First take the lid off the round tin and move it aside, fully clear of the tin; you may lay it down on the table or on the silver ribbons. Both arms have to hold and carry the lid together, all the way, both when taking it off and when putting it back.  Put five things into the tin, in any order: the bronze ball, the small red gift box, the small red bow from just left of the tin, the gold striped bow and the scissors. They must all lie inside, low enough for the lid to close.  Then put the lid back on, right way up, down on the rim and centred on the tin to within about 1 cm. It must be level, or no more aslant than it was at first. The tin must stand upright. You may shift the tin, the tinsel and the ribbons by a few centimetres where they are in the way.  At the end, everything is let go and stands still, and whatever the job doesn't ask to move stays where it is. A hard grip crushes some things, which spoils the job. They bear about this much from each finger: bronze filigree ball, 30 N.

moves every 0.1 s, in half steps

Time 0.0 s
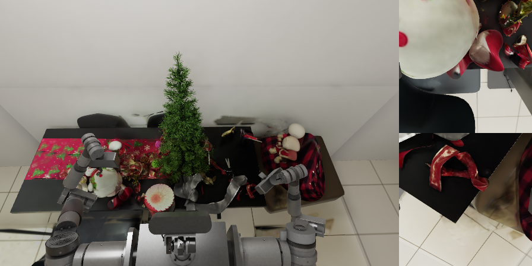C554 R597793373497595531576482563080e630785319 L388779382499600499600501499080e354758339

R465496493500496504500 L518498491502520495500
R428492485500490509500 L539494485504540489500
R394486480499486512500 L546492481503548487500e467476497
R376484475500484513500e446498540 L550492479504554487500e455466496
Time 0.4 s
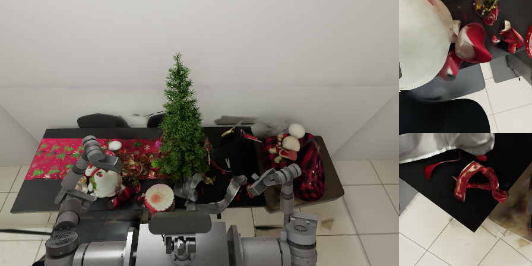C554 R582791370489595529573488567080e621786323 L396779379507600500595494468080e352757339

R367482475501480515500e450494539 L540490478505554488500
R376484475500480513500 L545492478505552488500
R370484473501482515500 L550496479504554487500e487488500
R368486473501482515500 L552500478504556485500e487486500
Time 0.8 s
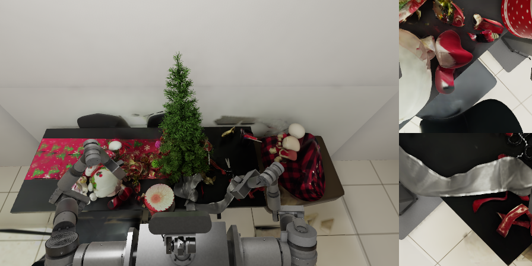C554 R556788365476593527565495576080e608786330 L406777374516599499571487431080e348754338

R367490471500482513500e440496523 L545506478503554487500
R368492468498482514500e448492522 L547510478503554487500
R374496472500480513500 L549514478504554487500
R370496469499480516500 L549516478504554487500
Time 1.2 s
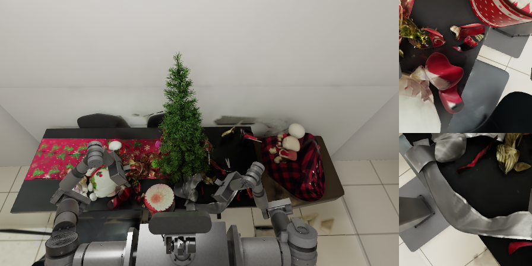C554 R529786360463590523554501584080e595786332 L415780370523597494535486407080e350756338

R370500465498482514500 L549520478502554486500
R370502465498482514500e440504492 L549524478502554486500
R370504465498482514500e445504488 L549524478504554485500
R374506467498482514500 L549524478504554485500
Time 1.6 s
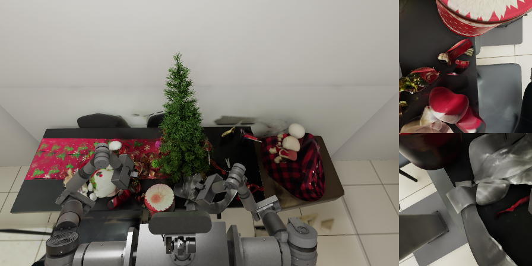C554 R502787355451585517543507590080e582787330 L425784365529595486491488401080e354760338

R375506465498482514500 L541520479501544488500
R376506466498484514500 L536516482502536490500
R397504469499486512500 L522508491502520495500
R426502472499488507500 L507502496e496492504
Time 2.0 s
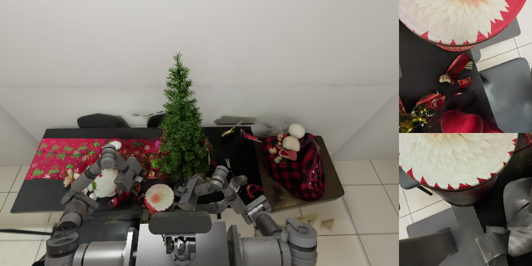C554 R479788350442581511532510594080e572787327 L431788362530593480469490405080e357762339

R461500484497494504500 Le490490503
R487498491
R496498493
R497498495e504498504 L503498501
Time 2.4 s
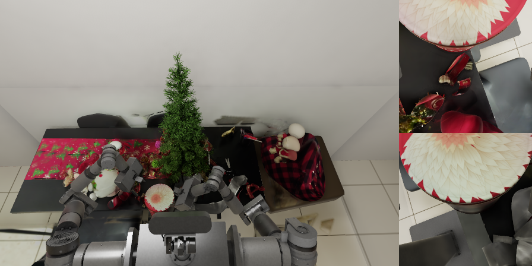C554 R476788348441580509531511594080e570787326 L431788362530593480469489405080e357761339

R496498496e505498506
R498498496
R498498496
hold
R501530497 L507528501
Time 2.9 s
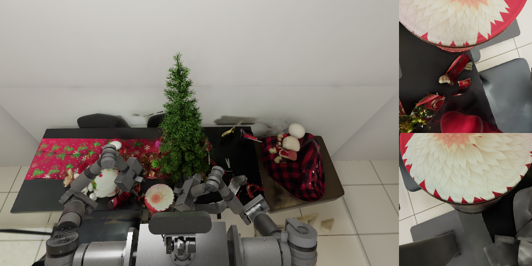C554 R476789348441580510531511594080e571788326 L432789363530593480469490405080e357762338

R504560498 L513556503
R506566495 L509560496
R504558496500500500500 L508554494
R500548496 L505546493
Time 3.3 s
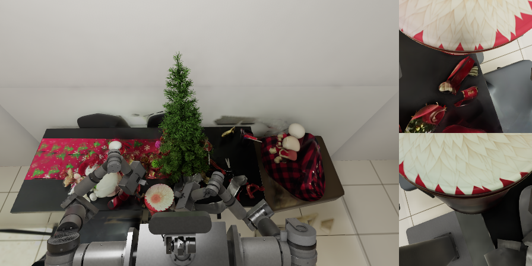C554 R476800348440579510530511595080e576792321 L434799363530593480469489405080e357767335

R500542496 L501538493
R495524498 L505522493
R489510501 L510508493
R486502503 L515502495
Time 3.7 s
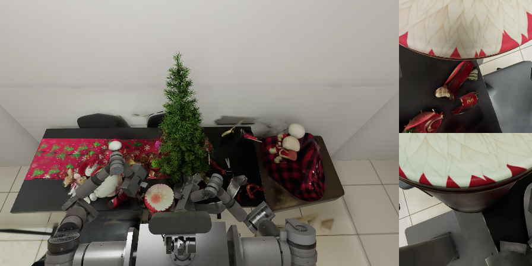C554 R475805348441580510531511594080e578794318 L435804361530593479469489405080e358769333

R484498504e495492516 L517500494
R490498503e498492514 L510500497e500494504
L504500498e496492504
hold
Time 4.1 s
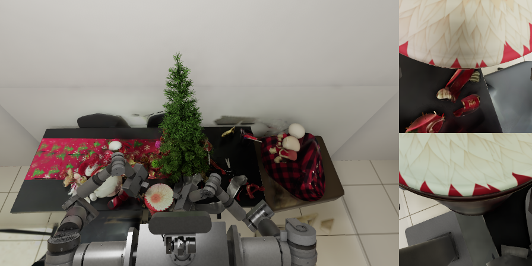C554 R473806348441580510531511594080e577793320 L436804362529593480470489405080e358769334

hold
hold
R497488499 L502488499
R497476499 L504476498
R496462506503492501500 L504464496502494499500
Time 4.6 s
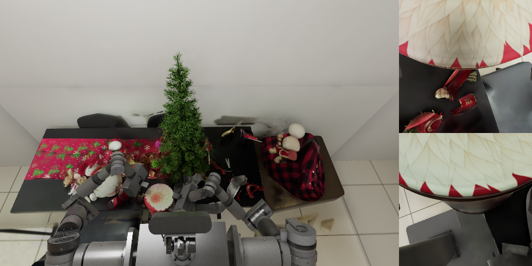C554 R474804348442581508529511595080e576791322 L436801361529593480471489405080e359768335

R497454513503486501500 L503456492504486498500
R520460521504482496500 L521464494505482502500
R541470524504478491500 L540474495505482506500
R568484533503476483500 L569486494505480511500
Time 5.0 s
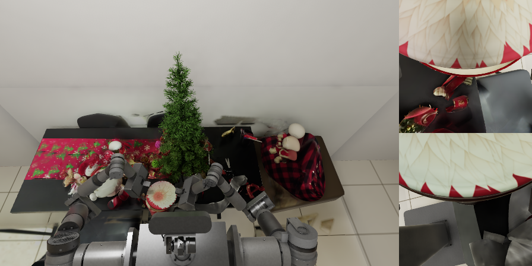C554 R481797352446584501516509598080e577785331 L441795359528595487485491402080e364767338

R590492540504474476500 L591494499508478516500
R593494543505474475500 L602496498507480519500
R593494543507474474500 L605496499507480519500
R593496543509474473500 L606496498505478520500e651502520
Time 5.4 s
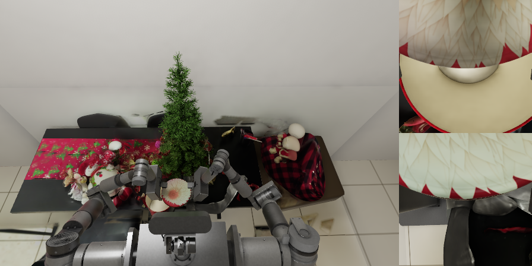C554 R501796360464593494497505600080e584777343 L460795360514599496504496400080e387765347

R593496543509474473500 L606494496505478518500e658500508
R583504541510474475500 L605504490503478514500
R572512540510474479500e520484517 L591514494501476515500
R551530530507484487500e517508494 L567530500500486509500
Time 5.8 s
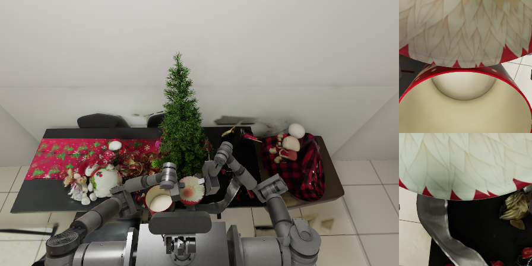C554 R518798368482598496478500598080e590771349 L479798360501600500523500403080e412765347

R530546516502494495500 L544544507502496504500
R517564512 L522562509e516536470
R505574511 L509574509e505548462
R500580509e508538462 L505582502
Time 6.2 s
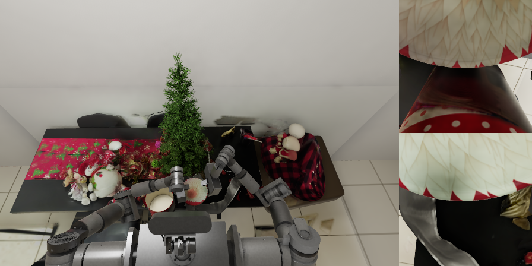C554 R522812372485599496476500597081e595776345 L483811363500600501525501403080e415770342

R497584508e503538461 L498584505
R493582504 L496582509e497544459
R496580504 L497580508e505548453
R497558504 L503562496
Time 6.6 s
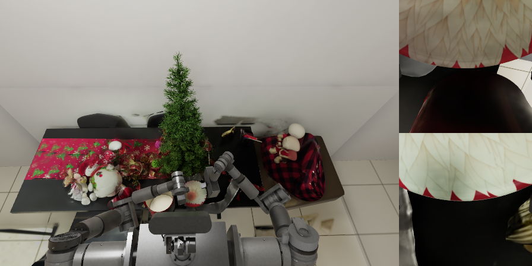C554 R521829374484599496477500597081e596782339 L482828365500600501525501403081e414778335

R497538499 L501540497
R497526499 L502528499e512522471
R499522498 L502524499e519524466
R497512499 L507514492
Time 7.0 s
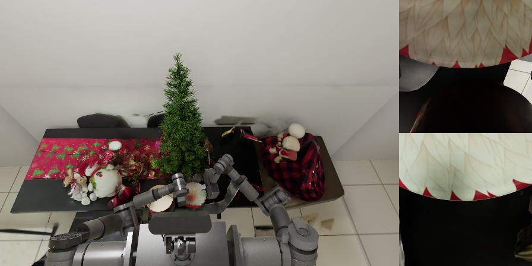C554 R521834374484599496477500597081e596783337 L482834365499600501524502403081e415782330

R497504499 L504502496
hold
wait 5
R505490502 L496490497
R513482503 L491482496
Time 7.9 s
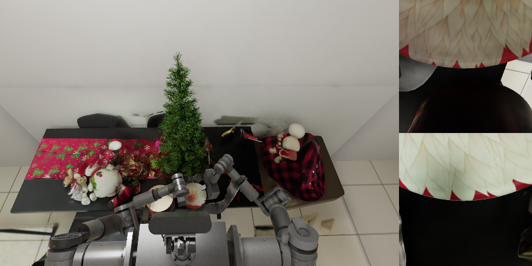C554 R522834373484599495476501597081e597783337 L482832364500600501524501403081e416782330

R511450504 L495454498
R504422503 L497428499e525488505
R503426510503512505494 L503404501499500498495e536478513
R509442513505524511494 L507392496499500498495
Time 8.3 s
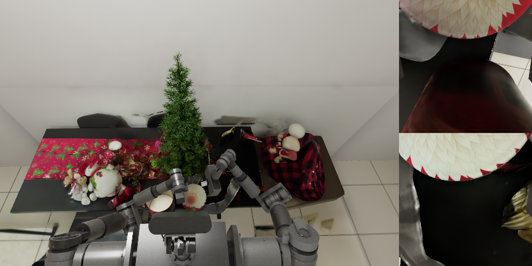C554 R522820374481598497482499598076e598781340 L480816363500600500524500403077e419779332

R541472533505530513489 L501390502501502497494
R571498552505534513490 L494394505501502497495
R597510563505544515486 L469418505500508496493e471458548
R607512570505550518488 L447438502498518492494e432466552
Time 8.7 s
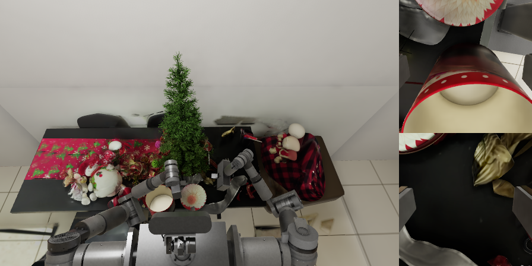C554 R534818384471595507506495600060e609783335 L479798362503600498521498402070e421772339

R612512571504550516485e572520443 L406464509498524492493
R612512571504548516488 L391484506496528491494
R607514567505550518485 L382496501494526492493e362492516
R611518565505550518487 L380496498493526490494e347482512
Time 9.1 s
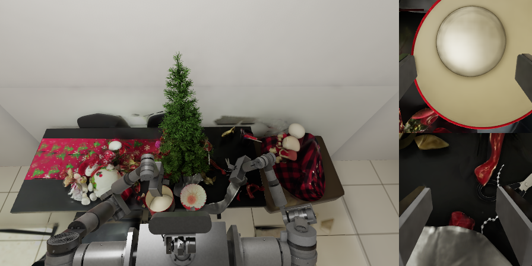C554 R559819402463589526547494588038e624787322 L455793362510599492496492400060e396770343

R602540552505548518485 L371496502494528492493
R598560540503548519488 L374498503496526491494
R575558520500536513491 L386502499494524492493e367476480
R554546509500526509493 L394506498494524492494e372468477
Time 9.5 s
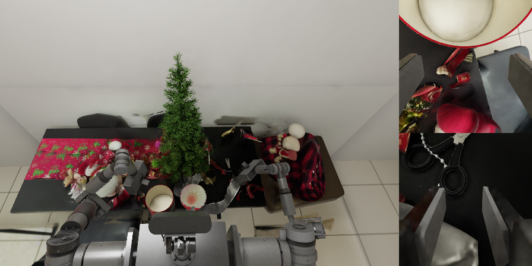C554 R577830410463584539572499569021e631790309 L432792361515597484473488404051e370768340

R524524504500512504500 L419518503496516497500
R505508497 L451532500497506499500
L476548496
L489560496
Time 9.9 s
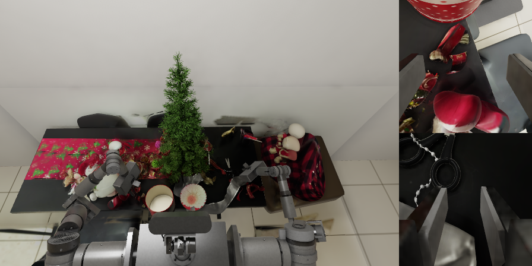C554 R578832410463584541574500567020e631791307 L423799362517597482467489406050e359768335

L496558496
L497554495e487514478
L500532496e487504488
L496510497
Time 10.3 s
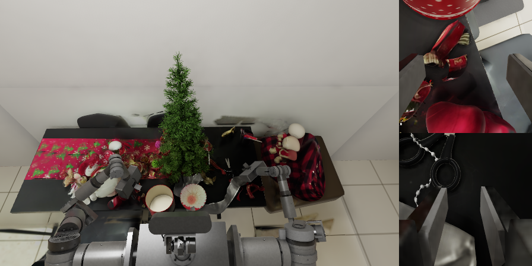C554 R578832410463584541574500567020e631791307 L423808361517597481467488406050e357771331

hold
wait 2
R486516512
R471532526
R465536524
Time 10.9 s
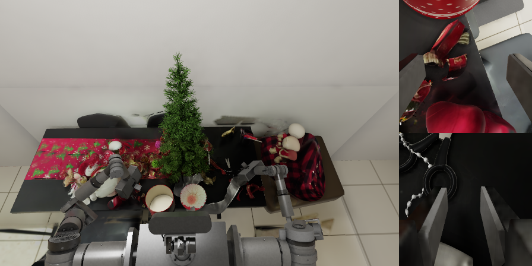C554 R576836413463584541574500567020e628791308 L423808361516597481467487406050e356771330

R468532521
R480532514
R487530509
R493516504
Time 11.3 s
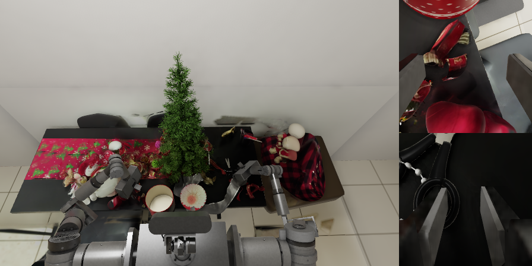C554 R572842416463584541574500567020e624792310 L423808361516597481467487406050e356771330

R497504499
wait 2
R500502500
R500504500
R500504500
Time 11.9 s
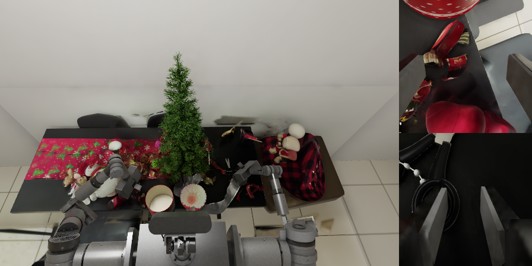C554 R572842417463583541574500567020e624792310 L423808361516597481467487406050e356771330

R500506500
R500506500
R499506498
R499504498
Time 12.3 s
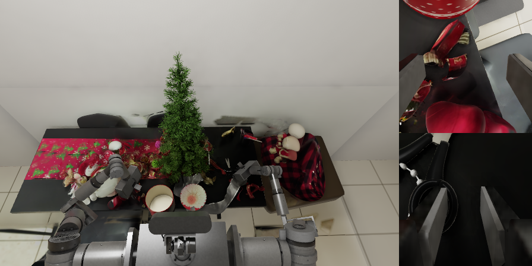C554 R572843417463583541574500567020e623792310 L423808361516597481467487406050e356771330

R500504500
R500506500
R500506500
R500506500
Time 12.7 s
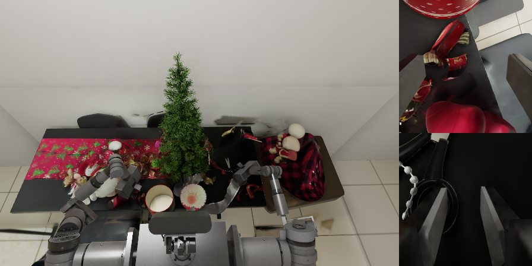C554 R572844417463583541574500567020e623792310 L423808361516597481467487406050e356771330

R499506498
R500500500
hold
hold
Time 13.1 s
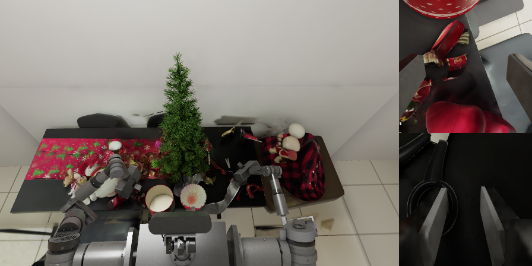C554 R572844417463583541574500567020e623792310 L423808361516597481467487406050e356771330

R501498497
R501498497
hold
R499500498500500500495
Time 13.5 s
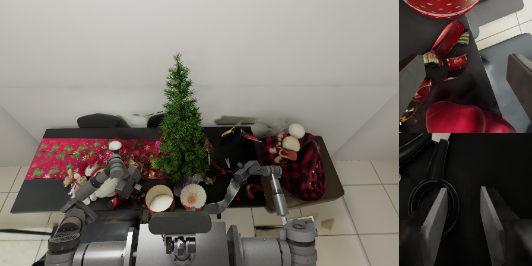C554 R572844417463583541574500567018e623792310 L423808361516597481467487406050e356771330

R502500499500500500495
R500500500500500500491
R500500500500500500492
R500500500500500500495
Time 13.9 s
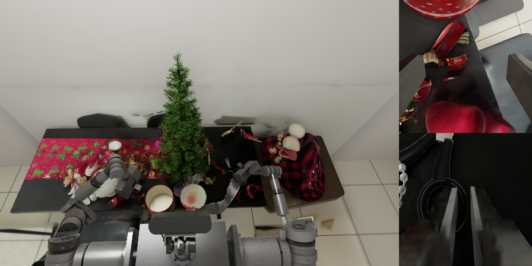C554 R572844417463583541574500567006e623792310 L423808361516597481467487406050e356771330

R500500500500500500495
R500500500500500500495
hold
hold
R500500500500500500505
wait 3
R500474500
R500450500
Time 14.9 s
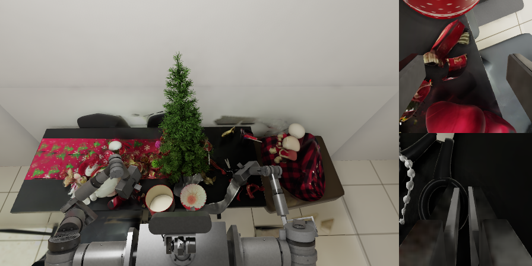C554 R572842415463584540574501567005e624792311 L423808361516597481467487406050e356771330

R497438504
R492434506
R481424507
R473416509
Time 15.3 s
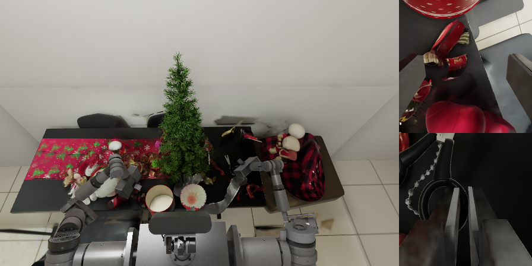C554 R569827416463584539574501567005e624790316 L423808361516597481467487406050e356771330

R471416505
R471420496
R473422464491512500500
R473422437481526503500
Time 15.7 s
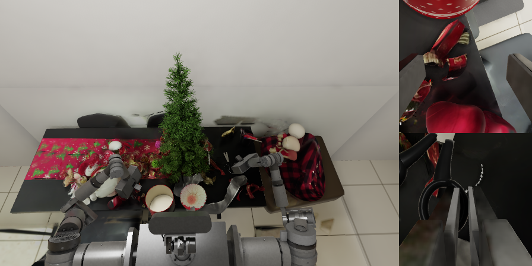C554 R565813412465586537578504563005e622787322 L423808361516597481467487406050e356771330

R466422423479528504500
R465424417479528504500
R452430419479528504500
R440438425479528504500
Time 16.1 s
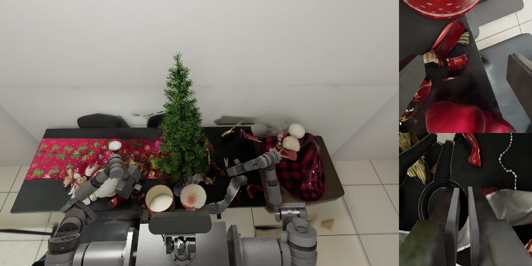C554 R558798394472591529590515541005e613786329 L423808361516597481467487406050e356771330

R420452430478526505500
R406458438479526504500
R391464439478526505500
R378466440476526505500
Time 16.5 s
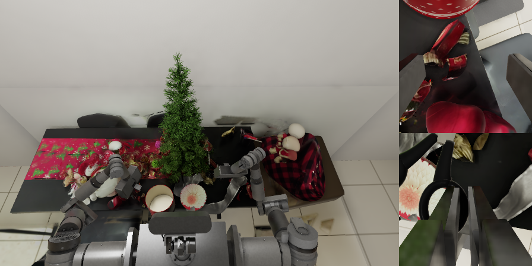C554 R537789378475595518597523512005e588782336 L423808361516597481467487406050e356771330

R373466448478528505500
R368466452478526505500
R367468453476526505500e394460507
R368470452476526505500e405458503
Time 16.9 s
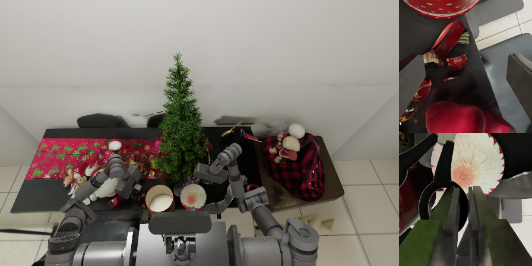C554 R511783368475597505595526484005e563775337 L423808361516597481467487406050e356771330

R377472456477526503500
R374474454475526504500
R376476453476526505500
R378478454475528504500e462452517
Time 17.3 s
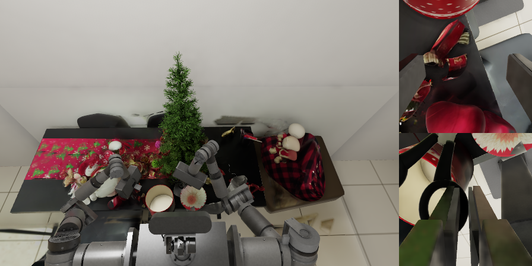C554 R484778359472596493588523458005e545766335 L423808361516597481467487406050e356771330

R381480455477528503500e494444550
R389484462479526502500
R400490465478526500500
R405494467479526499500
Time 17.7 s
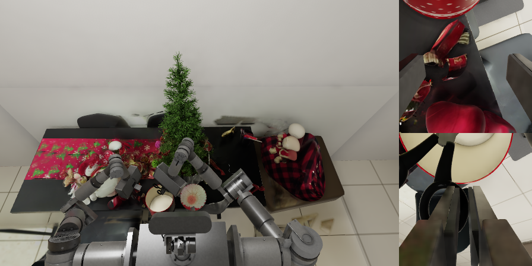C554 R459774349465592481575515436005e545755345 L423808361516597481467487406050e356771330

R434520480488518499500
R464544491496510497500
R484568495
R497588499
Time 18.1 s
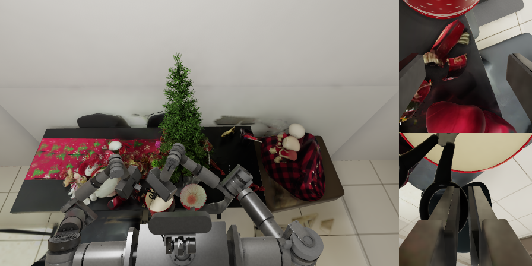C554 R451784347464591480571513431005e546754347 L423808361516597481467487406050e356771330

R501594497
R504596498e507558461
R504596498e503556458
R500594491
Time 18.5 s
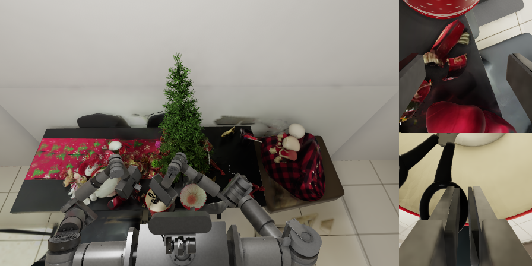C554 R451804347464591480571513431005e548765340 L423808361516597481467487406050e356771330

R501578493
R503562496
R502544499
R502534499
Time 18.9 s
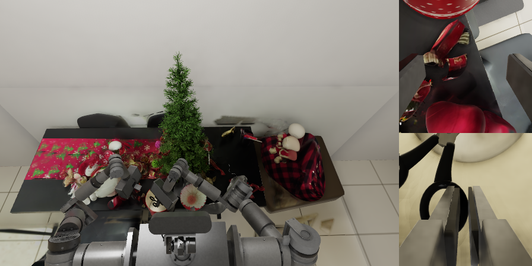C554 R451816347464591480571513430005e550770337 L423808361516597481467487406050e356771330

R502518499499500498518
R502504499499500498518
R500500500500498500505
hold
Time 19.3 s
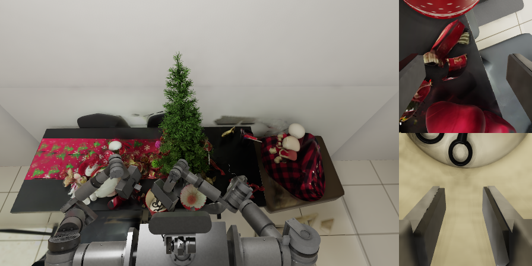C554 R451818347465591479571512430022e550770337 L423808361516597481467487406050e356771330

hold
hold
R500464500 L498526501503504501500
R500430500 L496552502503506501500
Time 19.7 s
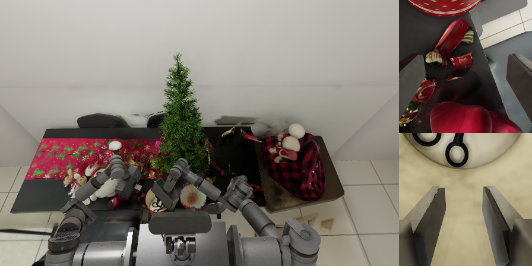C554 R453817347466592479571510430022e550770337 L423810362516597483466489407050e356771330

R502412504 L496566497
R506408504 L498568496
R538434514 L497566495
R570460523e539516512 L497562495
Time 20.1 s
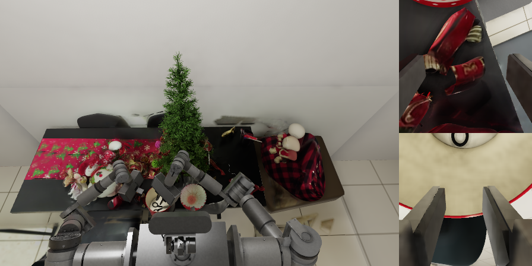C554 R458798348466592479572511431022e552764343 L422825362516597483465489407050e356776324

R598476531e560532508 L498544496
R611482529 L500530496
R618484535 L499524498
R620484538 L499520498
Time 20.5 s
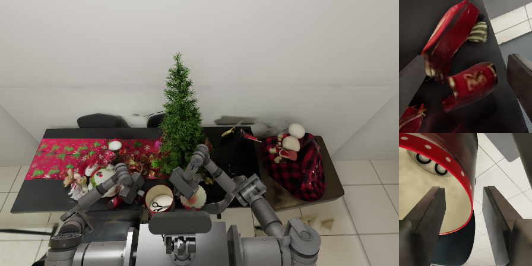C554 R481793354466592479571511431022e566770345 L422832362516597482465489407050e356778322

R619484536 L499510498500502500495
R619484536e569522499 L499504498500502500495
R596488530e548518494 L500502500500500500495
R567490518 L500500500500500500495
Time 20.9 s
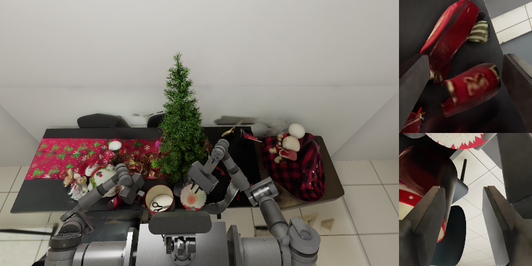C554 R503790360465592479571511431022e579773346 L422833362516597482464489407043e356778321

R535494512 L500500500500500500495
R510500506 L499500498500500500495
L500500500500500500495
L500500500500500500495
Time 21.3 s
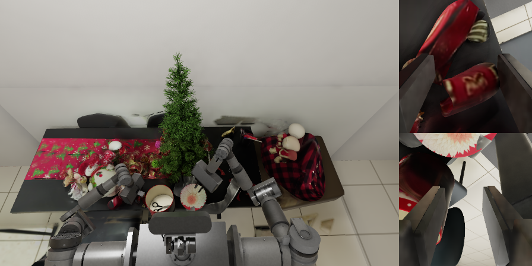C554 R506790361466592480571511430022e582773346 L422833362516597482464489407037e355778321

L502500499500500500495
L502500499500500500495
L500500500500500500495e493494504
L500500500500500500495e493494504
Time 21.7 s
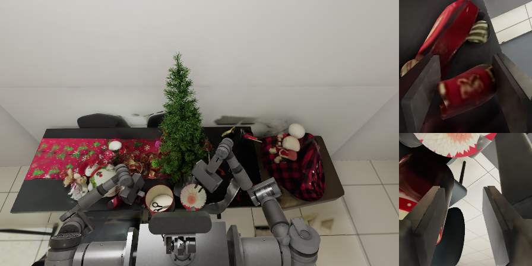C554 R506790361466592480571511430022e582773346 L422833362515597482464489407030e355778321

L498500501500500500495
L500500500500500500495
L500500500500500500495
L500500500500500500495
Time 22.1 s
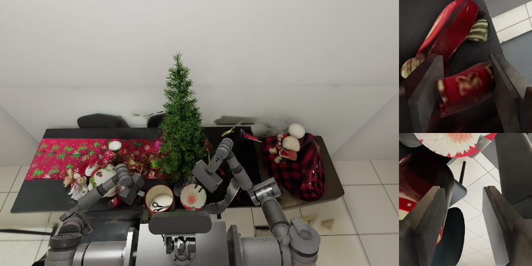C554 R506790361466592480571511430022e583773346 L422833362515597483464489407027e355777322

R519508506512486501500 L497470499500500500495
R537516515521470501500 L497440499500500500507
R549524522527464500508 L498426505
R555526524531460500508 L498422505
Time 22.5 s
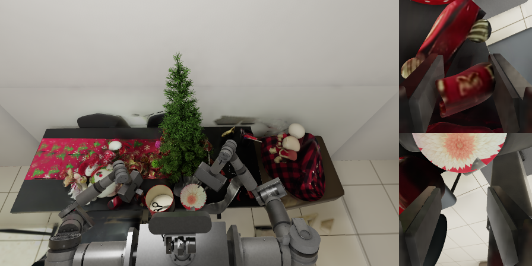C554 R513793364468594487585522452029e590774347 L421822361515597481464488407027e354773326

R558526527531458500507 L496406504504500503500
R559526528531458500505e559514484 L494390505505498506500
R560526526531458500506e558518477 L496380509506498508500
R556528521530458503505 L496374509507500510500
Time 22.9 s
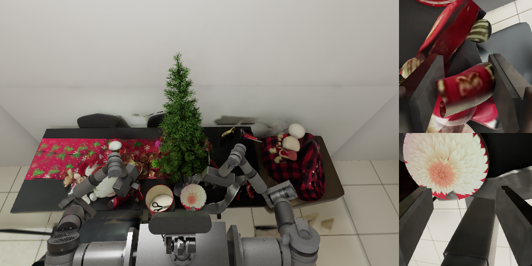C554 R524798370469595500595531491038e603775344 L419799361509598483467487407027e356764336

R556530526530458501506 L515394504506500508500
R555530528530458501505 L534416496506500508500e525428563
R544532529530458501507e565512465 L570450478506502508500e548444559
R538536530531460500506e559514461 L591476468507502510500
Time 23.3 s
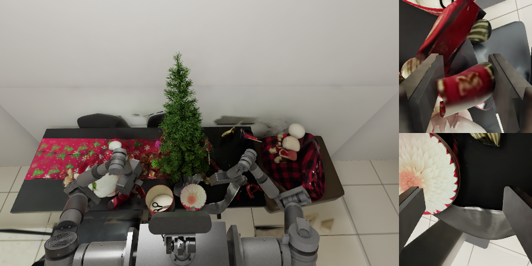C554 R533803375467594510592530527048e617776340 L426784359503599487469489406027e363753347

R524540530530460501506 L609490459504502509500
R521544532529458499505 L619494456504502507500
R511548535531458500506 L599508461504502507500
R505550536530460501505 L577522470503504505500
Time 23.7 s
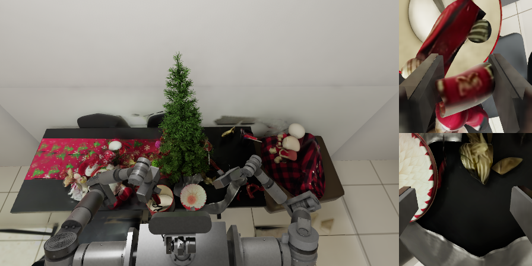C554 R535811383459589521575519563057e628778333 L449784350498599490470490405027e386753355

R499552534529458499506 L545552482
R494550537530458501505 L517576489e518570460
R497544530523466502500 L503588492e506586445
R501536524518474500500 L504594489
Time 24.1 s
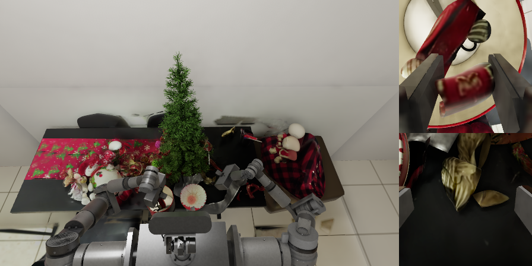C554 R534821391451583527550501587063e634779327 L455800349497600491469491405027e391766347

R501520511508488498500e499508489 L498596492
R503506501e495508494 L493596495e491568442
L493578495e504568437
L502564486
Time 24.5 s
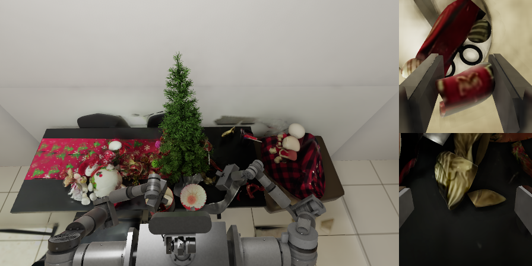C554 R534824392451583527547499588063e634780326 L454816348496599491469490406027e390777338

L501546493
L498532496e512534462
L499516498500500500515e524538459
L504506494499498498515
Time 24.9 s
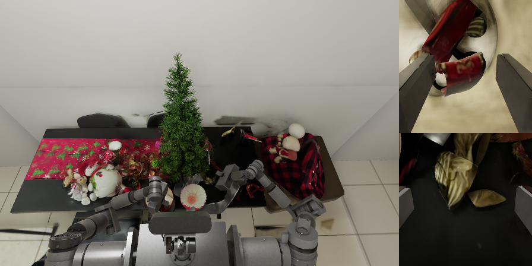C554 R534824392451583527547499588063e634780326 L454823348496599490469490406039e391783331

L503502496
Le509508491
Le510506493
L503500496
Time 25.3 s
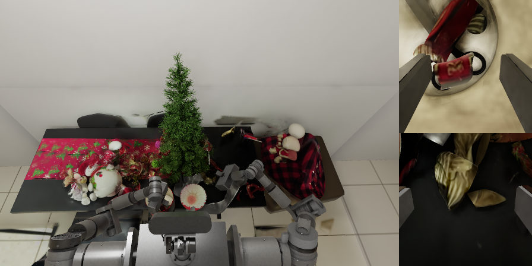C554 R534824392451583527547499588063e634780326 L454823348496600491470490405041e393784330

hold
hold
L500464500
L500430500
L504402504
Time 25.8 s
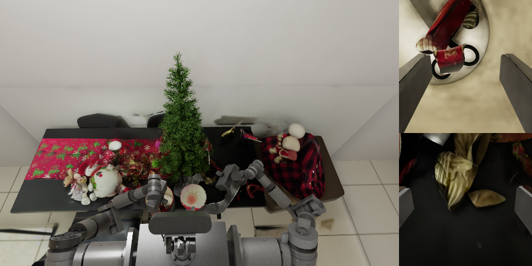C554 R534824392451583527547499588063e634780326 L453814348495599490470489405041e396782332

L506386504
L501406520501498497500
L494436537501494497500e489444555
L472462570501482497500e443436560
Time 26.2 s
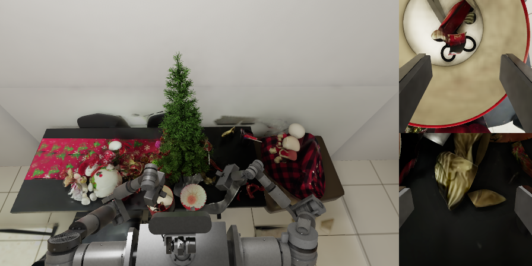C554 R534824392451583527547499588063e634780326 L453797353498599489473489404041e399773341

L449478604503476501500
L443484614501472502507
L445486613500470500507e437442536
L445488613499472498506e437438534
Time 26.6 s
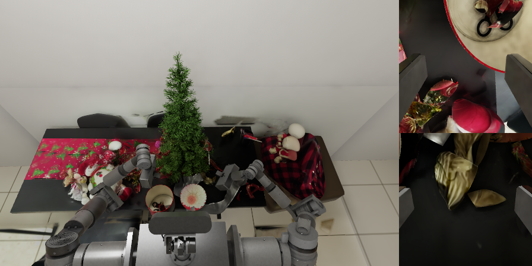C554 R534824392451583527547499588063e634780326 L444794372500599489490489401048e388763348

L438490616500472500500
L442498612500470500505
L445504608500472500500
L445510608500472500500
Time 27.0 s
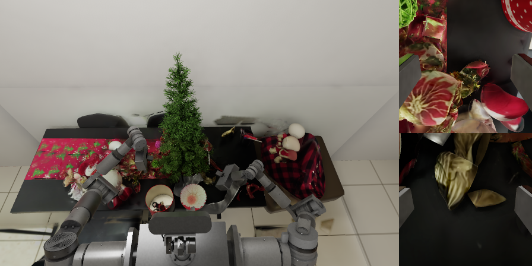C554 R534824392451583527547499588063e634780326 L431795399504599489513489401055e381752354

L447516607499472498500
L447522605497472499507
L448528607497470499507
L454532599499472498505
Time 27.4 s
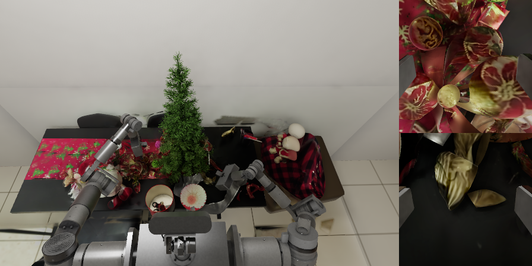C554 R534824392451583527547499588063e634780326 L420801422508599490534487407063e383741359

L457534589498474501500
L476556555498484501500
L496574524500494500500
L505578502
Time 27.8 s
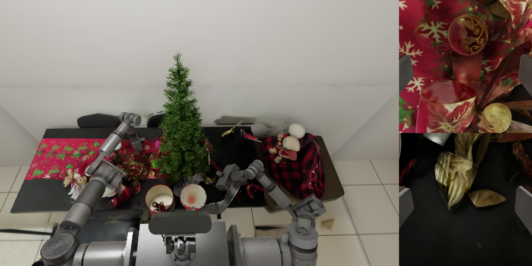C554 R534824392451583527547499588063e634780326 L415811434510599491543488411065e391732363

L508568489
L506538490
L504512494e510498502
Le508494503
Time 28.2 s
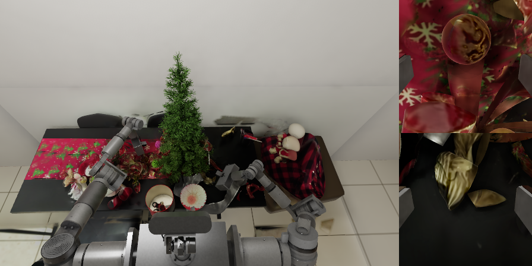C554 R534824392451583527547499588063e634780326 L416820433509599491543488411065e394735362

hold
hold
L504526496
L505552493497500499500
L508564489e550478506
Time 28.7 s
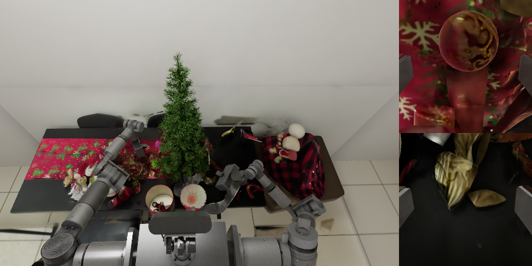C554 R534824392451583527547499588063e634780326 L416828432509599490543487411065e398734362

L512562489
L511546490
L504530494
L503526496
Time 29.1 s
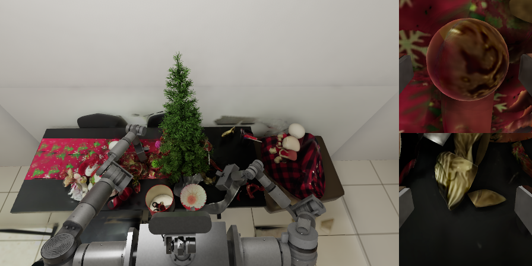C554 R534824392451583527547499588063e634780326 L417835431510599492543489411065e402734362

L502524495500500500500
L500514496
L501504497
hold
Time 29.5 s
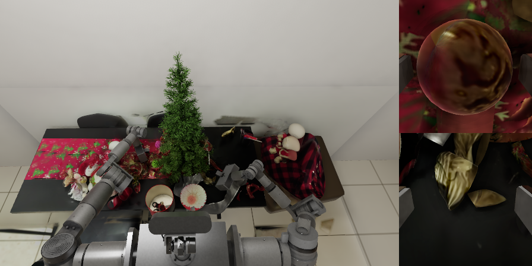C554 R534824392451583527547499588063e634780326 L418838431510599492543489411065e402736362

hold
L500506500502502499500
L500508500504502500500
L499506498503500501495
L498504496503500501495e460544487
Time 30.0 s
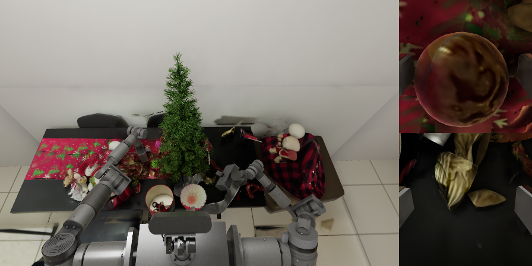C554 R534824392451583527547499588063e634780326 L419838431510599494543490410062e398740360

L494508496500500500495
L492504497498498501495
L503498501500500500495e499504498
L500500500500500500495
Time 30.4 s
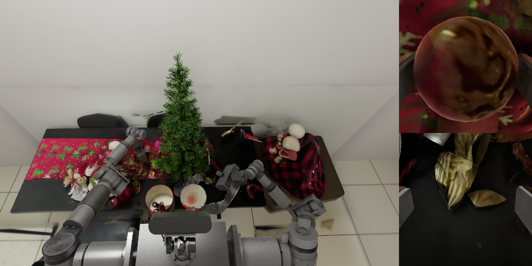C554 R534824392451583527547499588063e634780326 L417839431509599494543490410056e397742360

L502500499500500500495
L500500500500500500495
L500500500500500500495
L500498500500500500495
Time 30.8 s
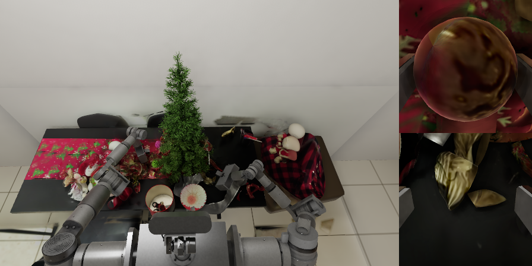C554 R534824392451583527547499588063e634780326 L418839431510599494543490410053e397742360

L500500500500500500495
L500500500500500500507
hold
hold
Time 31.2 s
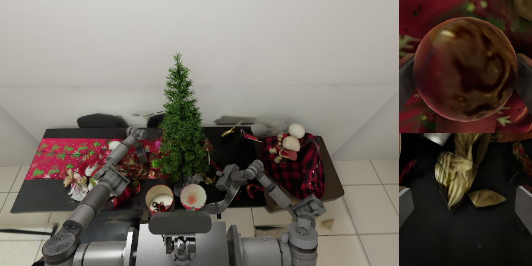C554 R534824392451583527547499588063e634780326 L418839431510599493543490410053e396742360

hold
L497470504
L493440508497500499500
L488424513e488464513
L489412514498500501500
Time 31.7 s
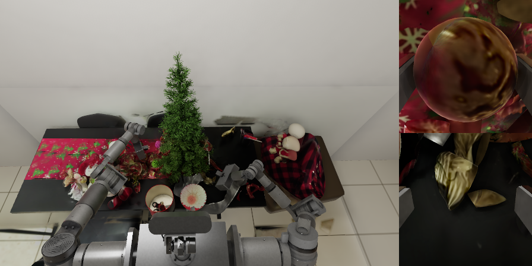C554 R534824392451583527547499588063e634780326 L417827431510599491543488411053e393738361

L488408515e491456513
L490396516
L496404500
L502414486503502501500e464506496
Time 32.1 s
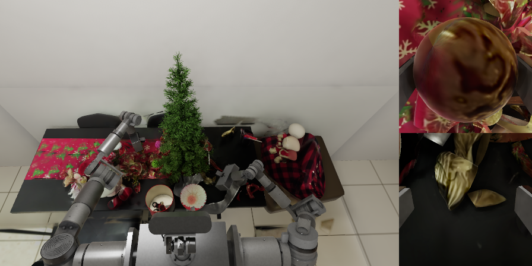C554 R534824392451583527547499588063e634780326 L416808432509599491543488411053e389733362

L520438450503510501500
L537460419505516502500
L544472402505518502500
L545478394504518503500
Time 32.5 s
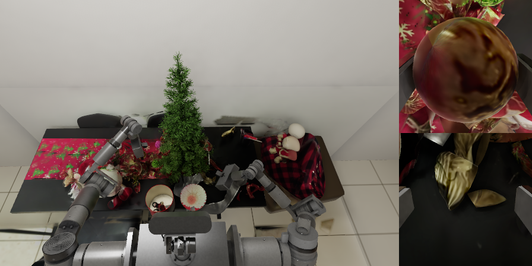C554 R534824392451583527547499588063e634780326 L424796414506600493534491406053e380746356

L548480395505518502500
L550482394505516502500
L552486393504516503500
L557488395505518502500
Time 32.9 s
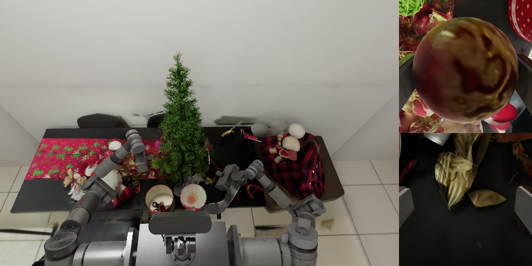C554 R534824392451583527547499588063e634780326 L434792392503600496523495403053e380756352

L559494394505518502500
L561498393504520503500
L562500393504520503500
L562502393504518503500
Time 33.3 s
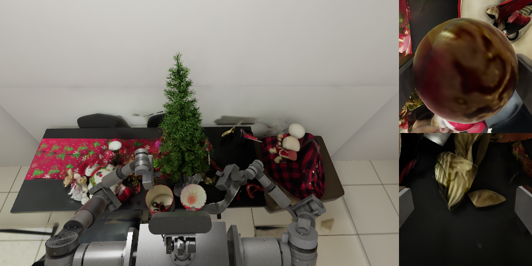C554 R534824392451583527547499588063e634780326 L446791369500600499511499401053e388763348

L554514412503516501500e537522488
L544528431503514501500e524522486
L520554461503506501500
L511574481
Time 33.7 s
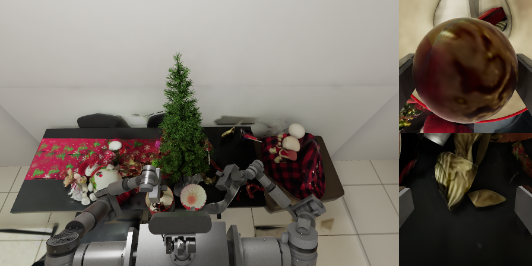C554 R534824392451583527547499588063e634780326 L455799358500600501503501400053e392770344

L499586489
L496592496e494560443
L494578496e505562439
L501564488
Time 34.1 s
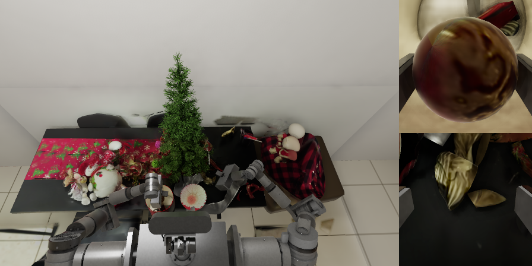C554 R534824392451583527547499588063e634780326 L454816357500600501503501400053e390780334

L501544493
L498532496e515532463
L499516498498500501514e529534461
L505506493497500499508
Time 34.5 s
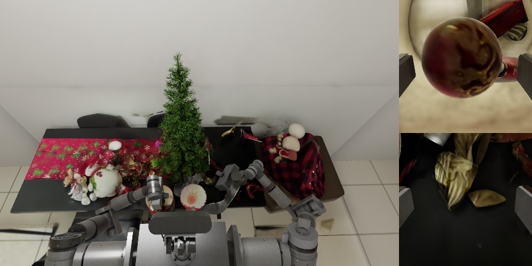C554 R534824392451583527547499588063e634780326 L454822357499600500503500400063e392785328

L503500496
Le507506492
Le509506491
L504500498
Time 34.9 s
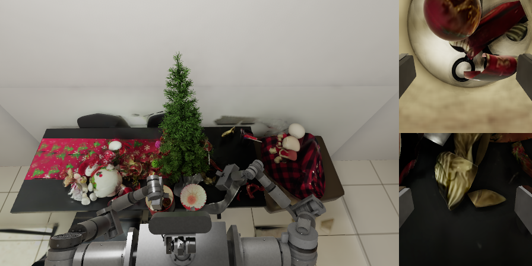C554 R534824392451583527547499588063e634780326 L454822357499600500503500400062e393786327

hold
hold
hold
hold
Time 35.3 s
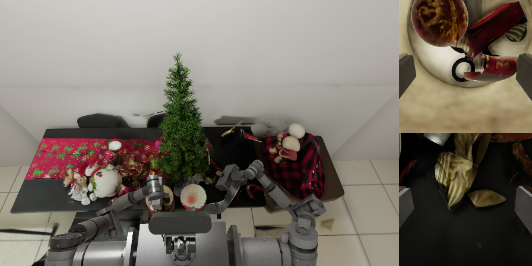C554 R534824392451583527547499588063e634780326 L454822357499600500503500400062e394786327

hold
hold
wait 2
L500468500
L500434500
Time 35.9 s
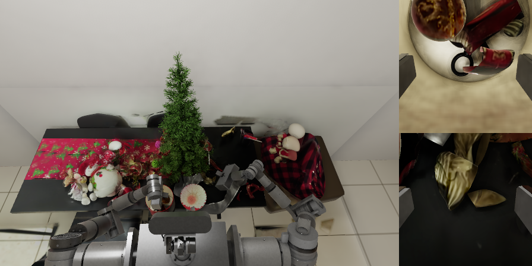C554 R534824392451583527547499588063e634780326 L453818356498600500503500400062e396785329

L504406503
L506390504
L496412520504500494500
L482440531505502493500e467456546
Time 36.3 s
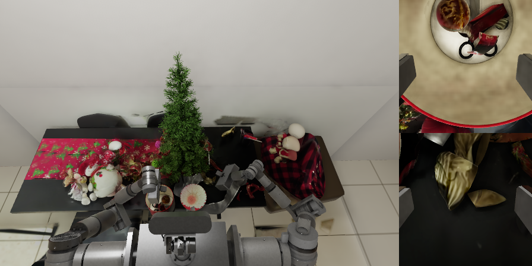C554 R534824392451583527547499588063e634780326 L453799358501600501503501400062e400779335

L452468556508502489500e410460539
L422484582512502487500
L412496587511498486500
L415502590510498484500e380480489
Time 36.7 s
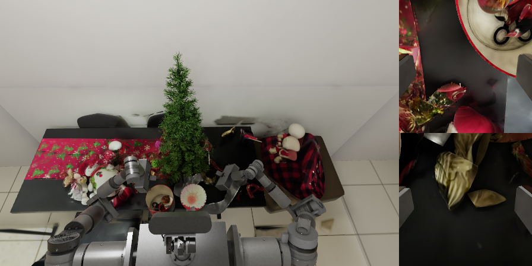C554 R534824392451583527547499588063e634780326 L440796374513599508500508400062e380774338

L419514592511498486495e389482480
L418524595511498486495
L432540588510500484495
L445550582510498484500
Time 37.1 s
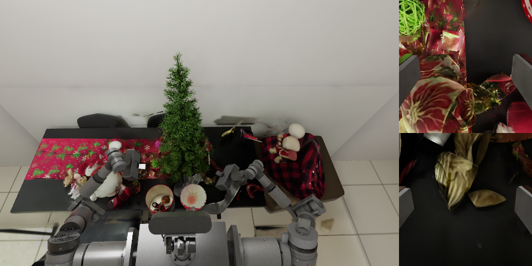C554 R534824392451583527547499588063e634780326 L427801394527595517500517402056e363772333

L474574556505498493500
L499594534
L513582518
L515564508
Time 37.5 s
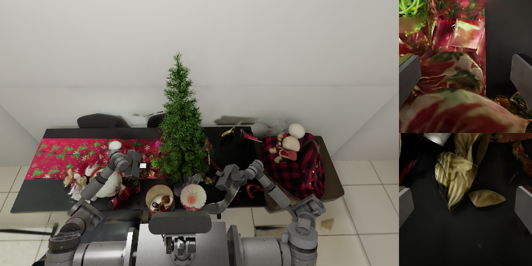C554 R534824392451583527547499588063e634780326 L426817402528594518501519402055e362776328

L513534503
L504510498
hold
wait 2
L512520505501494502500
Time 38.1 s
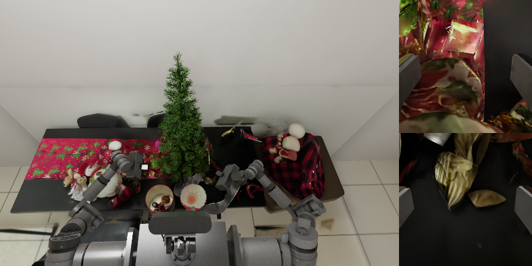C554 R534824392451583527547499588063e634780326 L427821402528594518502518402055e364778327

L522540509504490503500
L524546504503494501500
L520544504502496499500
L515546504
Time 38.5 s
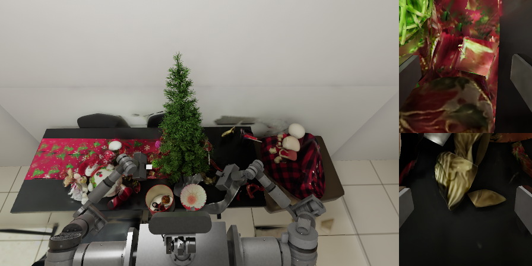C554 R534824392451583527547499588063e634780326 L433825405528593523507522403055e368781326

L500500500
L500500500500500500500
L492532502
L495510494
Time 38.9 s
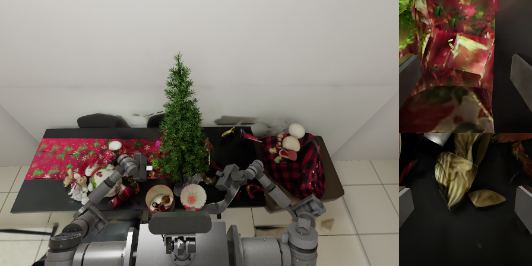C554 R534824392451583527547499588063e634780326 L432826404526594522507521402055e368781326

hold
hold
hold
hold
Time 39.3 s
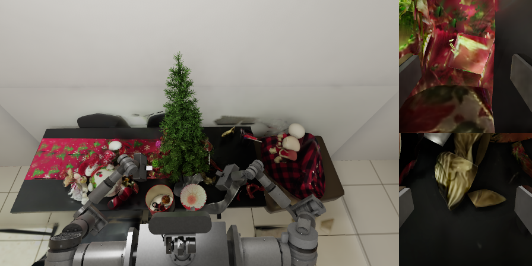C554 R534824392451583527547499588063e634780326 L432826404526594522507521403055e368781326

hold
hold
hold
hold
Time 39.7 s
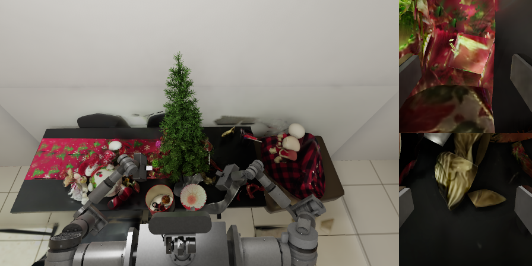C554 R534824392451583527547499588063e634780326 L432826404526594522507521403055e369781326

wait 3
L503506496501492506500
L504512491504486512500
L509510491504490507500
L507514492502490508500
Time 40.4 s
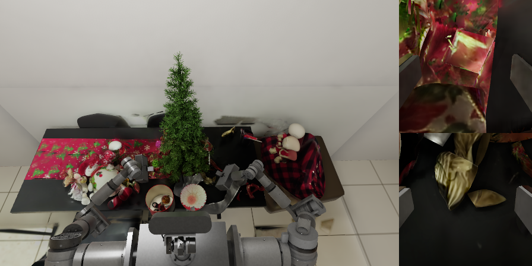C554 R534824392451583527547499588063e634780326 L432828403518595526514524404055e371783325

L505516493502488513500
L509514491503490510500
L509514496
L505518497
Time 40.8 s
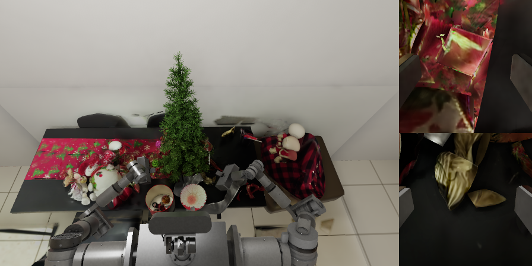C554 R534824392451583527547499588063e634780326 L433830403512595529518527405055e374784324

L504520498
L504518498
L503516501
L500514504
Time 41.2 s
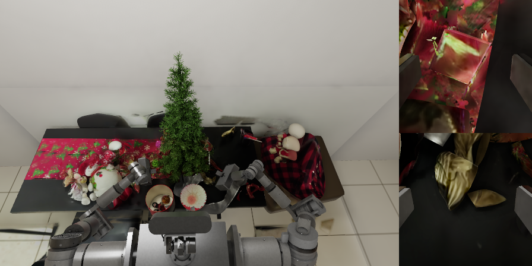C554 R534824392451583527547499588063e634780326 L433833403512595529519526405055e375785324

L498512505
L498510505
L498510505
L498508505
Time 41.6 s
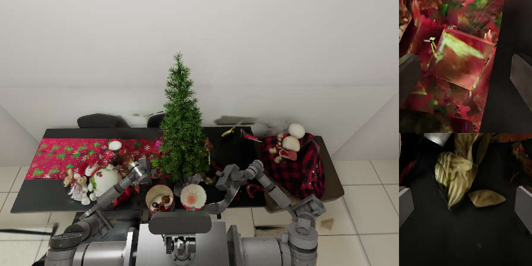C554 R534824392451583527547499588063e634780326 L433836404511595529518526405055e375785324

L498506505
L500506504
L499506503
L499506503
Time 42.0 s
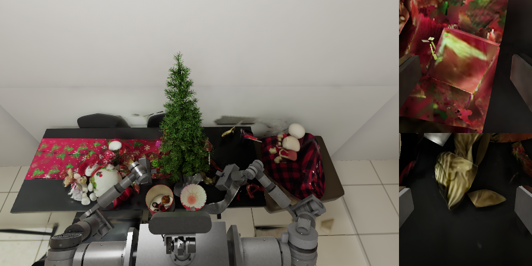C554 R534824392451583527547499588063e634780326 L433837405511595529518526405055e375785324

L499506503
L499504503
L499504503
L499504503
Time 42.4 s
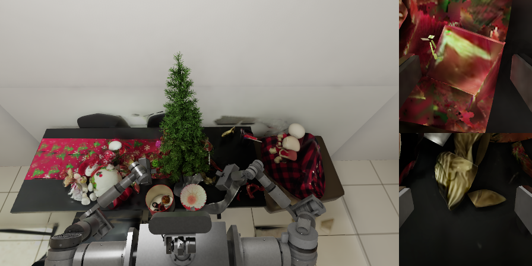C554 R534824392451583527547499588063e634780326 L433839405511595529518526405055e375785324

L501504502
L501504502
L498504501
L498504501
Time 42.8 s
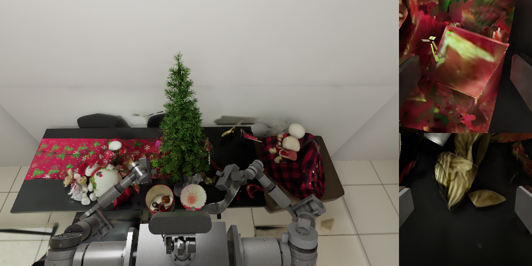C554 R534824392451583527547499588063e634780326 L433839406511595529518526405055e375785324

L499504503
L499504503
L499504503
L500504500
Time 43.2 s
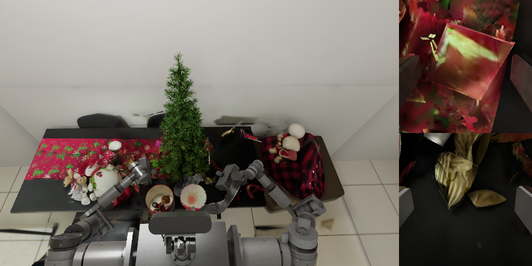C554 R534824392451583527547499588063e634780326 L432840406511595529518526405055e375785324

L500502500500500500495
L500502500500500500495
L500502500500500500492
L500500500500500500492
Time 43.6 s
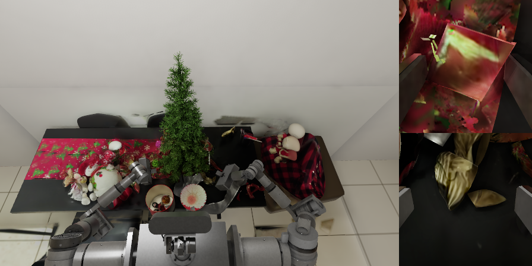C554 R534824392451583527547499588063e634780326 L432840406511595529518526405046e375785324

L500500500500500500492
L500500500500500500492
L500500500500500500492
L500500500500500500492
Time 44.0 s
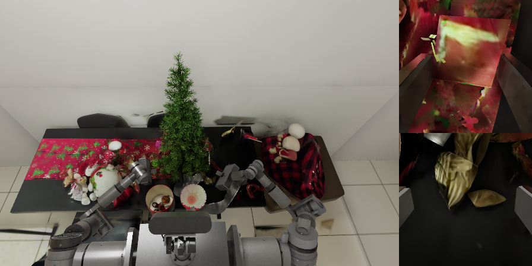C554 R534824392451583527547499588063e634780326 L432840406511595529518526405039e375785324

L500500500500500500492
L500500500500500500495
L500500500500500500506
hold
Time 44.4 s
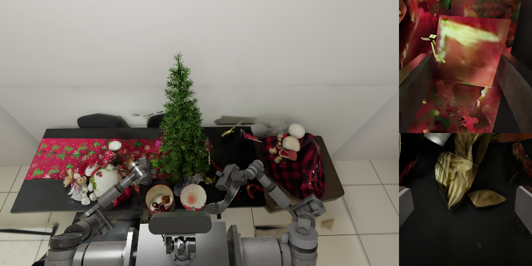C554 R534824392451583527547499588063e634780326 L432840406511595529518526405039e375785324

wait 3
L505492493
L508484485
L510478479
L511474477
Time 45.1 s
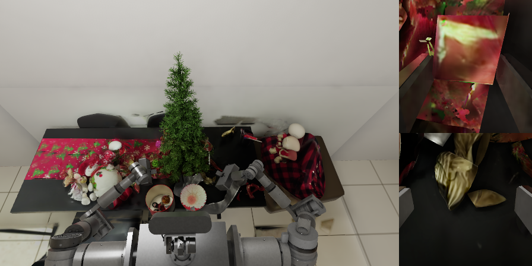C554 R534824392451583527547499588063e634780326 L433836403511595529518526405038e375785323

L507464483
L501456488
L496448491
L490440494
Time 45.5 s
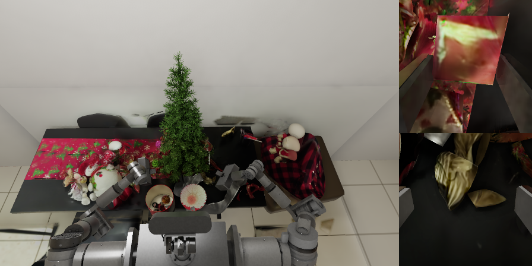C554 R534824392451583527547499588063e634780326 L434829400511595528518526405038e375785324

L484426495
L479416495
L488410486496502502500
L501406475491506504500
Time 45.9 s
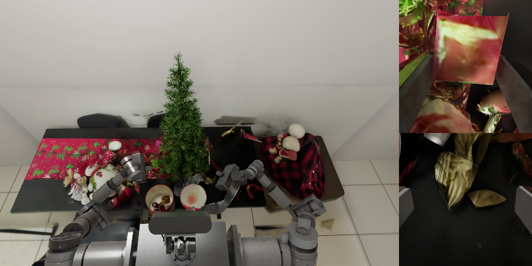C554 R534824392451583527547499588063e634780326 L430810396509596525516523404038e375779331

L518404460489508505500
L528404445486508507500
L545426428486510507500e549462549
L557448418486510507500e550470537
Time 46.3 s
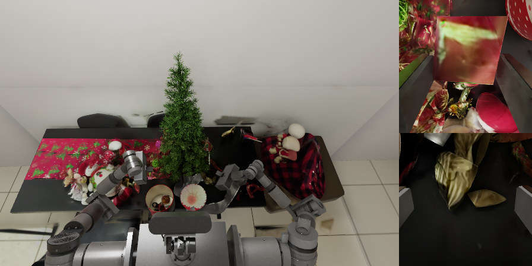C554 R534824392451583527547499588063e634780326 L436793382505599513511512401037e384771341

L558470406484510508500
L563482403484510508500
L553508419487510505500e535496507
L542526441490508503500e500494504
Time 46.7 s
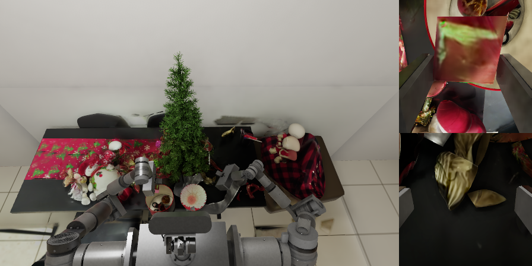C554 R534824392451583527547499588063e634780326 L448792363501600501504501400037e394771343

L512556470496504504500
L504580489
L496592496
L494594496
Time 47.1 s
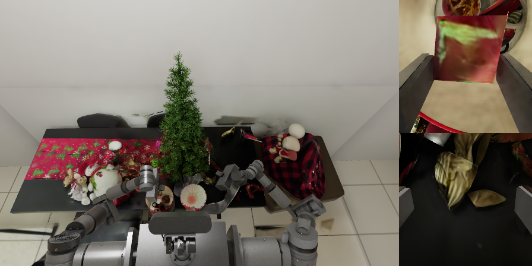C554 R534824392451583527547499588063e634780326 L450808361501600501502501400037e389776338

L493578495
L493562495e503542453
L496546496e517542453
L504536491
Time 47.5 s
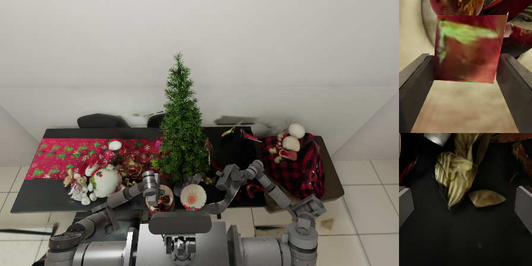C554 R534824392451583527547499588063e634780326 L449820360500600500502500400037e388783330

L503518496498500501514
L498504496498500501511e521518478
Le521518480
L504502496
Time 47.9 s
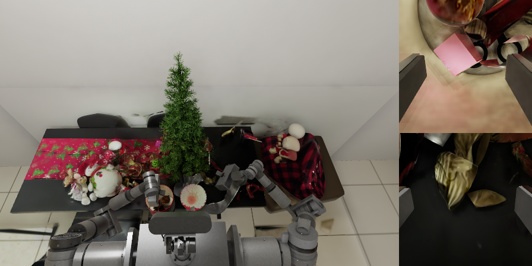C554 R534824392451583527547499588063e634780326 L449822360499600500502500400049e390786327

hold
hold
hold
hold
R479524499501504502500 L500468500
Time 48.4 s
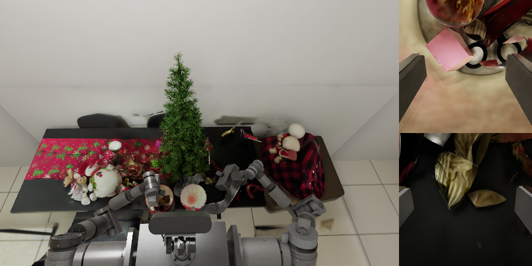C554 R534824392451583528548499588063e633780326 L448821360499600499503499400049e391785328

R462546499501508502500 L500436500
R458560501 L504408504
R462566505 L504394504
R474552506 L492412511502502495500
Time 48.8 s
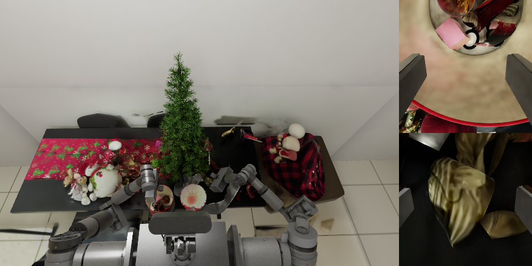C554 R526836394451582529551499586063e627784325 L448802360499600499503499400049e396780334

R482536505 L477432516503504492500e464456545
R487526505 L440454528500508487515e402454536
R488522504 L404468544499514485515
R494512501500500500495 L393476545497512486515
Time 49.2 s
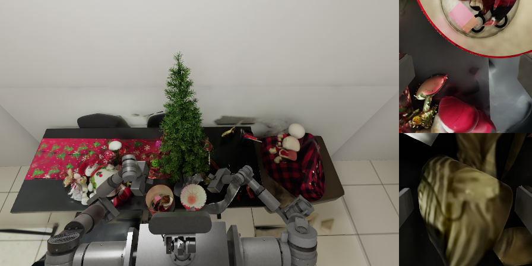C554 R524841395451582529551499586062e624786324 L435793366510599497493497400068e380773339

R499504498500500500495 L394476542496510484511e361456491
R499500498500500500495 L414480534497508486508e378454490
R500500500500500500495 L425484529499504494506
R500500500500500500495 L462494514
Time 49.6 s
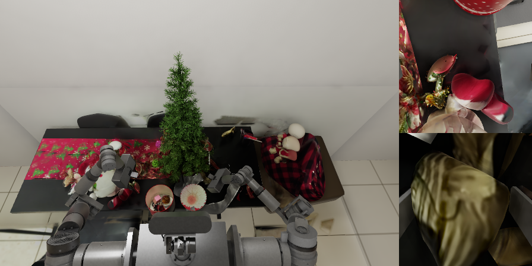C554 R524841395451582529551499586056e624786324 L421789371519598494485497401079e362766337

R500500500500500500495 L488500504
R500500500500500500495
R500500500500500500495
R500500500500500500495
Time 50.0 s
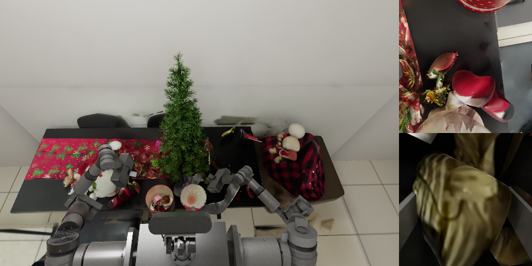C554 R524841395451582529551499586048e624786324 L419789372519598494486497401079e360766337

R500500500500500500495
R500500500500500500495
R500500500500500500495
R500500500500500500495
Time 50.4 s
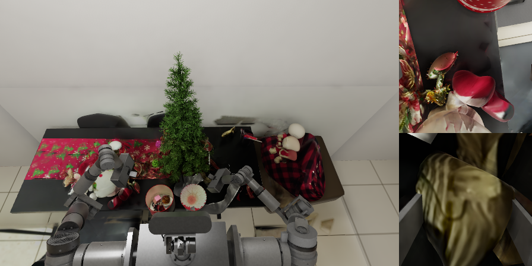C554 R524841395451582529551499586042e624786324 L419789372519598494486497401079e360766337

R500500500500500500495
R500500500500500500495
R500500500500500500495
R500500500500500500495
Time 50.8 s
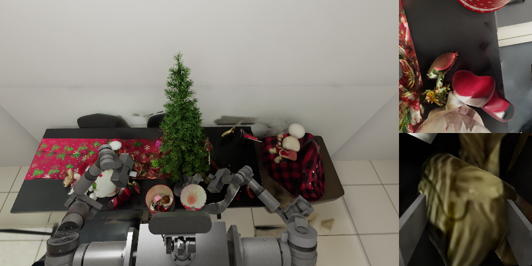C554 R524841395451582529551499586038e624786324 L419789372519598494486497401079e360766337

R500500500500500500495
R512494492500500500508
R526488485
R530480485
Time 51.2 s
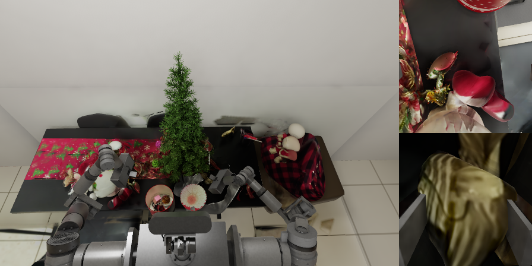C554 R527840393451582529550499586038e627785323 L419789372519598494486497401079e360766337

R530472485
R530454485
R532440484
R526432480
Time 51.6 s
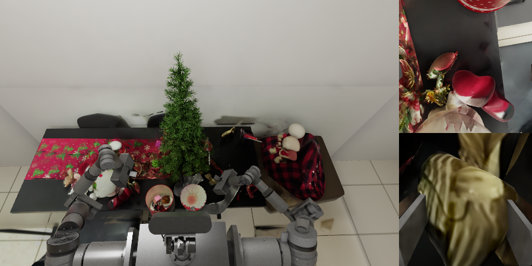C554 R533831388451583528550500586038e633783322 L419789372519598494486497401079e360766337

R522428478499500498500
R513410464498500496500
R505394453500500496500e497484526
R486396454501498497500e474488538
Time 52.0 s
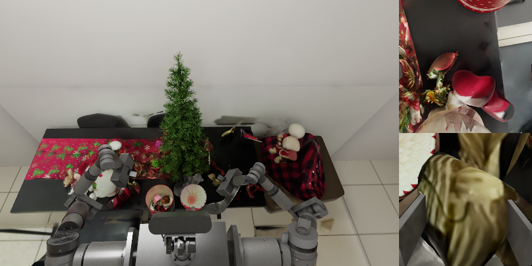C554 R536814380454585527551500586038e636779325 L419789372519598494486497401079e360766337

R468404454501498497500
R438420457500496496500
R414432463500496496500
R395440461
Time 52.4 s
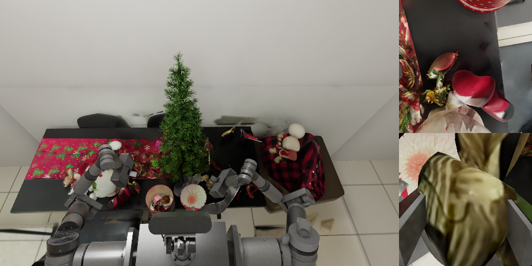C554 R525797371457587525551501586038e621776338 L419789372519598494486497401079e360766337

R384446460499496498500e348498545
R379458460498494496500e337500528
R371466457497494499500
R374478458496496497500
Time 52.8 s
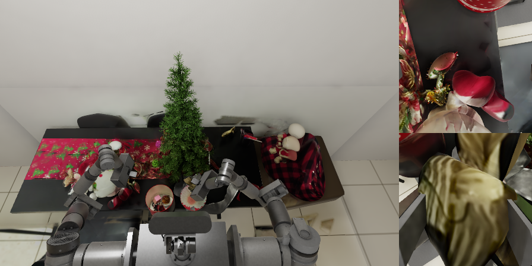C554 R499789362459588523550500587039e588774346 L419789372519598494486497401079e360766337

R377490461498496496500
R377504465498496496500e373496474
R376512466497496495500e377498461
R375520460494496496500
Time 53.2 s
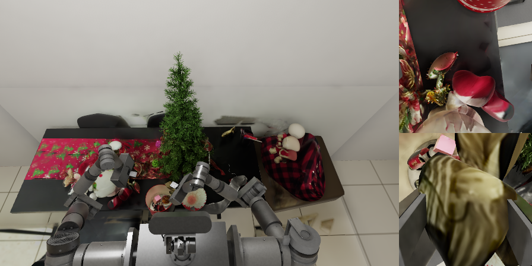C554 R473790356462590521549500587039e564772343 L419789372519598494486497401079e360766337

R379522465496496497500
R412536472
R443554480498498496500
R472574489e491530464
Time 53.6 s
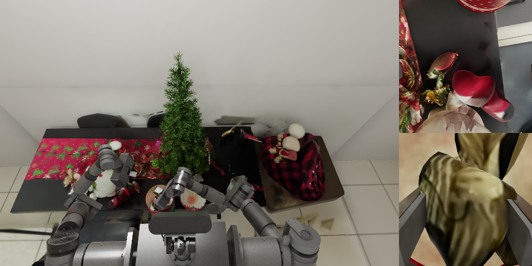C554 R457798353464591520548500588039e552770338 L419789372519598494486497401079e360766337

R493586495e514544462
R501578493
R504566496
R504546498
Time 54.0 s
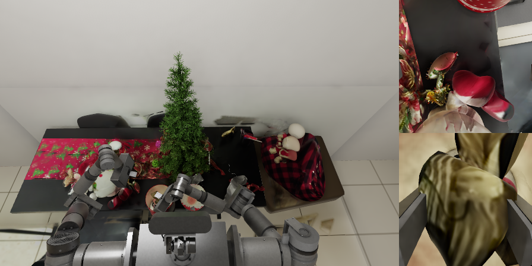C554 R455814352463591519547500588038e555778332 L419789372519598494486497401079e360766337

R504534498
R500516500500500500518
R502504499500500500518
R500500500500500500505
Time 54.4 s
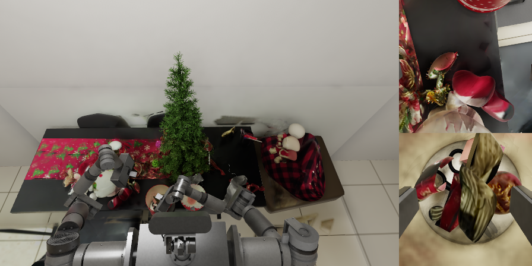C554 R456817352464591519547500588056e556779331 L419789372519598494486497401079e360766337

hold
hold
hold
hold
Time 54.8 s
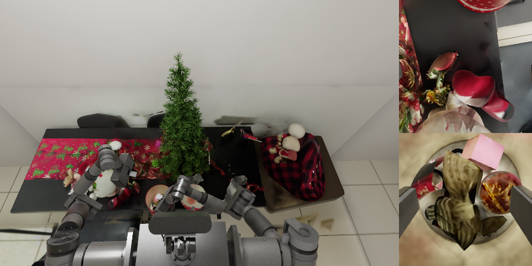C554 R456817352464591519547500588056e556779331 L419789372519598494486497401079e360766337

hold
R500466500 L513500500504494504500
R501432502 L526500498508490507500
R500412504 L533500495508492507500
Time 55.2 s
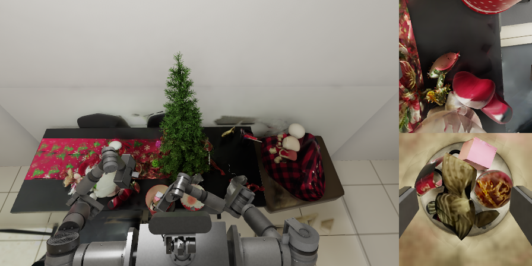C554 R457812352465592519548500588056e554777332 L421789372516599497491499400079e362766338

R502402504 L534500496506490508500e513486521
R527428509502492499500 L539500494506490508500e513482522
R552458514503486496500 L539500494506494508500
R587480526505482493506 L571508485505494506500
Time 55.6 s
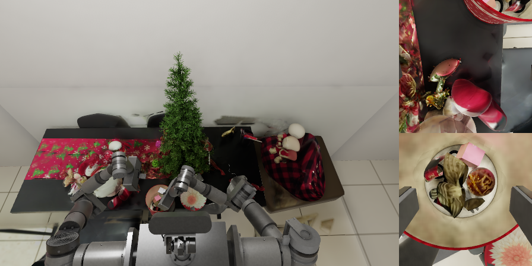C554 R465796353465592517540498592058e556771339 L431790370509599504499504400079e370765342

R609490530507476492506 L597514476506492508500
R620496534506476490506e582516521 L614514469508492507500e604508524
R622496533506478490500e581516515 L621516468508492507500e615508516
R617506528504478491505 L622516468506492508500
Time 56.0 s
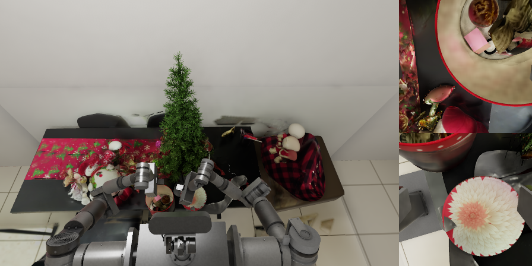C554 R489795358469594515520491598067e573774344 L453793365502599511508510401079e392767346

R616518531506476490500 L626516466506492508500
R612534531505476488505 L619518469508492507500
R609548530505478488500e593528480 L615522471508492507500
R604562528505478488506e593534467 L587542477502496504500
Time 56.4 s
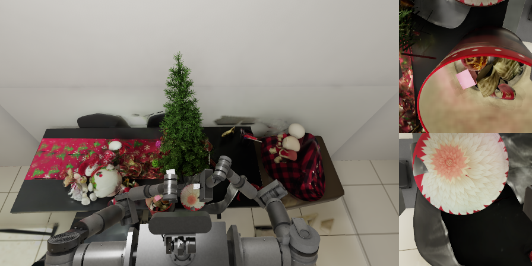C554 R512802364474596513499486599075e593777344 L476798361495598517514518403079e417772339

R598574522504476489505 L562560480498498501500
R578574521503482492500 L526582494
R555572517501490493500 L508592503
R525568510500496496500 L494584505
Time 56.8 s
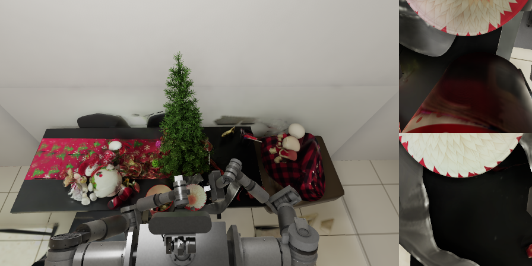C554 R525816368476596513485483597078e608781338 L482814361495598517514518403079e423781328

R502562508 L492570506
R496536502 L493538504
R499510498 L496510500
hold
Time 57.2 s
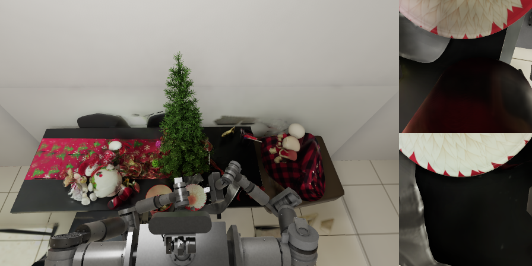C554 R525823369477597512485484598078e610783335 L481822362494598516515517403079e420784326

hold
R499528503 L496532506
R496556506 L492564511
R496558502500498500500 L490564507497500499500
R498552501 L494552505e498524465
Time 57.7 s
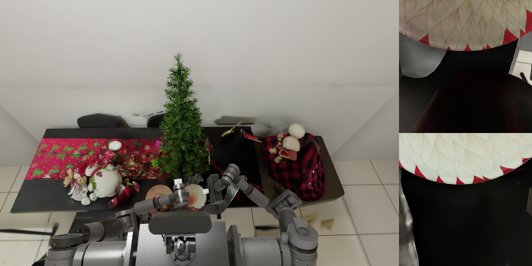C554 R523832370476596513484483597078e610785332 L480832364495599516514517402079e417786324

R497542504 L499536507e514522462
R496536502 L510526497
R493520499 L515510499
R489508496 L516500501
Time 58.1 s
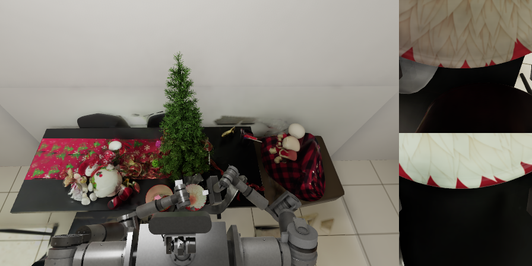C554 R523838371477596513484483597078e610786330 L481837364494599515514516402079e419789319

R485500496 L512498501e524504481
R485498496 L504500500e520508477
R490498498 L506502495
R495500498
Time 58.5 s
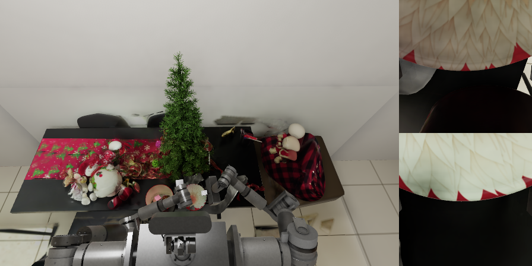C554 R522839371478597513485484597078e609787330 L482837365493599516514516402080e422789317

hold
hold
hold
R498488501 L502488499
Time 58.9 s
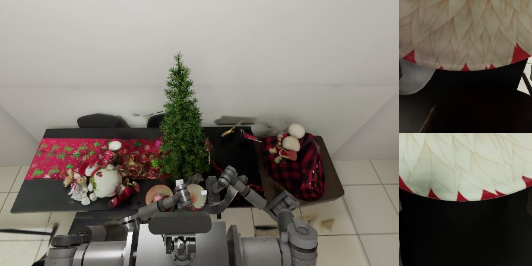C554 R522839371478597512485484598078e608786331 L482837365493599515514516402080e422789317

R497476499 L502476499
R498462496495500498500 L504462498496500496500
R499450494490500498500 L506454495492500493500
R496436493487498500500 L505442493487498491500
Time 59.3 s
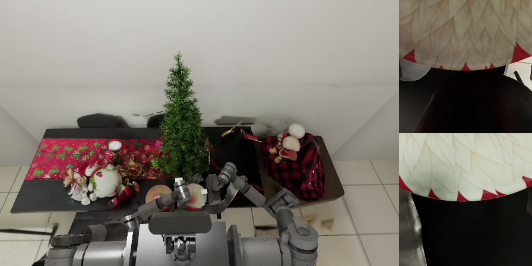C554 R522831368480598506485491598078e606784335 L482829363496599510514510402080e424787319

R497428490481498498500 L506434490483498488500
R498422492487504500500 L508424498488504490500
R496418493493508504500 L507418501491508496500e508460552
R496416488497512504500 L506410508497512499500e503446568
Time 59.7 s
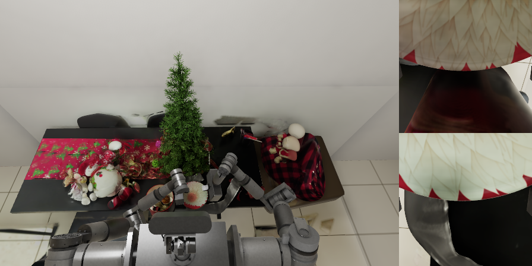C554 R523815365480598498489500599078e601779341 L482813361501600500511500401080e427781326

R495414489501518506500e469494509 L501404520504516504500
R483424488502516508500e459498503 L491414513503516505500
R471434483502516508500 L485424510502516504500e487448558
R451454478502516513500 L462446505502518495500e446472552
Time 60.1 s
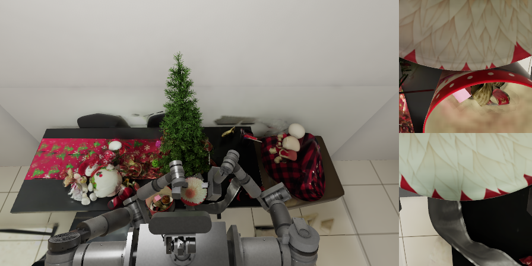C554 R519800362475597501502499600078e594779342 L479796363498600500499500400080e425772337

R429472475501516520500 L438462506504518487500
R413488470500516522500 L420486500500516482500
R402502466501516524500 L410498494497516477500e366520509
R400506465503516523500 L411504491497516477500e349512507
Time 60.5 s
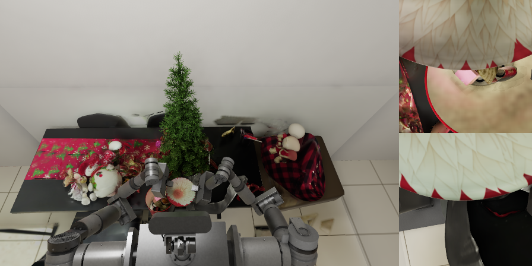C554 R502799356461592507515499599078e585784336 L462793363513599499486501401080e404774339

R402504466503518523500 L403504499497516481500
R403504464503516523500 L409502497495516480500
R406506464503516523500 L413504492495516480500e378506472
R419504469504512521500e465528444 L425504493495512485500e389496475
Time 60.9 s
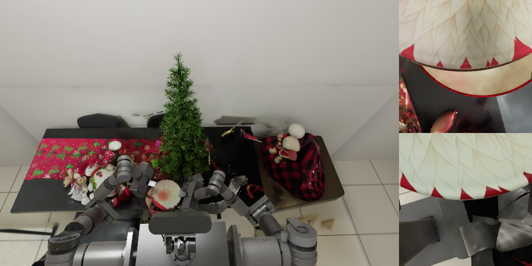C554 R482801351448584516527499596079e578790325 L445793362527596493474501403081e380776336

R432502472502510517500 L433504496496510488500
R461500481500506509500 L467504497496506493500
R487498491 L490504498
R496498500
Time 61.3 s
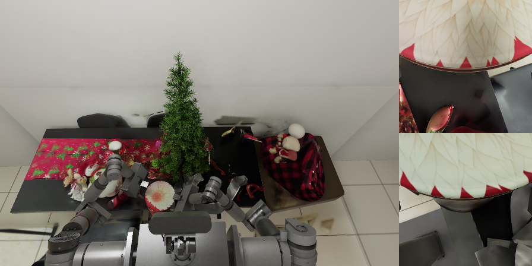C554 R475801348445581519531499595079e574792320 L438793361531595490470500405081e371776332

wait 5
R496506500498500496500 L497514499500500496500
R493516499496500493500 L491530500497500490500
R487514500 L487528500496500493500
R485512501 L487520500
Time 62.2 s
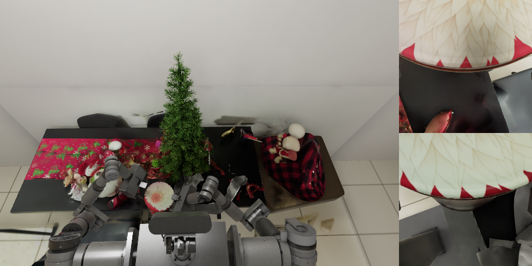C554 R474804348447583517531500595079e573792320 L437798361536593489469501405081e368779328

R489510501 L490518503
R492510502e506496513 L492520502
R496508500e511496512 L496522500
R501506502 L499524498499500503500
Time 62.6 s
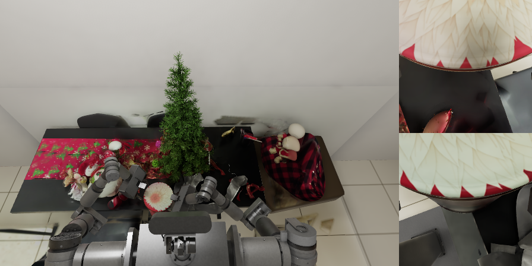C554 R473806349447583518531500595079e574791321 L435802362535593490469501405081e366780325

R501506502 L499526498
R500508500501500502500 L502526499
R500504500 L501516497
L501504497
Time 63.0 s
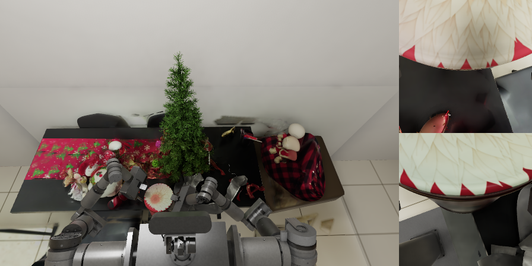C554 R473807349446582518531500595079e575792321 L435806362534593489470500405081e366782323

hold
hold
R509498496 L490500503
R521498492 L480498505
R526484494 L475482508
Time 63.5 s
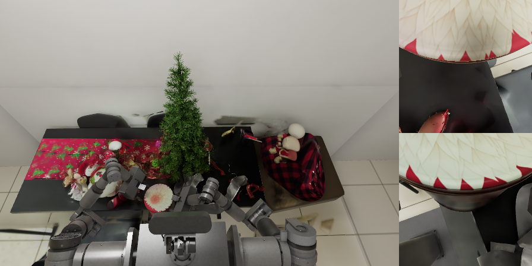C554 R474806348446582519531499595079e576792321 L434806362535593488469500405081e365781323

R526468494 L476468510
R528442493 L471444513
R534424492 L465424515
R529428495 L468428516
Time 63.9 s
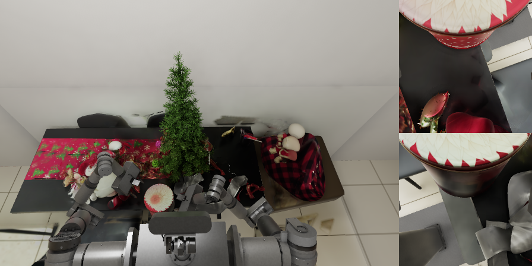C554 R482794345446583518531500595079e575790325 L427794363535593487468499405081e361775328

R524438495 L472438516
R512466496 L485466510
R500488500 L496490506e489488505
R500498500e506498508 Le491494500
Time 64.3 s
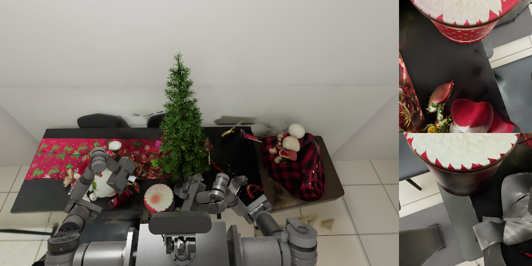C554 R484787345445582518531499595079e574787328 L424787365535593489469500405081e359771332

Re508498507
hold
hold
hold
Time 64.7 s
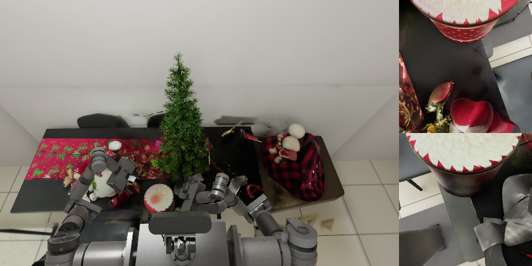C554 R484787344445582518531499595079e574787328 L424787365535593489469500405081e359771332

hold
hold
hold
hold
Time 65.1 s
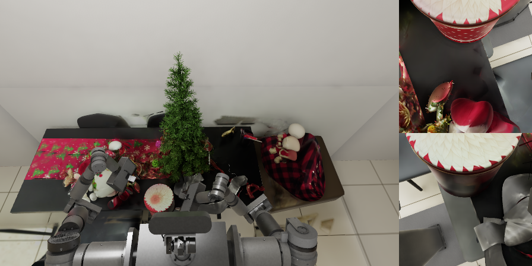C554 R484787344445582518531500595079e574787328 L424787365535593489469500405081e359770332

hold
hold
hold
hold
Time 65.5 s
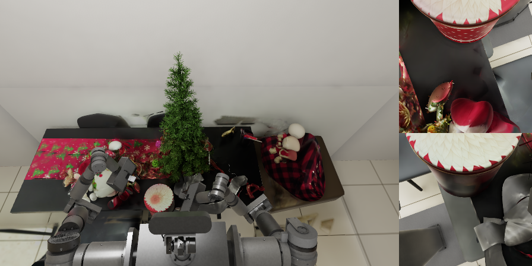C554 R484787344445582518531500595079e574787328 L424787365535593489469500405081e359770332

hold
hold
hold
hold
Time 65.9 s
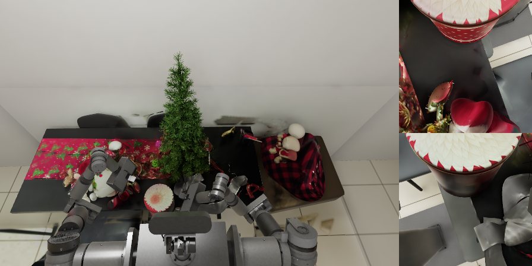C554 R484787344445582518531500595079e574787328 L424787365535593489469500405081e359770332

done
